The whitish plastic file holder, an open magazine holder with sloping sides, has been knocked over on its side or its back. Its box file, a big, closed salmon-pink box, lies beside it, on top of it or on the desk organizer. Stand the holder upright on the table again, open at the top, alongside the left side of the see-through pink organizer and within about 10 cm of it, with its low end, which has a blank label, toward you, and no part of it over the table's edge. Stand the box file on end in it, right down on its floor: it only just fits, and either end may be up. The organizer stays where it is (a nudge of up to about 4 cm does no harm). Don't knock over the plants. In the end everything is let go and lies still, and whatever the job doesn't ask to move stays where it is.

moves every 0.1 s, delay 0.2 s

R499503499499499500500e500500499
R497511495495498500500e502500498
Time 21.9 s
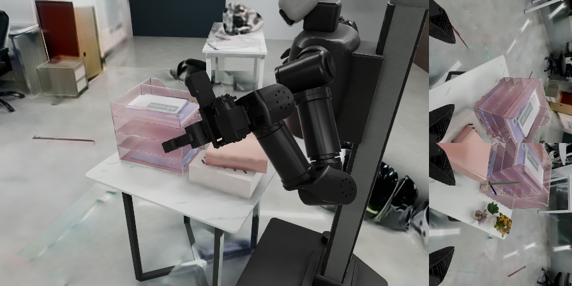C530 R575617638420560504507502600093e655626584 L475615447449557564577499563092e565626411

R494524489488496500500e503499495
R492535483482495501500e505499492
R491543476478494502500e507499488
R492549469474494502500e508498486
R493552463470495503500e509498485
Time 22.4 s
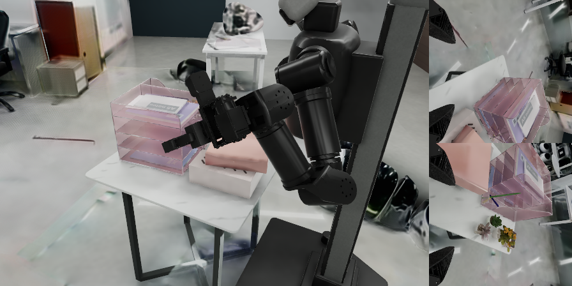C530 R572627633419558488500521598093e656626582 L475615447449557564577499563092e565626411

R495551458468497504500e509497484
R497549454465499504500e510496482
R500545453464502503500e510495483
R502541455465505503500e510494481
R505538458466508502500e510494481
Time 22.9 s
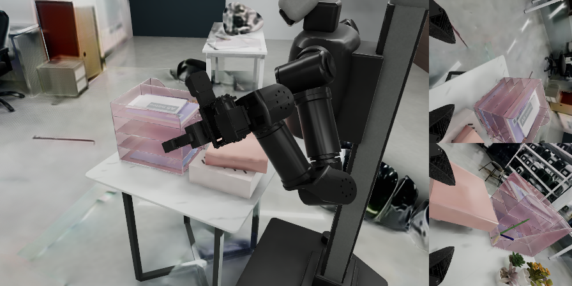C530 R568650613417535457492569572093e661625574 L475615447449557564577499563092e565626411

R508535462467510501500e510493481
R510532467470511500500e509493483
R511530472473512498500e508493484
R512527477476512497500e507493486
R512522482481510497500e506494489
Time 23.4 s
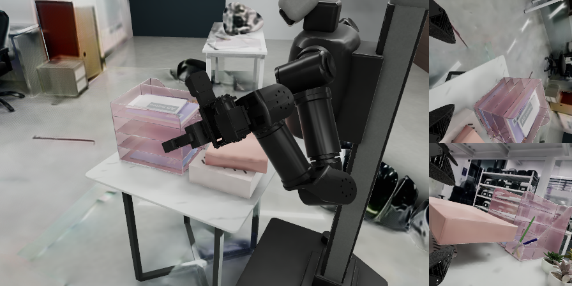C530 R570667595409507459496597524093e665622565 L475615447449557564577499563092e565626411

R510517487487507497500e504496492
R506511493492504498500e502498495
R502505497497502500500e501499498
hold
hold
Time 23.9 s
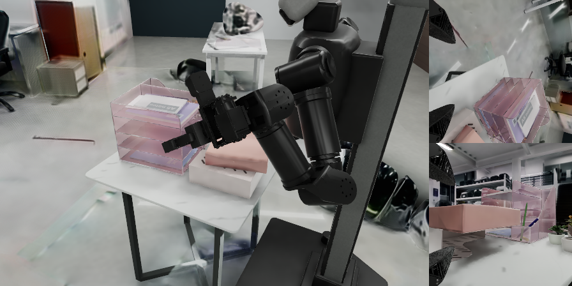C530 R575676588404502471502600500093e667619561 L475615447449557564577499563092e565626411

hold
hold
R486501496e494506497
R453503487e479520490
R426499479e466530486
R434492482500498503500e468526489
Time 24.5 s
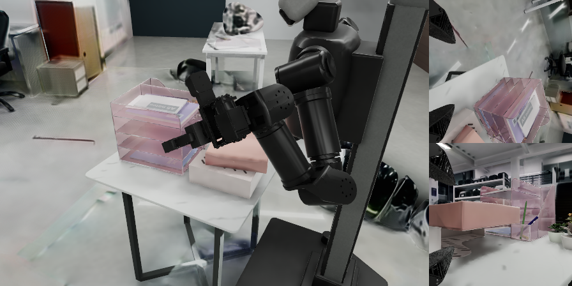C530 R571677587404503471503600499093e666621560 L475615447449557564577499563092e565626411

R468492492e483513496
R491497500
hold
hold
hold
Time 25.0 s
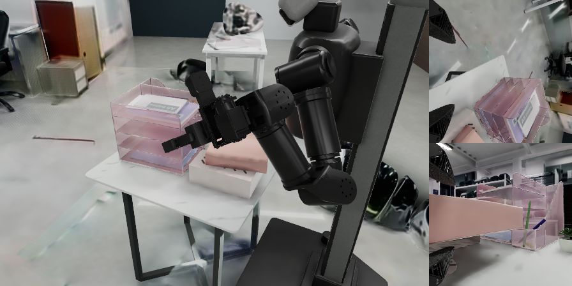C530 R551676581405501470501600499092e656629556 L475615447449557564577499563092e565626411

R499500500500500500460
R499500500500500500460
R500500500500500500460
R500500500500500500460
R500499500500500500460
R500499500500500500460
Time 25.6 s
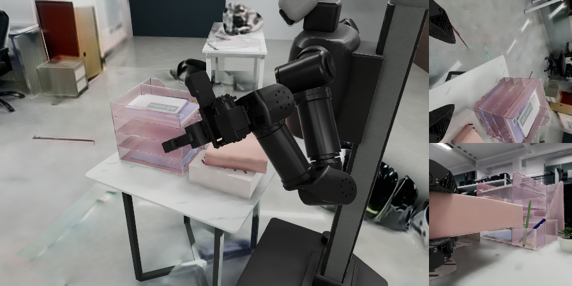C530 R551676581405501470501600499054e656629556 L475615447449557564577499563092e565626411

R500499500500500500460
R500499500500500500460
R500499500500501500460
R500494500
R500488500
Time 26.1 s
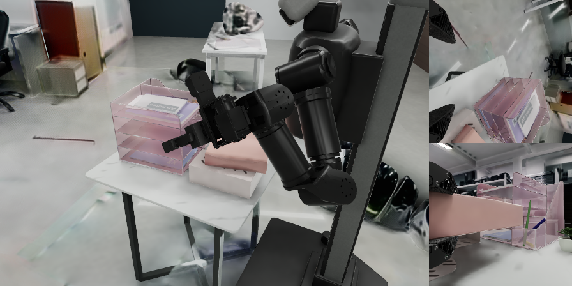C530 R551676581405501470502600499051e657629556 L475615447449557564577499563092e565626411

R500484501e513491507
R500483500e516489510
R502485497
R501491497
R500495500e507495508
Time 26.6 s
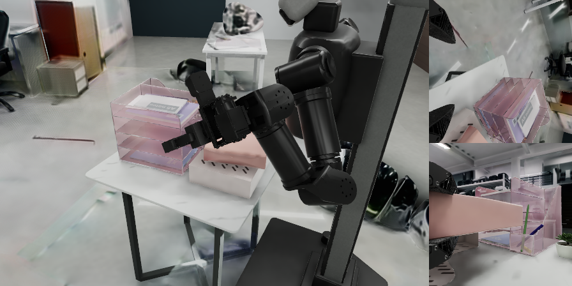C530 R551670582404502471502600500051e660626557 L475615447449557564577499563092e565626411

Re506495509
R500499497
R500500498
hold
hold
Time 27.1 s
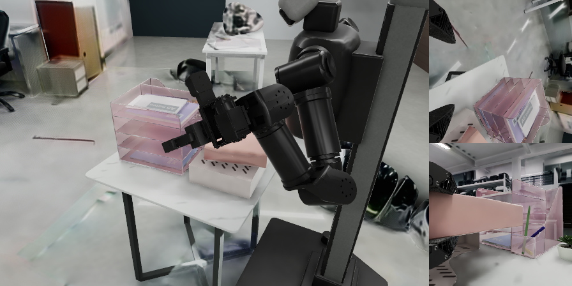C530 R551669581404502470502600500051e663624558 L475615447449557564577499563092e565626411

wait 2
R496490501500500502490e500500500
R488468502501501505490e501499495
R480441502504502508490e501498488
R479422499505502510490e501497483
R484419494505501510490e501496482
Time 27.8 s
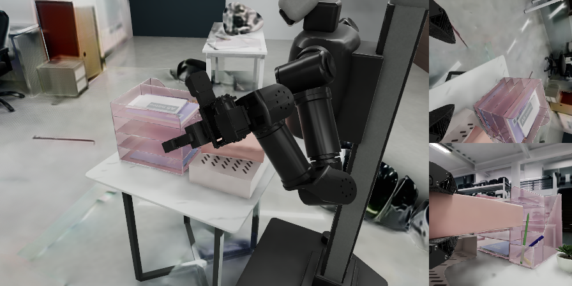C530 R548660582404498472497600500051e663624557 L475615447449557564577499563092e565626411

R490430490505501509490e501496484
R496455491504500505490e501497488
R499482496e500499495
R500497500
hold
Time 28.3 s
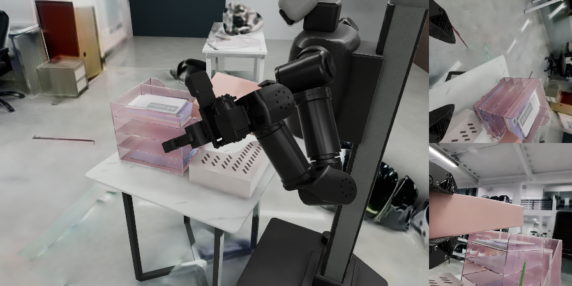C530 R542629579405486472484598507051e663622551 L475615447449557564577499563092e565626411

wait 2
R496500502e497503500
R484499508500502501490e491509505
R468496516500504502490e483517512
R454493520499504502490e474523520
R443490522498504501490e466527526
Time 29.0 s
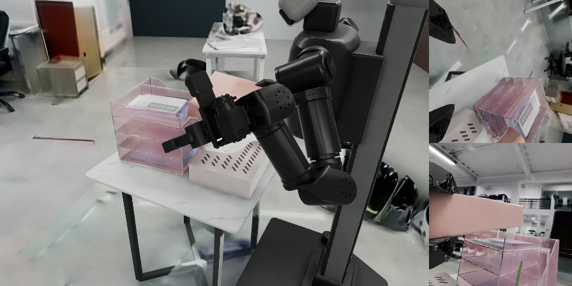C530 R537629581404487475484598508051e660625552 L475615447449557564577499563092e565626411

R436488522497504500490e460527529
R433486519497503498490e455525532
R434486515496501496490e453521533
R438485510496500495490e453516533
R444487506497499494490e457510531
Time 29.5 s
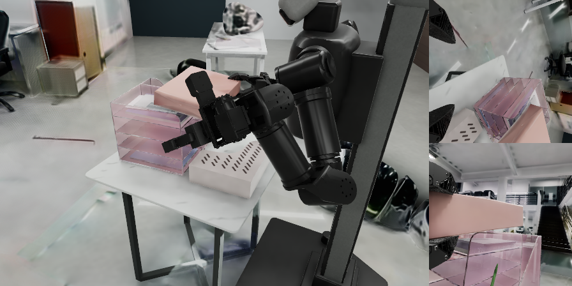C530 R508625593402490483489599504051e643636564 L475615447449557564577499563092e565626411

R454489501498498495490e463506527
R466492500499498496490e471503520
R480495499499499497490e482501512
R491497500e492500506
R498499500
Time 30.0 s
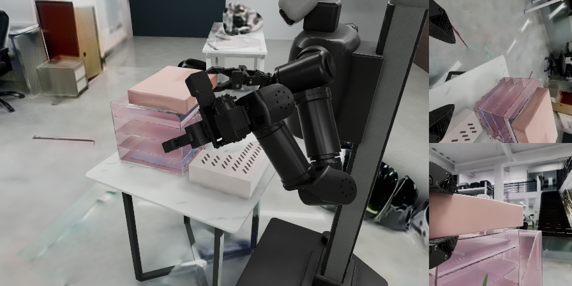C530 R485621595402499483499600499051e625641577 L475615447449557564577499563092e565626411

hold
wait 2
R499506503e500499503
R499517506501499501490e501499505
R500522506e501499504
R500514504e501499502
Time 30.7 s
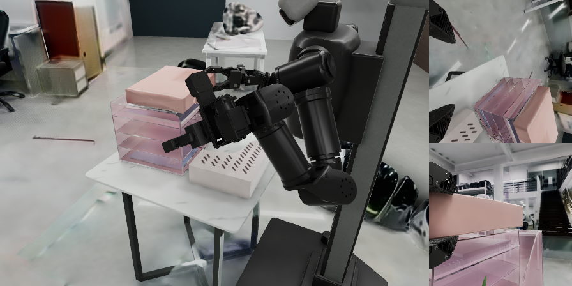C530 R483622596402499482499600499051e624641578 L475615447449557564577499563092e565626411

R500503502
R500502501
hold
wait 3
R500501501500500500540
R500501500500500500540
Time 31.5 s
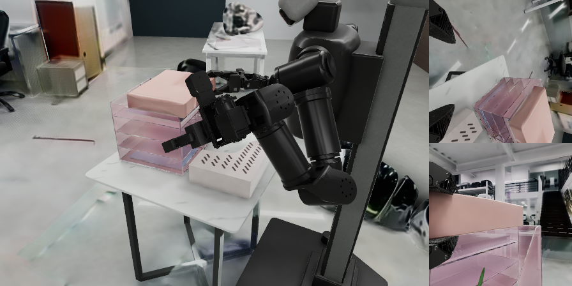C530 R484626597402498481499600499051e624640579 L475615447449557564577499563092e565626411

R500502500500500500537
R500501500500500500519
R500501500500500499506
hold
hold
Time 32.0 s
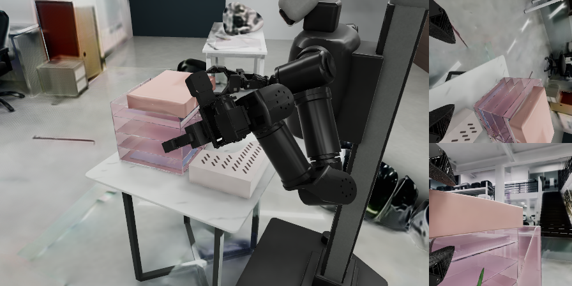C530 R483627597402499481499600499092e625640579 L475615447449557564577499563092e565626411

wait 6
R514502504e512498498
R545503511499501501500e537492495
R568504514500501500500e557485492
R560505510e550484494
R529503504e524491497
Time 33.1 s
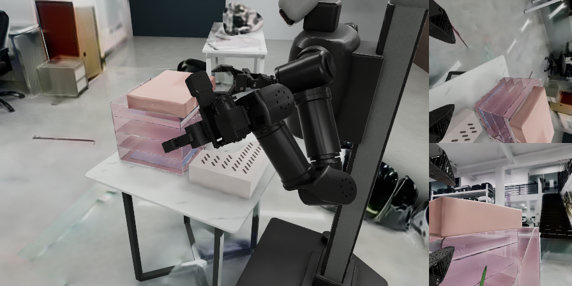C530 R495626599402497481497600498092e631639578 L475615447449557564577499563092e565626411

R508502500
hold
hold
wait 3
R500500500500499500464
R500500500500499500464
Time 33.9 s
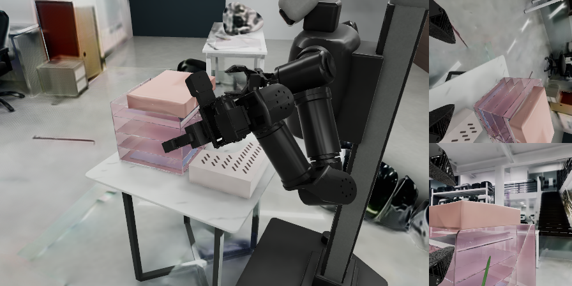C530 R506627601402498482498600499092e643635577 L475615447449557564577499563092e565626411

R499500501500500500469
R499499500500500500486
hold
hold
hold
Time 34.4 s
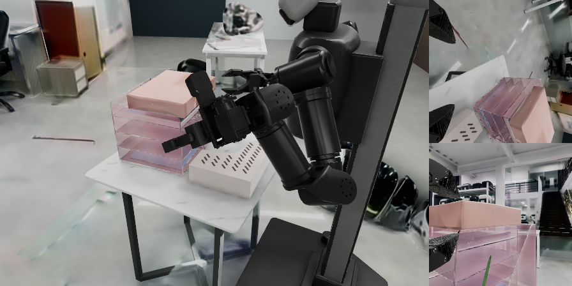C530 R506627601402498481499600499056e643635577 L475615447449557564577499563092e565626411

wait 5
R500502501e501500500
R501506501501500500500e502499500
R503513500503500501500e504498500
R506521498504499501500e506497500
R509530496504499500500e507496500
R512534495504498500500e508496501
R516539491504496500500e509495502
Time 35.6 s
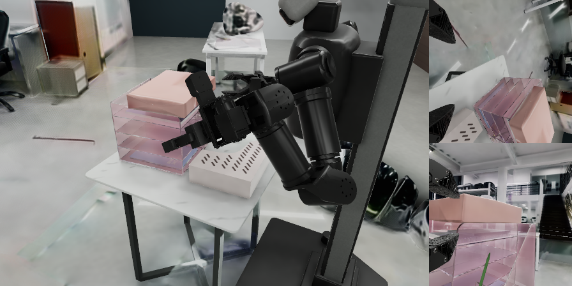C530 R507632601402497481496600503056e644635578 L475615447449557564577499563092e565626411

R520543489504495500500e509495502
R525546485504493499500e510494502
R530548482503492498500e511494502
R535548480502491498500e511493501
R540547477500490498500e511493501
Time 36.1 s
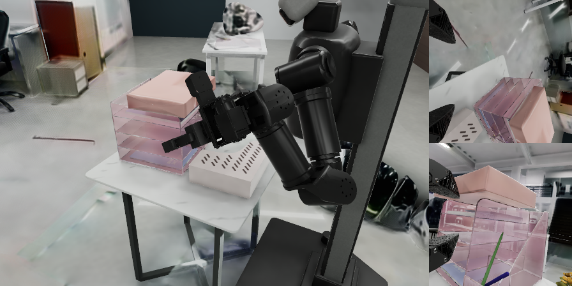C530 R516651595404496472493599511056e648632578 L475615447449557564577499563092e565626411

R544545476499490497500e511493501
R548542476498490496500e511492501
R549537477497490496500e510493501
R548532479496490496500e509494502
R544526482495492496500e507494502
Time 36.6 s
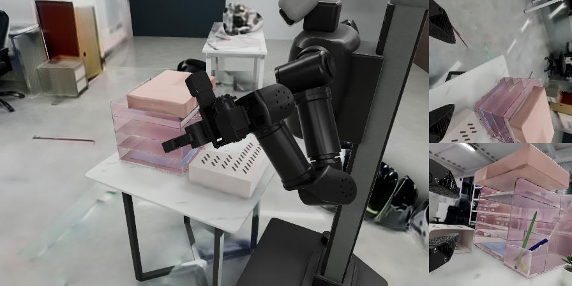C530 R538672584411498455494599509056e653629579 L475615447449557564577499563092e565626411

R540521485495493495500e507495501
R535517487496494496500e506496501
R525512492497496497500e504497501
R515508495498498498500e502498501
R507503498e501499500
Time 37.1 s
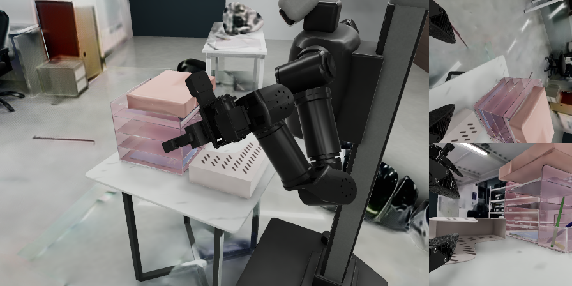C530 R557682576417499444498600501056e656627580 L475615447449557564577499563092e565626411

R504502499
R502501499
R502501500
R502501500
R502501500
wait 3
R490501492e496504496
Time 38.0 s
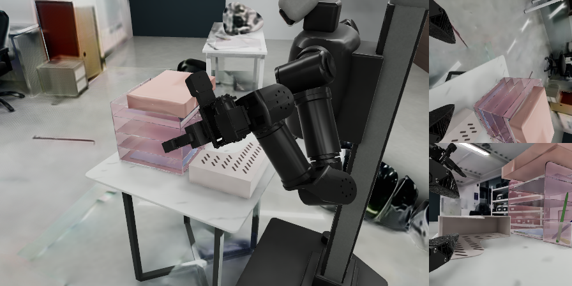C530 R560684575418500442500600500056e656627579 L475615447449557564577499563092e565626411

R467502476e486514486
R448497463e478521478
R453492469e479517481
R476493486e489508492
R493497498
hold
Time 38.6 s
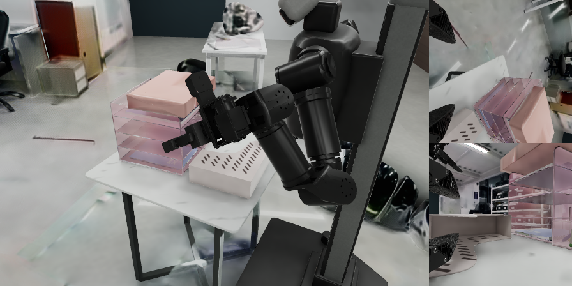C530 R545684563418500442500600500056e651632573 L475615447449557564577499563092e565626411

hold
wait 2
R500499500500500500460
R500500500500500500460
R500500500500500500460
R500500500500500500471
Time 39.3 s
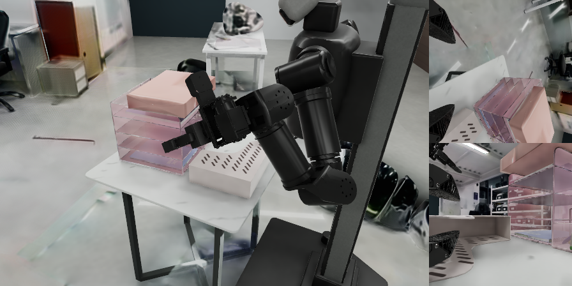C530 R543684563418500443500600500038e650632573 L475615447449557564577499563092e565626411

R500500500500500500483
R500500500500500500495
hold
hold
hold
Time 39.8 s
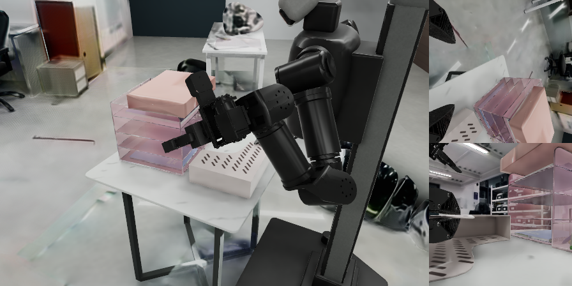C530 R543684563418500442500600500002e650632573 L475615447449557564577499563092e565626411

R500493500
R500487500
R500483500
R500483500
R500483500
R499489500e506496504
R499495500e504497505
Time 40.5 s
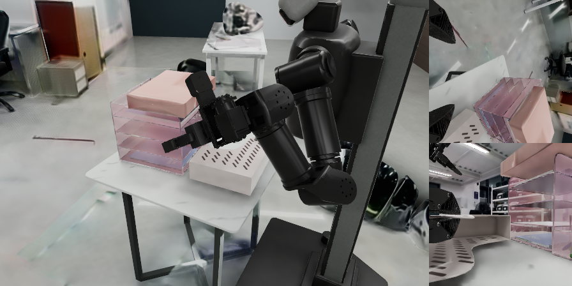C530 R544678563418501442500600501002e652631572 L475615447449557564577499563092e565626411

R501500498
R501500498
hold
hold
hold
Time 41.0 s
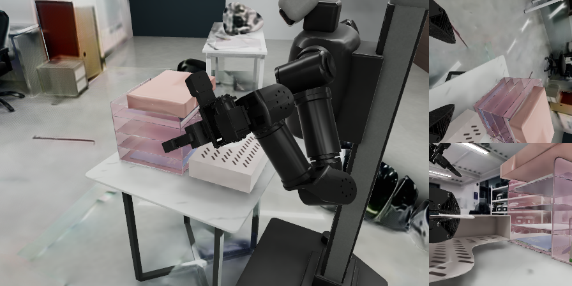C530 R543676563418500442500600500002e653630573 L475615447449557564577499563092e565626411

hold
R497497498500499501498e498501501
R491491494501496503498e494503504
R481482488503493506498e487506509
R473472482505490510498e480509513
R468465476507487513498e474511516
R465458470509484515498e467512520
R466453466510481517498e461511524
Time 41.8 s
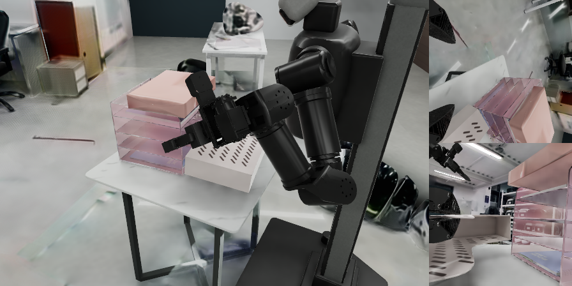C530 R536669557425495434490599504002e647633577 L475615447449557564577499563092e565626411

R470449463512479519498e456508527
R475448461515478520498e453505529
R482450460517478521498e451500531
R489453461519477521498e449495532
R496459463521477521498e447489533
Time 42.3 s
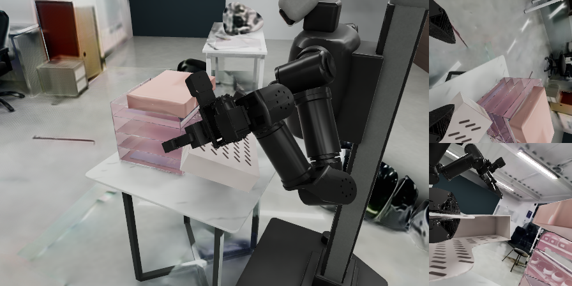C530 R522645539455493411457589515002e627636589 L475615447449557564577499563092e565626411

R502465467523478522498e448483533
R507474473524479521498e450478532
R510481479525480520498e452472531
R511488486526482519498e455467529
R511493493526483519498e459464527
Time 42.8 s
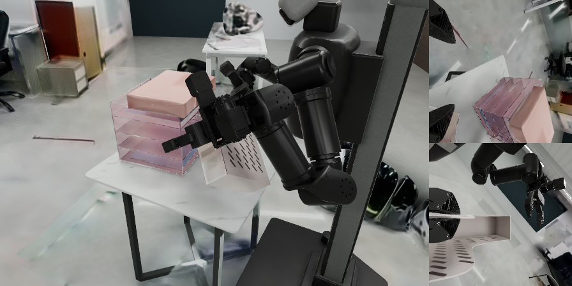C530 R523629522491520402422560520002e602629605 L475615447449557564577499563092e565626411

R510498501525485518498e464461525
R508501507525487517498e469460523
R506503512524489515498e473459519
R504502514522490514498e478460517
R502503517520492513498e483463514
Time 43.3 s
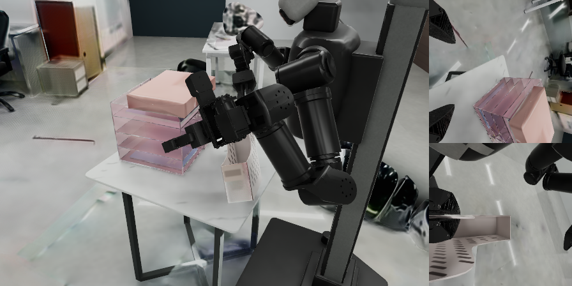C530 R530628520504560420404526514002e584611617 L475615447449557564577499563092e565626411

R500502518517493511498e488467512
R499502518514495509498e491471510
R497501515512497508498e493476507
R496500512509498506498e495482505
R496499507505499504498e497489503
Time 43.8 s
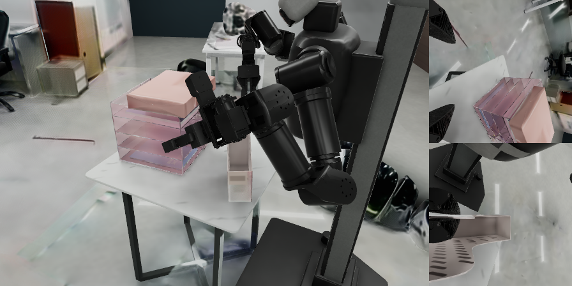C530 R532629528502581442400506505002e577595623 L475615447449557564577499563092e565626411

R496499504502500502498e500495502
R496499502
R496499501
R495498501
R495498501
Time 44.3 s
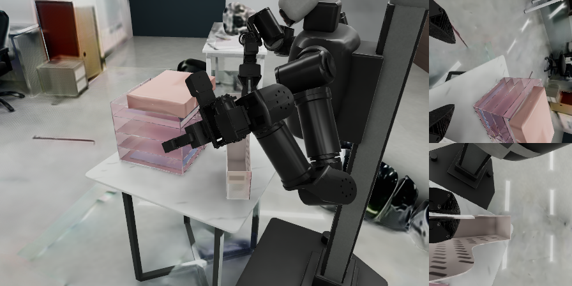C530 R532630530500585447400502503002e576591624 L475615447449557564577499563092e565626411

R496499501
R498499501
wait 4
R499510500e503504500
R499529500501501501498e509511501
R503537500e510513500
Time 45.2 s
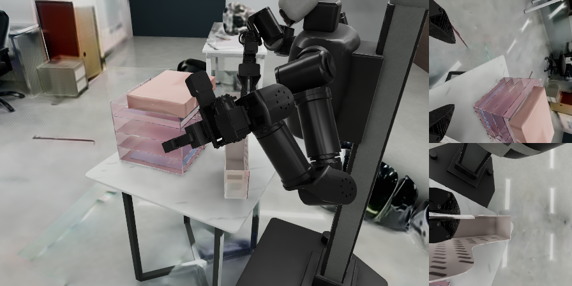C530 R531630531498585447400500504002e576591624 L475615447449557564577499563092e565626411

R507523499e506508500
R504507499
hold
hold
hold
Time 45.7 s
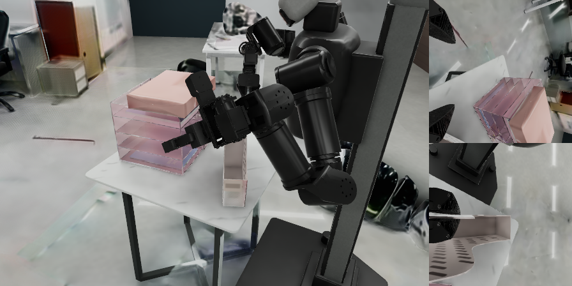C530 R531639531497585448400500505002e579594625 L475615447449557564577499563092e565626411

R501501500501500500540
R501501500501500500540
R501501499500500500540
R501501500500500499532
R501500500500500499520
R500500500500500500511
hold
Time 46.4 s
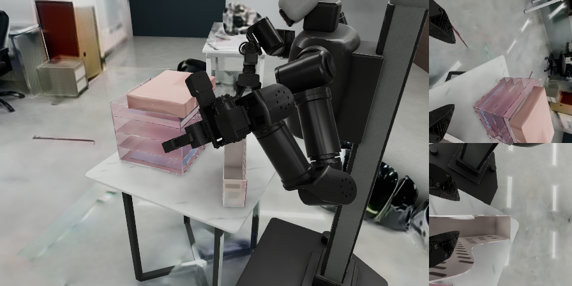C530 R531639531497585448400500505052e579594625 L475615447449557564577499563092e565626411

hold
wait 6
R499492506499500499500e504495504
R497468520495500499500e518484514
R494436538490501500500e535471525
R496410552488501503500e548462528
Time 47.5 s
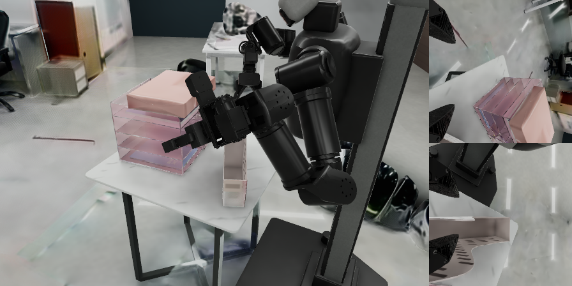C530 R532636532500584446400502504059e581592626 L475615447449557564577499563092e565626411

R504399554489499507500e553460523
R512408546492498510500e549466515
R511438530495499508500e534478508
R504474513498500504500e515491503
R500495503
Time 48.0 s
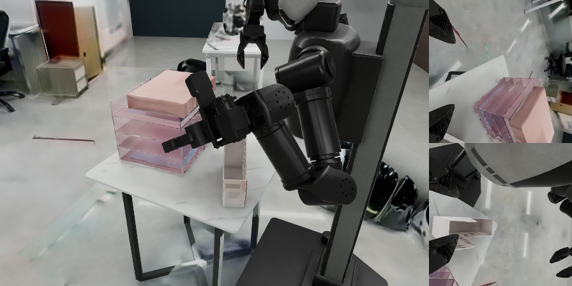C530 R536595553497573432400495499059e601577637 L475615447449557564577499563092e565626411

hold
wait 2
L501504504500502500500e502501501
L505516516499507498500e506504505
L511532532499513497500e512507510
L520542550500519496500e519510516
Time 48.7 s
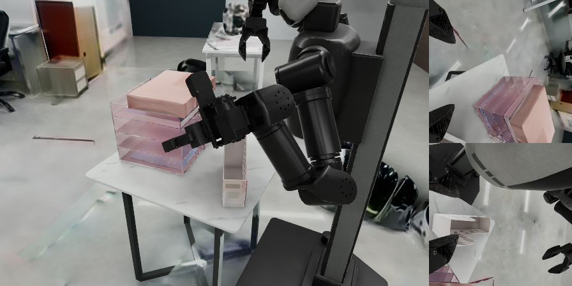C530 R536591555495572431400493499059e605575637 L475616448450558565579500561092e566626412

L529546564502522496500e523511520
L537543576506525498500e526511523
L546533583510526500500e530510526
L550521583513524501500e529508526
L550508579515521503500e527505525
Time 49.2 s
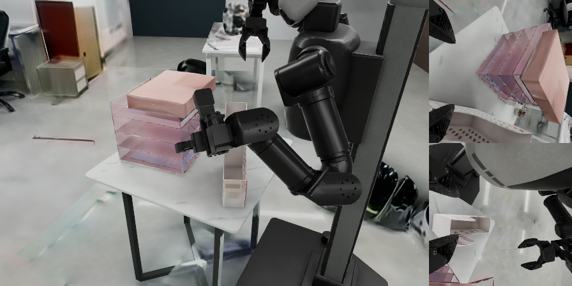C530 R536591555495572431400493499059e605575637 L488635478478556580596497528092e576631420

L545498567515517503500e524503522
L536492551513512502500e519502518
L522493531509507501500e511501511
L510497513504503500500e506500505
L502500502
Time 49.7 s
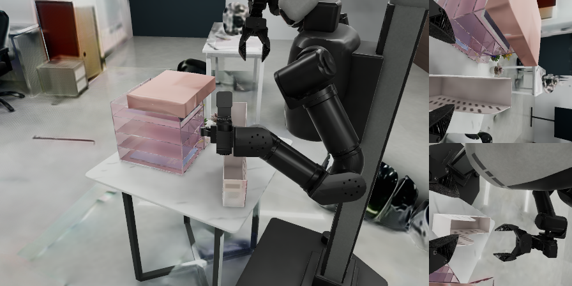C530 R536591555495572431400493499059e605575637 L508636511502536593600500498092e587633431

hold
hold
hold
L500501500500500500464
L500501500500500500464
L500500500500500500469
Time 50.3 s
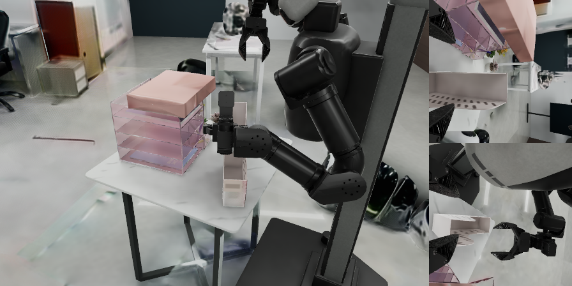C530 R536591555495572431400493499059e605575637 L509636512503534594600500496090e588633432

L500500500500500500485
hold
hold
hold
hold
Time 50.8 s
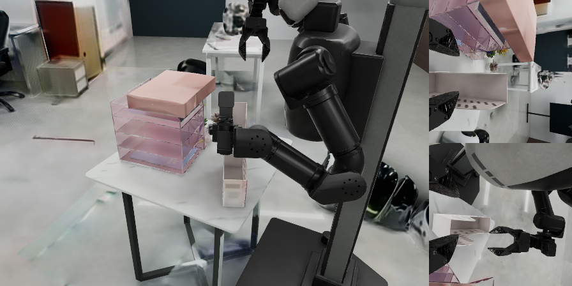C530 R536591555495572431400493499059e605575637 L509636512503534594600500496057e588633432

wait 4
L499503507e500501502
L497509523501499500500e495504506
L498515543e491508510
L504518554e488509512
L509515553500503499500e487509511
L509510537e490506508
L506502517e496502503
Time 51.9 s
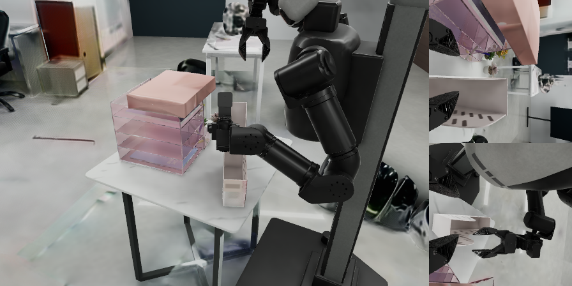C530 R536591555495572431400493499059e605575637 L508643529501534594600500498057e585636436

L502501504
hold
hold
hold
L499500500500500501460
L500500500500500501460
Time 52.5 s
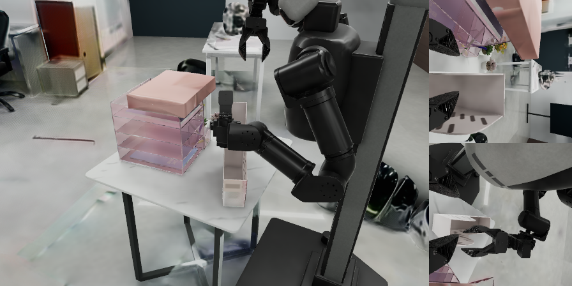C530 R536591555495572431400493499059e605575637 L510644536504534594600500496057e583637438

L500500500500500500460
L500500500500500500470
L500500500500500500482
L500500500500500500494
hold
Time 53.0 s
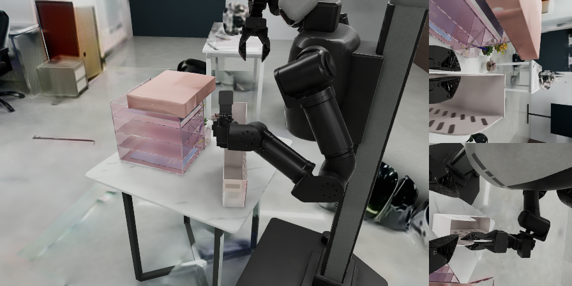C530 R536591555495572431400493499059e605575637 L510644536503534594600500496004e583637437

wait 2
L500494500
L500488500
L501483501e486499485
L501482501e483498480
L501483500
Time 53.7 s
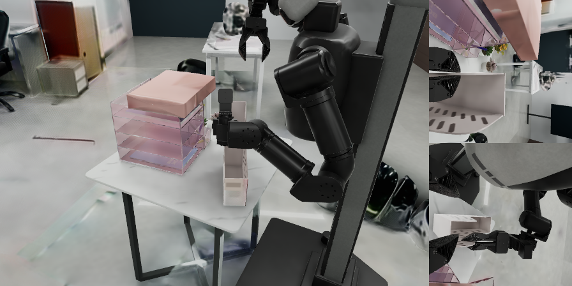C530 R536591555495572431400493499059e605575637 L510642535503534594600499497003e581637437

L500488500
L500494500e496499496
L501498500e498499496
hold
hold
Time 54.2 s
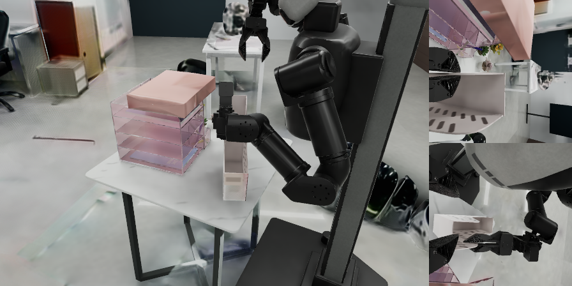C530 R536591555495572431400493499059e605575637 L510637536503534594600500496003e576637432

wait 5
L494499496500498500498e500500500
L480496485499494501498e499499498
L462492470498488503498e498499496
L449486457497482505498e498498495
L444482446496479505498e498498494
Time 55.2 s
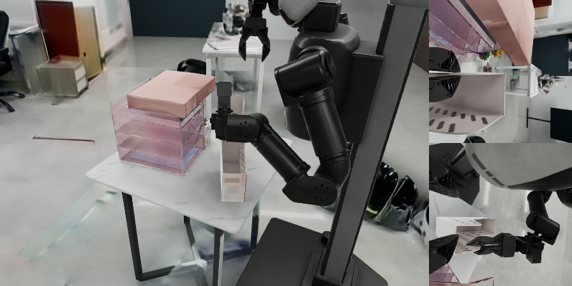C530 R536591555495572431400493499059e605575637 L505636531498535594600501502003e576636431

L447479440496479505498e497497493
L452477438496479506498e498497493
L462478443497481506498e500497494
L472481454497485505498e500498495
L484489471498491503498e499499497
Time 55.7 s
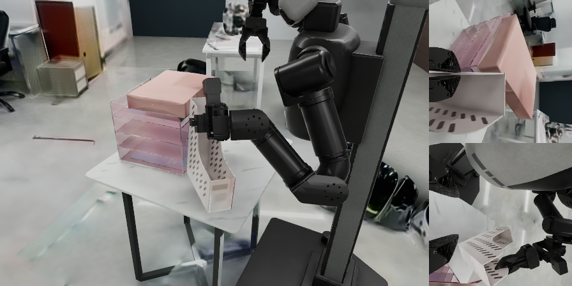C530 R536591555495572431400493499059e605575637 L481626504464538585593510535003e575635428

L493494488499496502498e499500499
L498498497
hold
hold
hold
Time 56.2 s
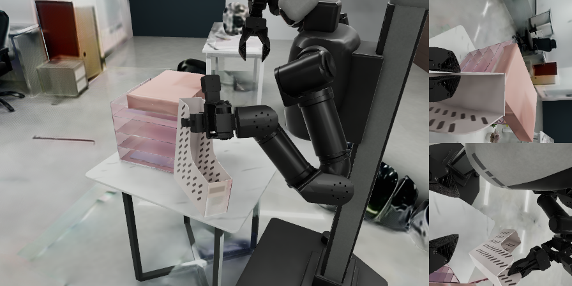C530 R536591555495572431400493499059e605575637 L475622494453539579588514545003e575635427

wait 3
L496500500501499500498e497501501
L485501500503497500498e493504505
L472503501505493500498e487508511
L459505503507490500498e481510516
L450507506509488499498e476512520
L443510509509486498498e471512525
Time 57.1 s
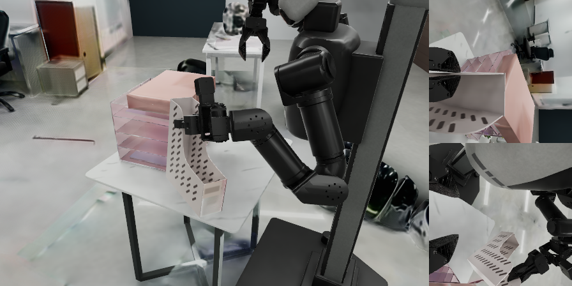C530 R536591555495572431400493499059e605575637 L466623494447535577584512553003e572637430

L440513513509486498498e467511528
L438515519508486497498e465509531
L439517525507486496498e462507533
L444515531505487497498e462503534
L448515535503488496498e462500534
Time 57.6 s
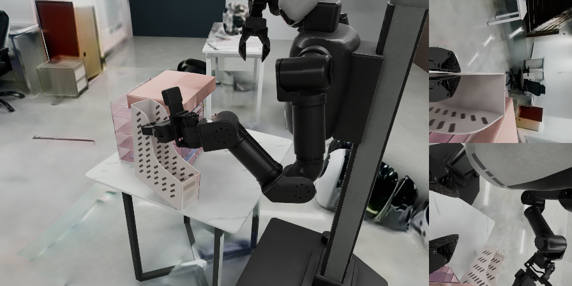C530 R536591555495572431400493499059e605575637 L436630498428527563566501575002e557642443

L454513537501490496498e462496532
L460509538499491497498e465494530
L467506536498492498498e469492528
L474503533497494499498e474491524
L480501526497495499498e479492520
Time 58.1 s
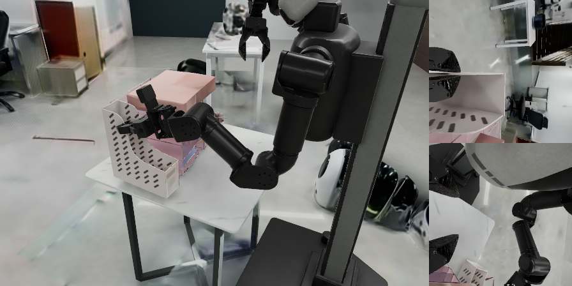C530 R536591555495572431400493499059e605575637 L411637512417531546547497588002e539641458

L486499520497496500498e484493515
L492498513e490495508
L497498507e496498503
L498498502
hold
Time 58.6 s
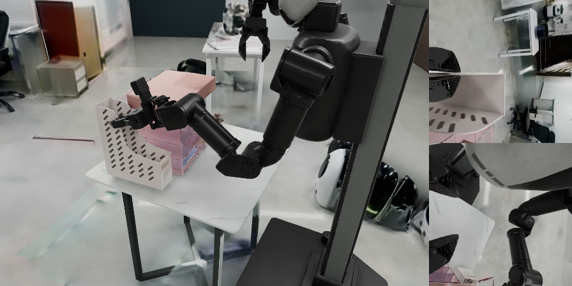C530 R536591555495572431400493499059e605575637 L404638521414534538540501591003e531638466

hold
hold
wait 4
L501505500e504502500
L502516498501499501498e511505498
L503521497e513506496
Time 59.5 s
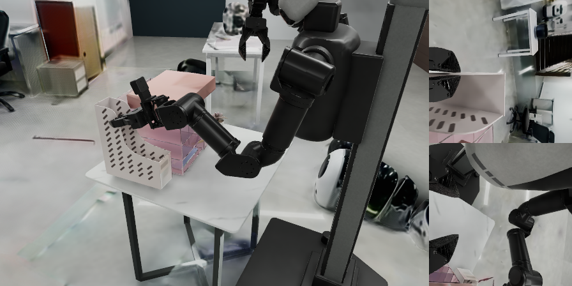C530 R536591555495572431400493499059e605575637 L403638522414534538540501591003e530638466

L503517497e508503497
L501505498
hold
hold
hold
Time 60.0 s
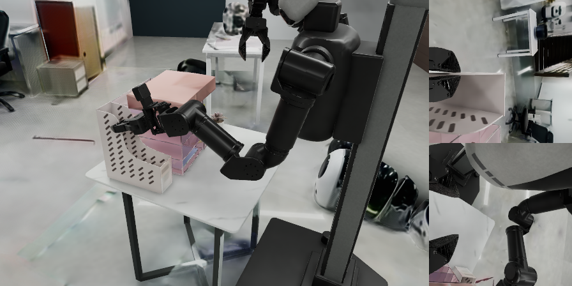C530 R536591555495572431400493499059e605575637 L404643522413533538540500592003e534639465

hold
L500500499500499500540
L500500500500500500540
L500501500500500500540
L500501500500500500540
L500501500500500500540
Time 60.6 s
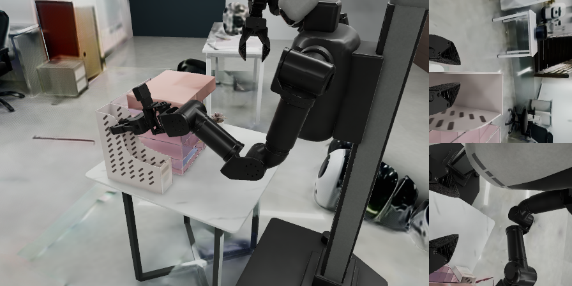C530 R536591555495572431400493499059e605575637 L404643521413532537539500592033e534639466

L500502499500500500540
L500502499500500500528
L500502500500500499515
L500500500500500500506
hold
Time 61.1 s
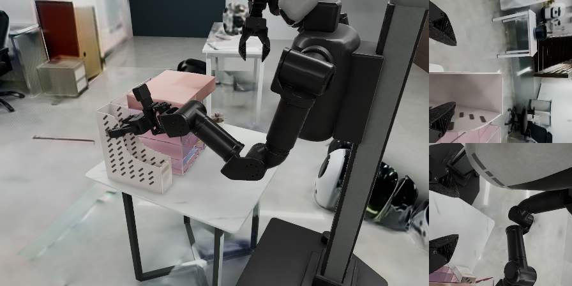C530 R536591555495572431400493499059e605575637 L404643521413532537539500592089e534639465

hold
hold
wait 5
L504499498e502501499
L515495493e510504495
L527489487e518506490
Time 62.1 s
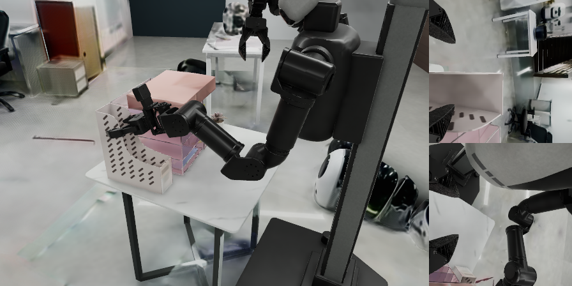C530 R536591555495572431400493499059e605575637 L404643521413532537539500592093e535640465

L536484483e524508487
L540482482e526507486
L536484485e523505487
L524489490e515503492
L510495495e506501497
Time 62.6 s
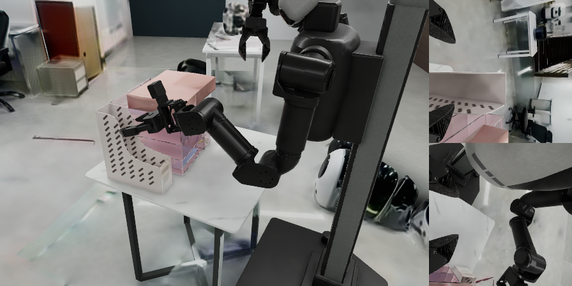C530 R536591555495572431400493499059e605575637 L419637515413533538540500592093e544642460

L502498498
hold
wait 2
L502501497498500501500e501500496
L507505491492500503500e508501487
L516508484485500507500e518500475
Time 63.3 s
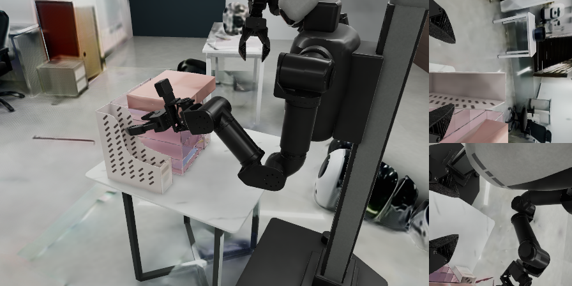C530 R536591555495572431400493499059e605575637 L424635513413532537540500592093e548643457

L527508484481501511500e528499463
L539508488478504513500e535495454
L550505495476508514500e538489449
L560500505477511514500e539482447
L569496515480514513500e537476448
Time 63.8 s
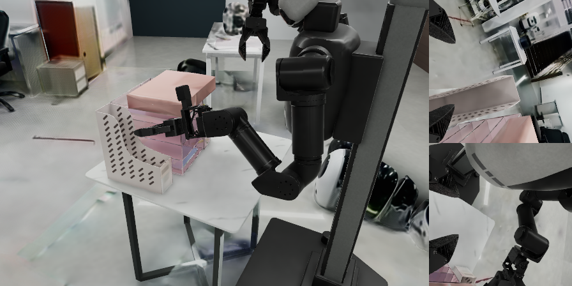C530 R536591555495572431400493499059e605575637 L435637504408526529537536586093e559641442

L573493521484516511500e534471451
L571492523488517509500e529469457
L563491521491515507500e522471464
L550492516494511504500e515476474
L532495511497507501500e508485485
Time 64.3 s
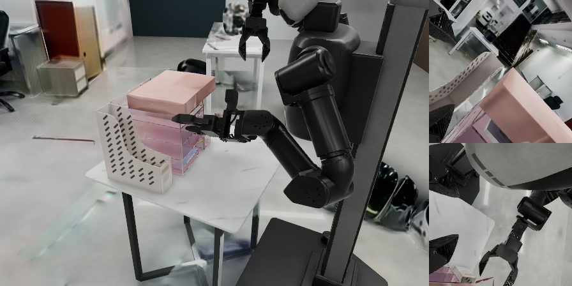C530 R536591555495572431400493499059e605575637 L467632511411515544541568561093e576630419

L514498506499503500500e503493493
L504500503
hold
hold
hold
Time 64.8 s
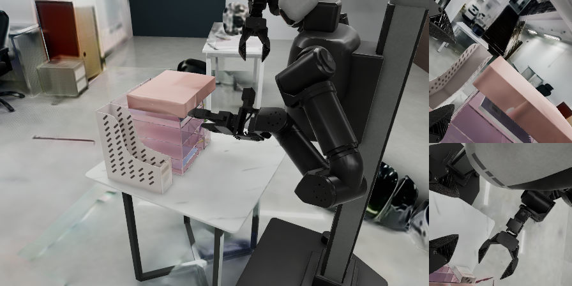C530 R536591555495572431400493499059e605575637 L478630514415515550544571554093e579624413

L500499504499502502500e497499498
L500495512496506507500e489501497
L500491524491510513500e478504497
L503489533487513519500e468506499
L507490540484516522500e463505499
L511497541481516524500e460503499
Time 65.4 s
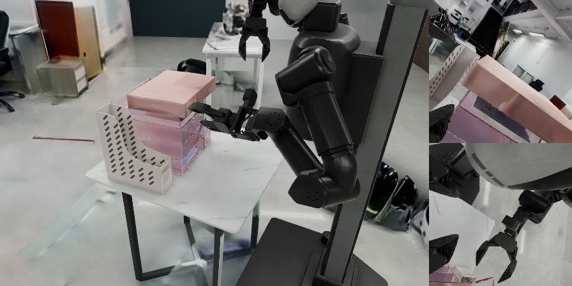C530 R536591555495572431400493499059e605575637 L478626521418508557538582543093e573625412

L512501538480515524500e461501499
L512507533481514521500e465499499
L509508523485510517500e473497499
L505508513490506511500e483498499
L503505506496503504500e493499500
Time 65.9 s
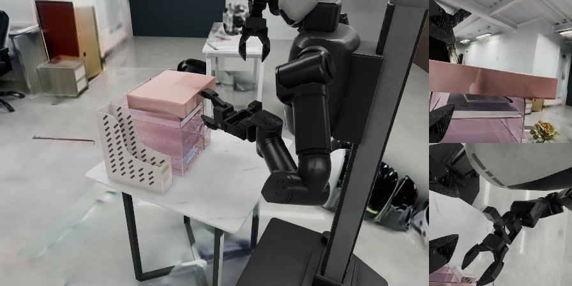C530 R536591555495572431400493499059e605575637 L483624539434499575507600507093e556626411

L500502501
hold
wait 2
L491503509e497508510
L472505529499499500500e487524534
L458500547e477533555
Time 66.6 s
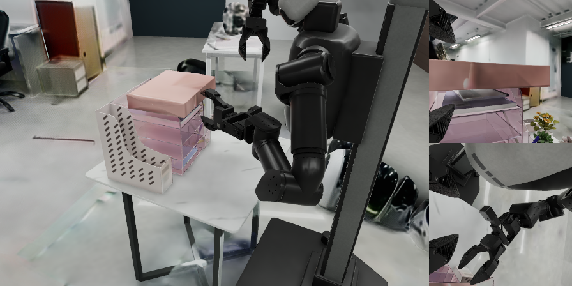C530 R536591555495572431400493499059e605575637 L483626542438500578501600500093e551626412

L466493545e477525550
L484493523e488511525
L497498507
hold
hold
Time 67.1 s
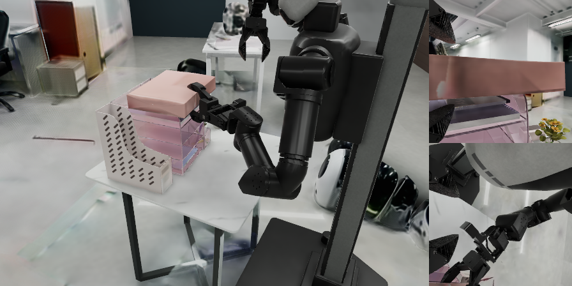C530 R536591555495572431400493499059e605575637 L470626557437500577500600500093e544635428

hold
L500501500500501500460
L500500500500500500460
L499499499500500500460
L500500500501500499460
L500499500501500500460
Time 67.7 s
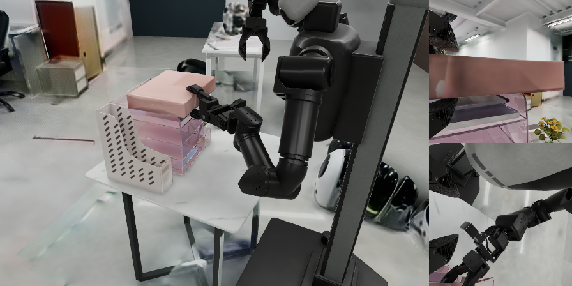C530 R536591555495572431400493499059e605575637 L470626557437501578500600499063e544635428

L500499500500500500460
L500499500500500500460
L500499500500500500460
hold
L500493500
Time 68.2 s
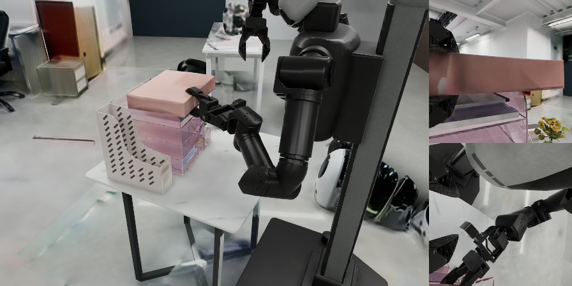C530 R536591555495572431400493499059e605575637 L470626557437501578501600500052e544635429

L500487500
L500483500
L499481499
L499481499
L499487499
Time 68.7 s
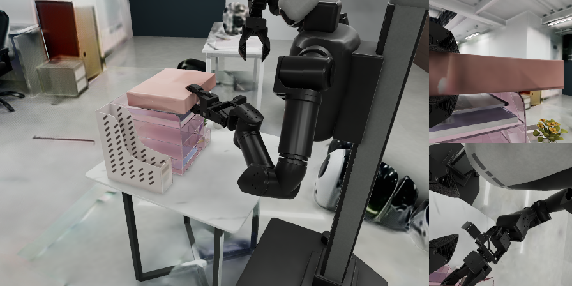C530 R536591555495572431400493499059e605575637 L471623557437502578502600499052e544635429

L499493500
L498498500
L499498499
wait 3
L497496500499501502490e496498499
L491488499495502504490e484494496
L482478498490503507490e469486493
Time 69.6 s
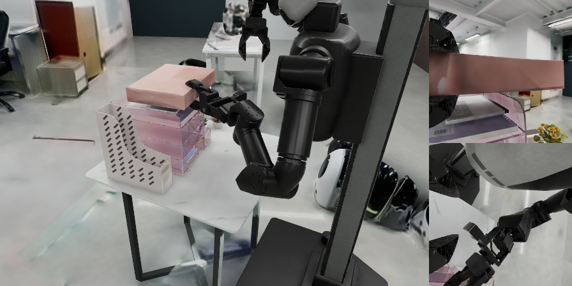C530 R536591555495572431400493499059e605575637 L470619557437501578501600499052e541634429

L475464494486503511490e457478491
L470453488482502514490e451469488
L467443480480501517490e450461485
L467436472479498519490e454454483
L468434465479494519490e461451483
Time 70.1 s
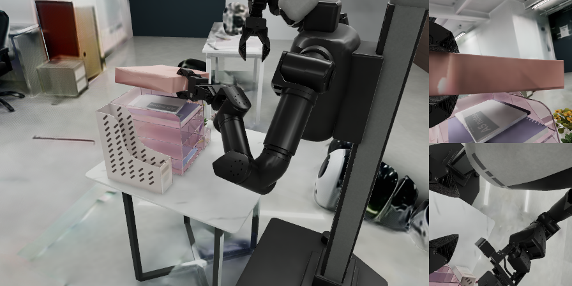C530 R536591555495572431400493499059e605575637 L460606554440513579486596474052e525624425

L474435462480492519490e469452484
L480441462483491517490e478457485
L486452467488492513490e486465488
L493469479494494508490e493479492
L497486491498497503490e497491497
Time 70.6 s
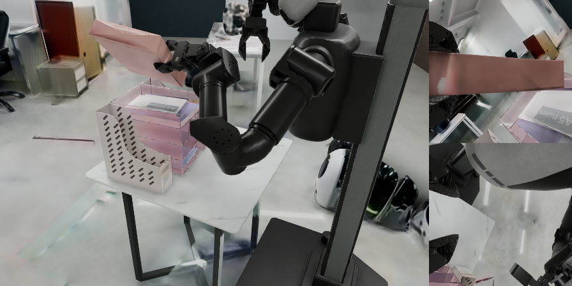C530 R536591555495572431400493499059e605575637 L448578536427520566467573440052e509603417

L499497498
hold
hold
hold
L503501498495500502490e499492496
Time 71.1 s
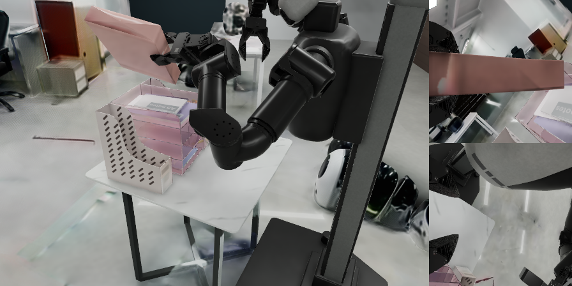C530 R536591555495572431400493499059e605575637 L447573533424519562465569437052e508597414

L513504492483502507490e498475487
L523509481470502512490e501455477
L522511463462499516490e507442471
L517510449461496517490e515441470
L510507446466493515490e520450475
L505502461478494510490e516468484
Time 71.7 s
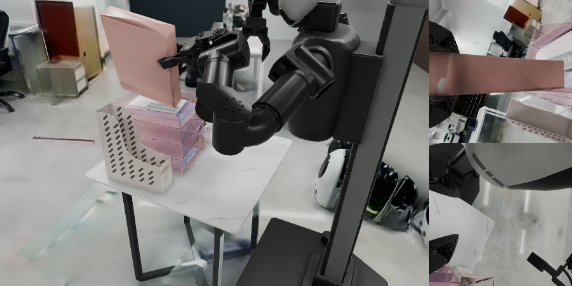C530 R536591555495572431400493499059e605575637 L455578522420533551457528414052e509582407

L501499483491498505490e508487493
L499499496
L499500499
hold
hold
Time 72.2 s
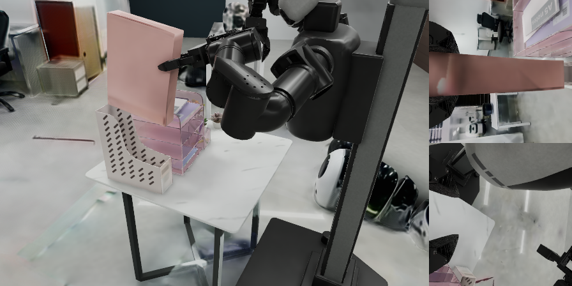C530 R536591555495572431400493499059e605575637 L457580510414534537460499408052e514569400

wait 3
L499505500502499501490
L498511500503498502490
L501517500
L501519501500500499490
L499517501501500501490
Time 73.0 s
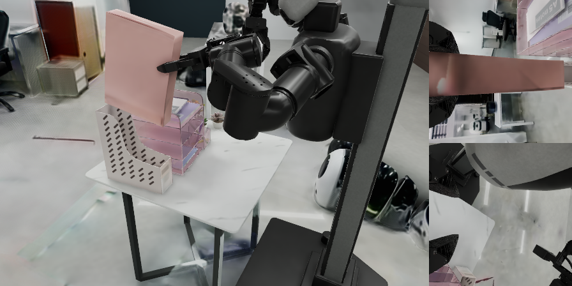C530 R536591555495572431400493499059e605575637 L456581509412531537462501408052e515569400

L499519501
L500520500
L499518501500500500490
L499514500
L500515501500500500490
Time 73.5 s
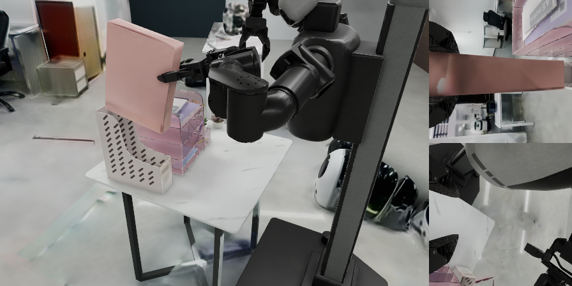C530 R536591555495572431400493499059e605575637 L455588510412529537462501408052e516570399

L499515501
L499519501501500500490
L498518501
L498520501500500500490
L498518501
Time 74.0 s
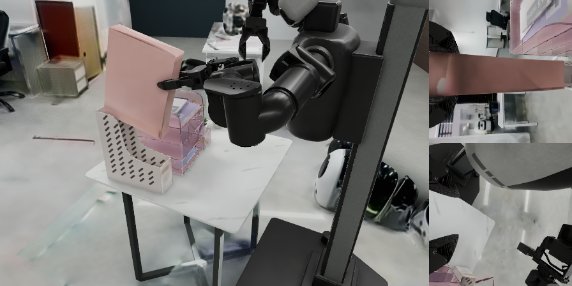C530 R536591555495572431400493499059e605575637 L455595510411526537462501408052e515573400

L499519501501500500490
L499516501
L499518501
L498517501500500501490
L498517501
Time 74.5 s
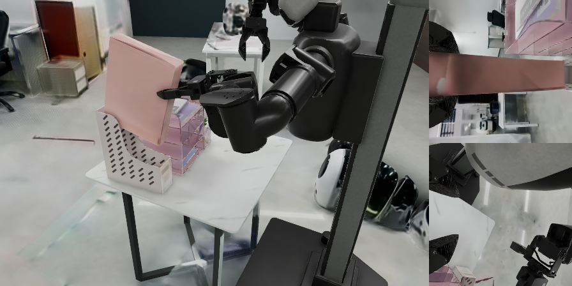C530 R536591555495572431400493499059e605575637 L454602511410524537462501408052e515577400

L498519501
L498518501501500500490
L498518501
L498519501
L498516501500500500490
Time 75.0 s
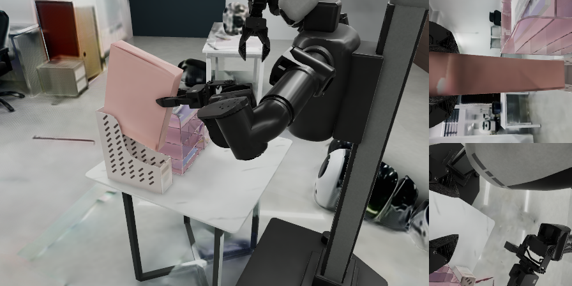C530 R536591555495572431400493499059e605575637 L452609511410521538462501408052e515582401

L499515501
L500517500
L501518500
L501518500
L501518500
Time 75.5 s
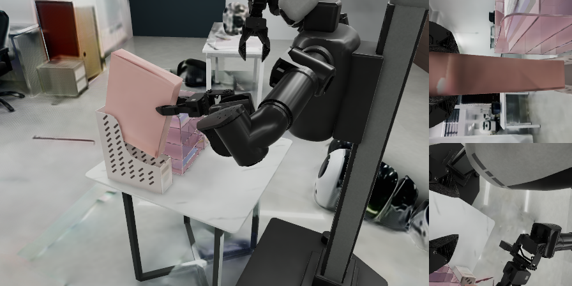C530 R536591555495572431400493499059e605575637 L452616511410521538462501408052e516587402

L500517500
L500518500
L501515501
L497512502499500496490
L492510504497500493490
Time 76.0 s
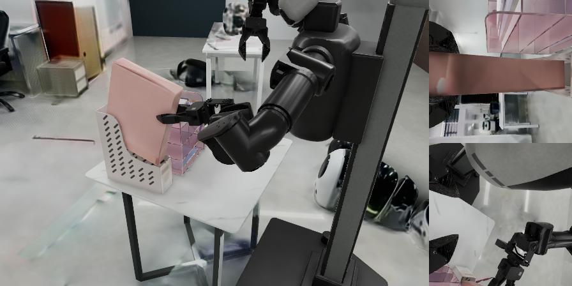C530 R536591555495572431400493499059e605575637 L452624511410521538462501408052e516591403

L487506505497500493490
L487503507498500493490
L491501504498500495490
L492502504499500497490
L491508504498500496490
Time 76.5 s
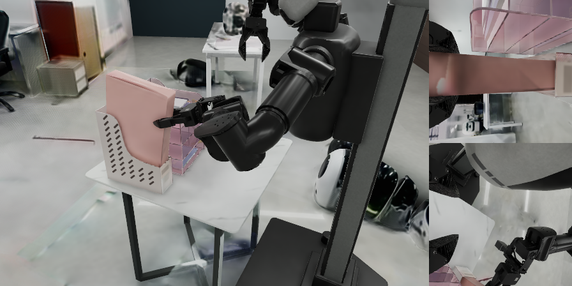C530 R536591555495572431400493499059e605575637 L448629513413534536462501408052e514592405

L490511505498500495490
L490508505498500495490
L490509505498500495490
L490508505498500495490
L492507504499499496490
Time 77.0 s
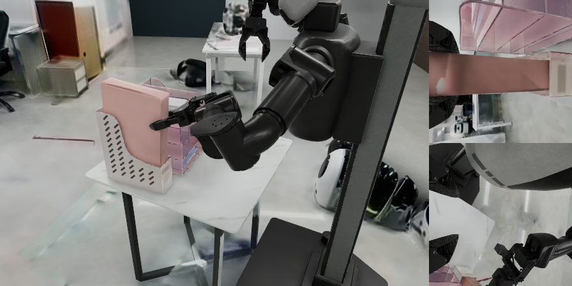C530 R536591555495572431400493499059e605575637 L444634515417543535462501408053e512593407

L495508503
L498513502
L500516501500500498490
L501516501
L500513501
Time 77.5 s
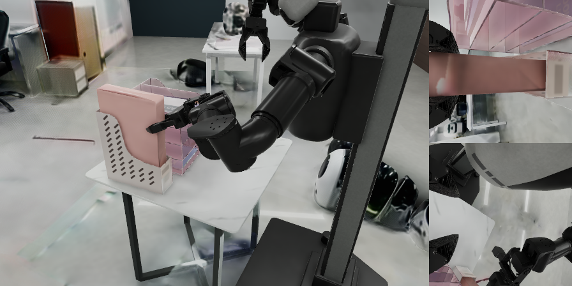C530 R536591555495572431400493499059e605575637 L441639516418547534462501407053e511596410

L500513501
L501510501
L501510501
L501509501
L501509500499500499490
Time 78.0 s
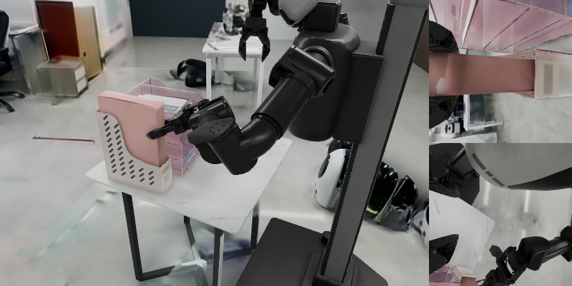C530 R536591555495572431400493499059e605575637 L441644516419547534462501407053e512598411

L500508501
L500507501
L500506501
L501507501
L501506501
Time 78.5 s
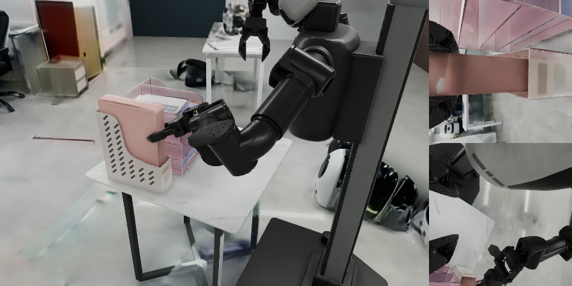C530 R536591555495572431400493499059e605575637 L440648516419548533462500407053e512600411

L501506501
L501505501
L501505501
L501504501
L501504501
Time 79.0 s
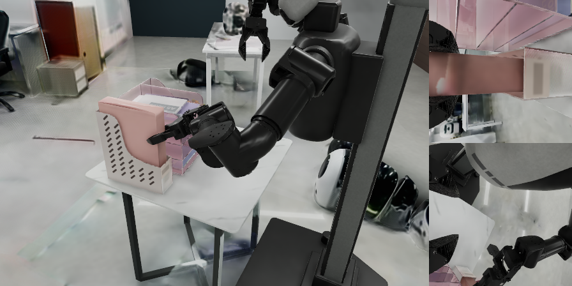C530 R536591555495572431400493499059e605575637 L440650516419548533462500407053e512601412

L501504501
L501504501
L501504501
L501504501
L501504501
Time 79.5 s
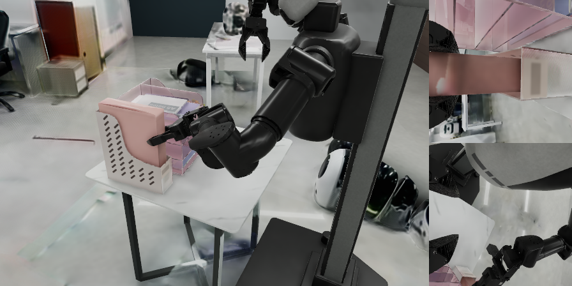C530 R536591555495572431400493499059e605575637 L440651516419548533462500407053e512601412

L501504501
L501504501
L501504501500500499490
L501503501
L501502502
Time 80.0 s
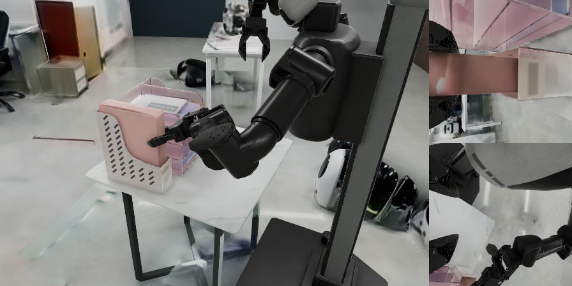C530 R536591555495572431400493499059e605575637 L440652516419548533462501407053e512602412

L500501501
L500501501
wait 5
L500500500500500500540
L500500500500500500540
L500500500500500500536
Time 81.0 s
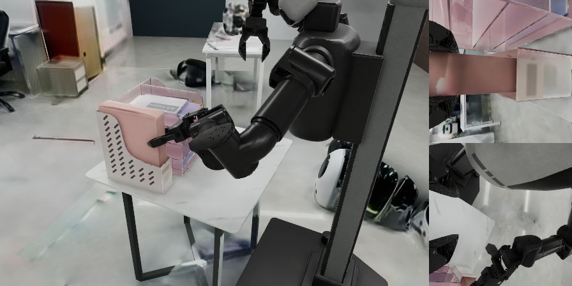C530 R536591555495572431400493499059e605575637 L440653516419549533462501407054e512602412

L501501500500500499519
L501501500500500499506
hold
hold
hold
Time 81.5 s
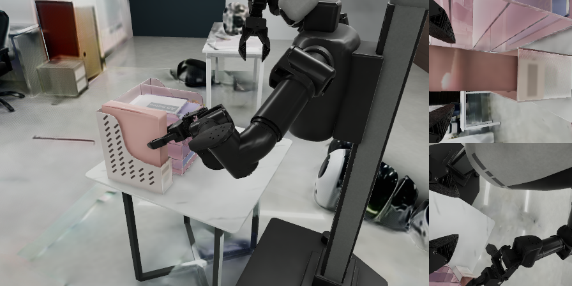C530 R536591555495572431400493499059e605575637 L440653516419549533463501407093e513601412

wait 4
L506496497e501496496
L520486490500500501500e505486487
L537476482e508476478
L549473479e510469475
L548475481e509469479
L534483487e505478487
L516494494e502490495
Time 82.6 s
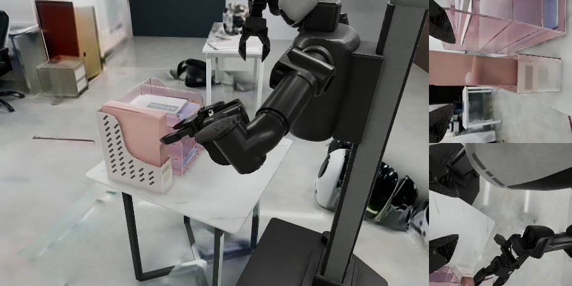C530 R536591555495572431400493499059e605575637 L455643510419548533463501407093e515593405

L504500498
hold
hold
hold
hold
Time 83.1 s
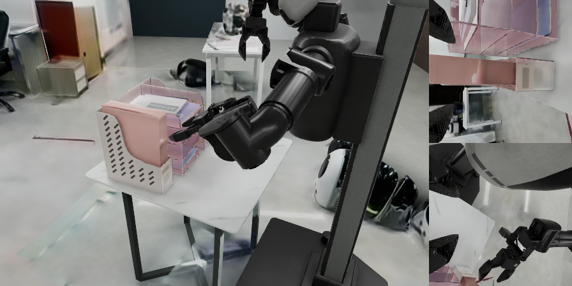C530 R536591555495572431400493499059e605575637 L462640508419548534462501407093e516588402

hold
hold
hold
hold
hold
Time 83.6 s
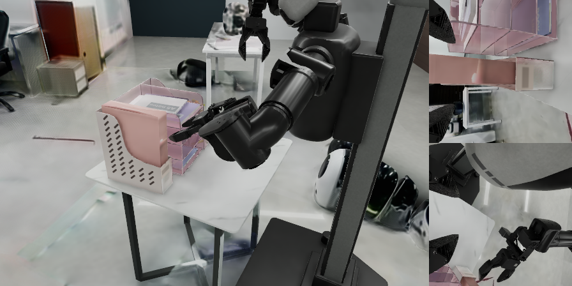C530 R536591555495572431400493499059e605575637 L462640508419549533462501407093e516588402

hold
hold
hold
hold
hold
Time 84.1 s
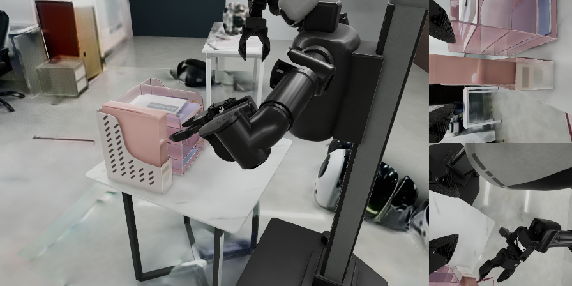C530 R536591555495572431400493499059e605575637 L462640508419549533462501407093e516588402

done
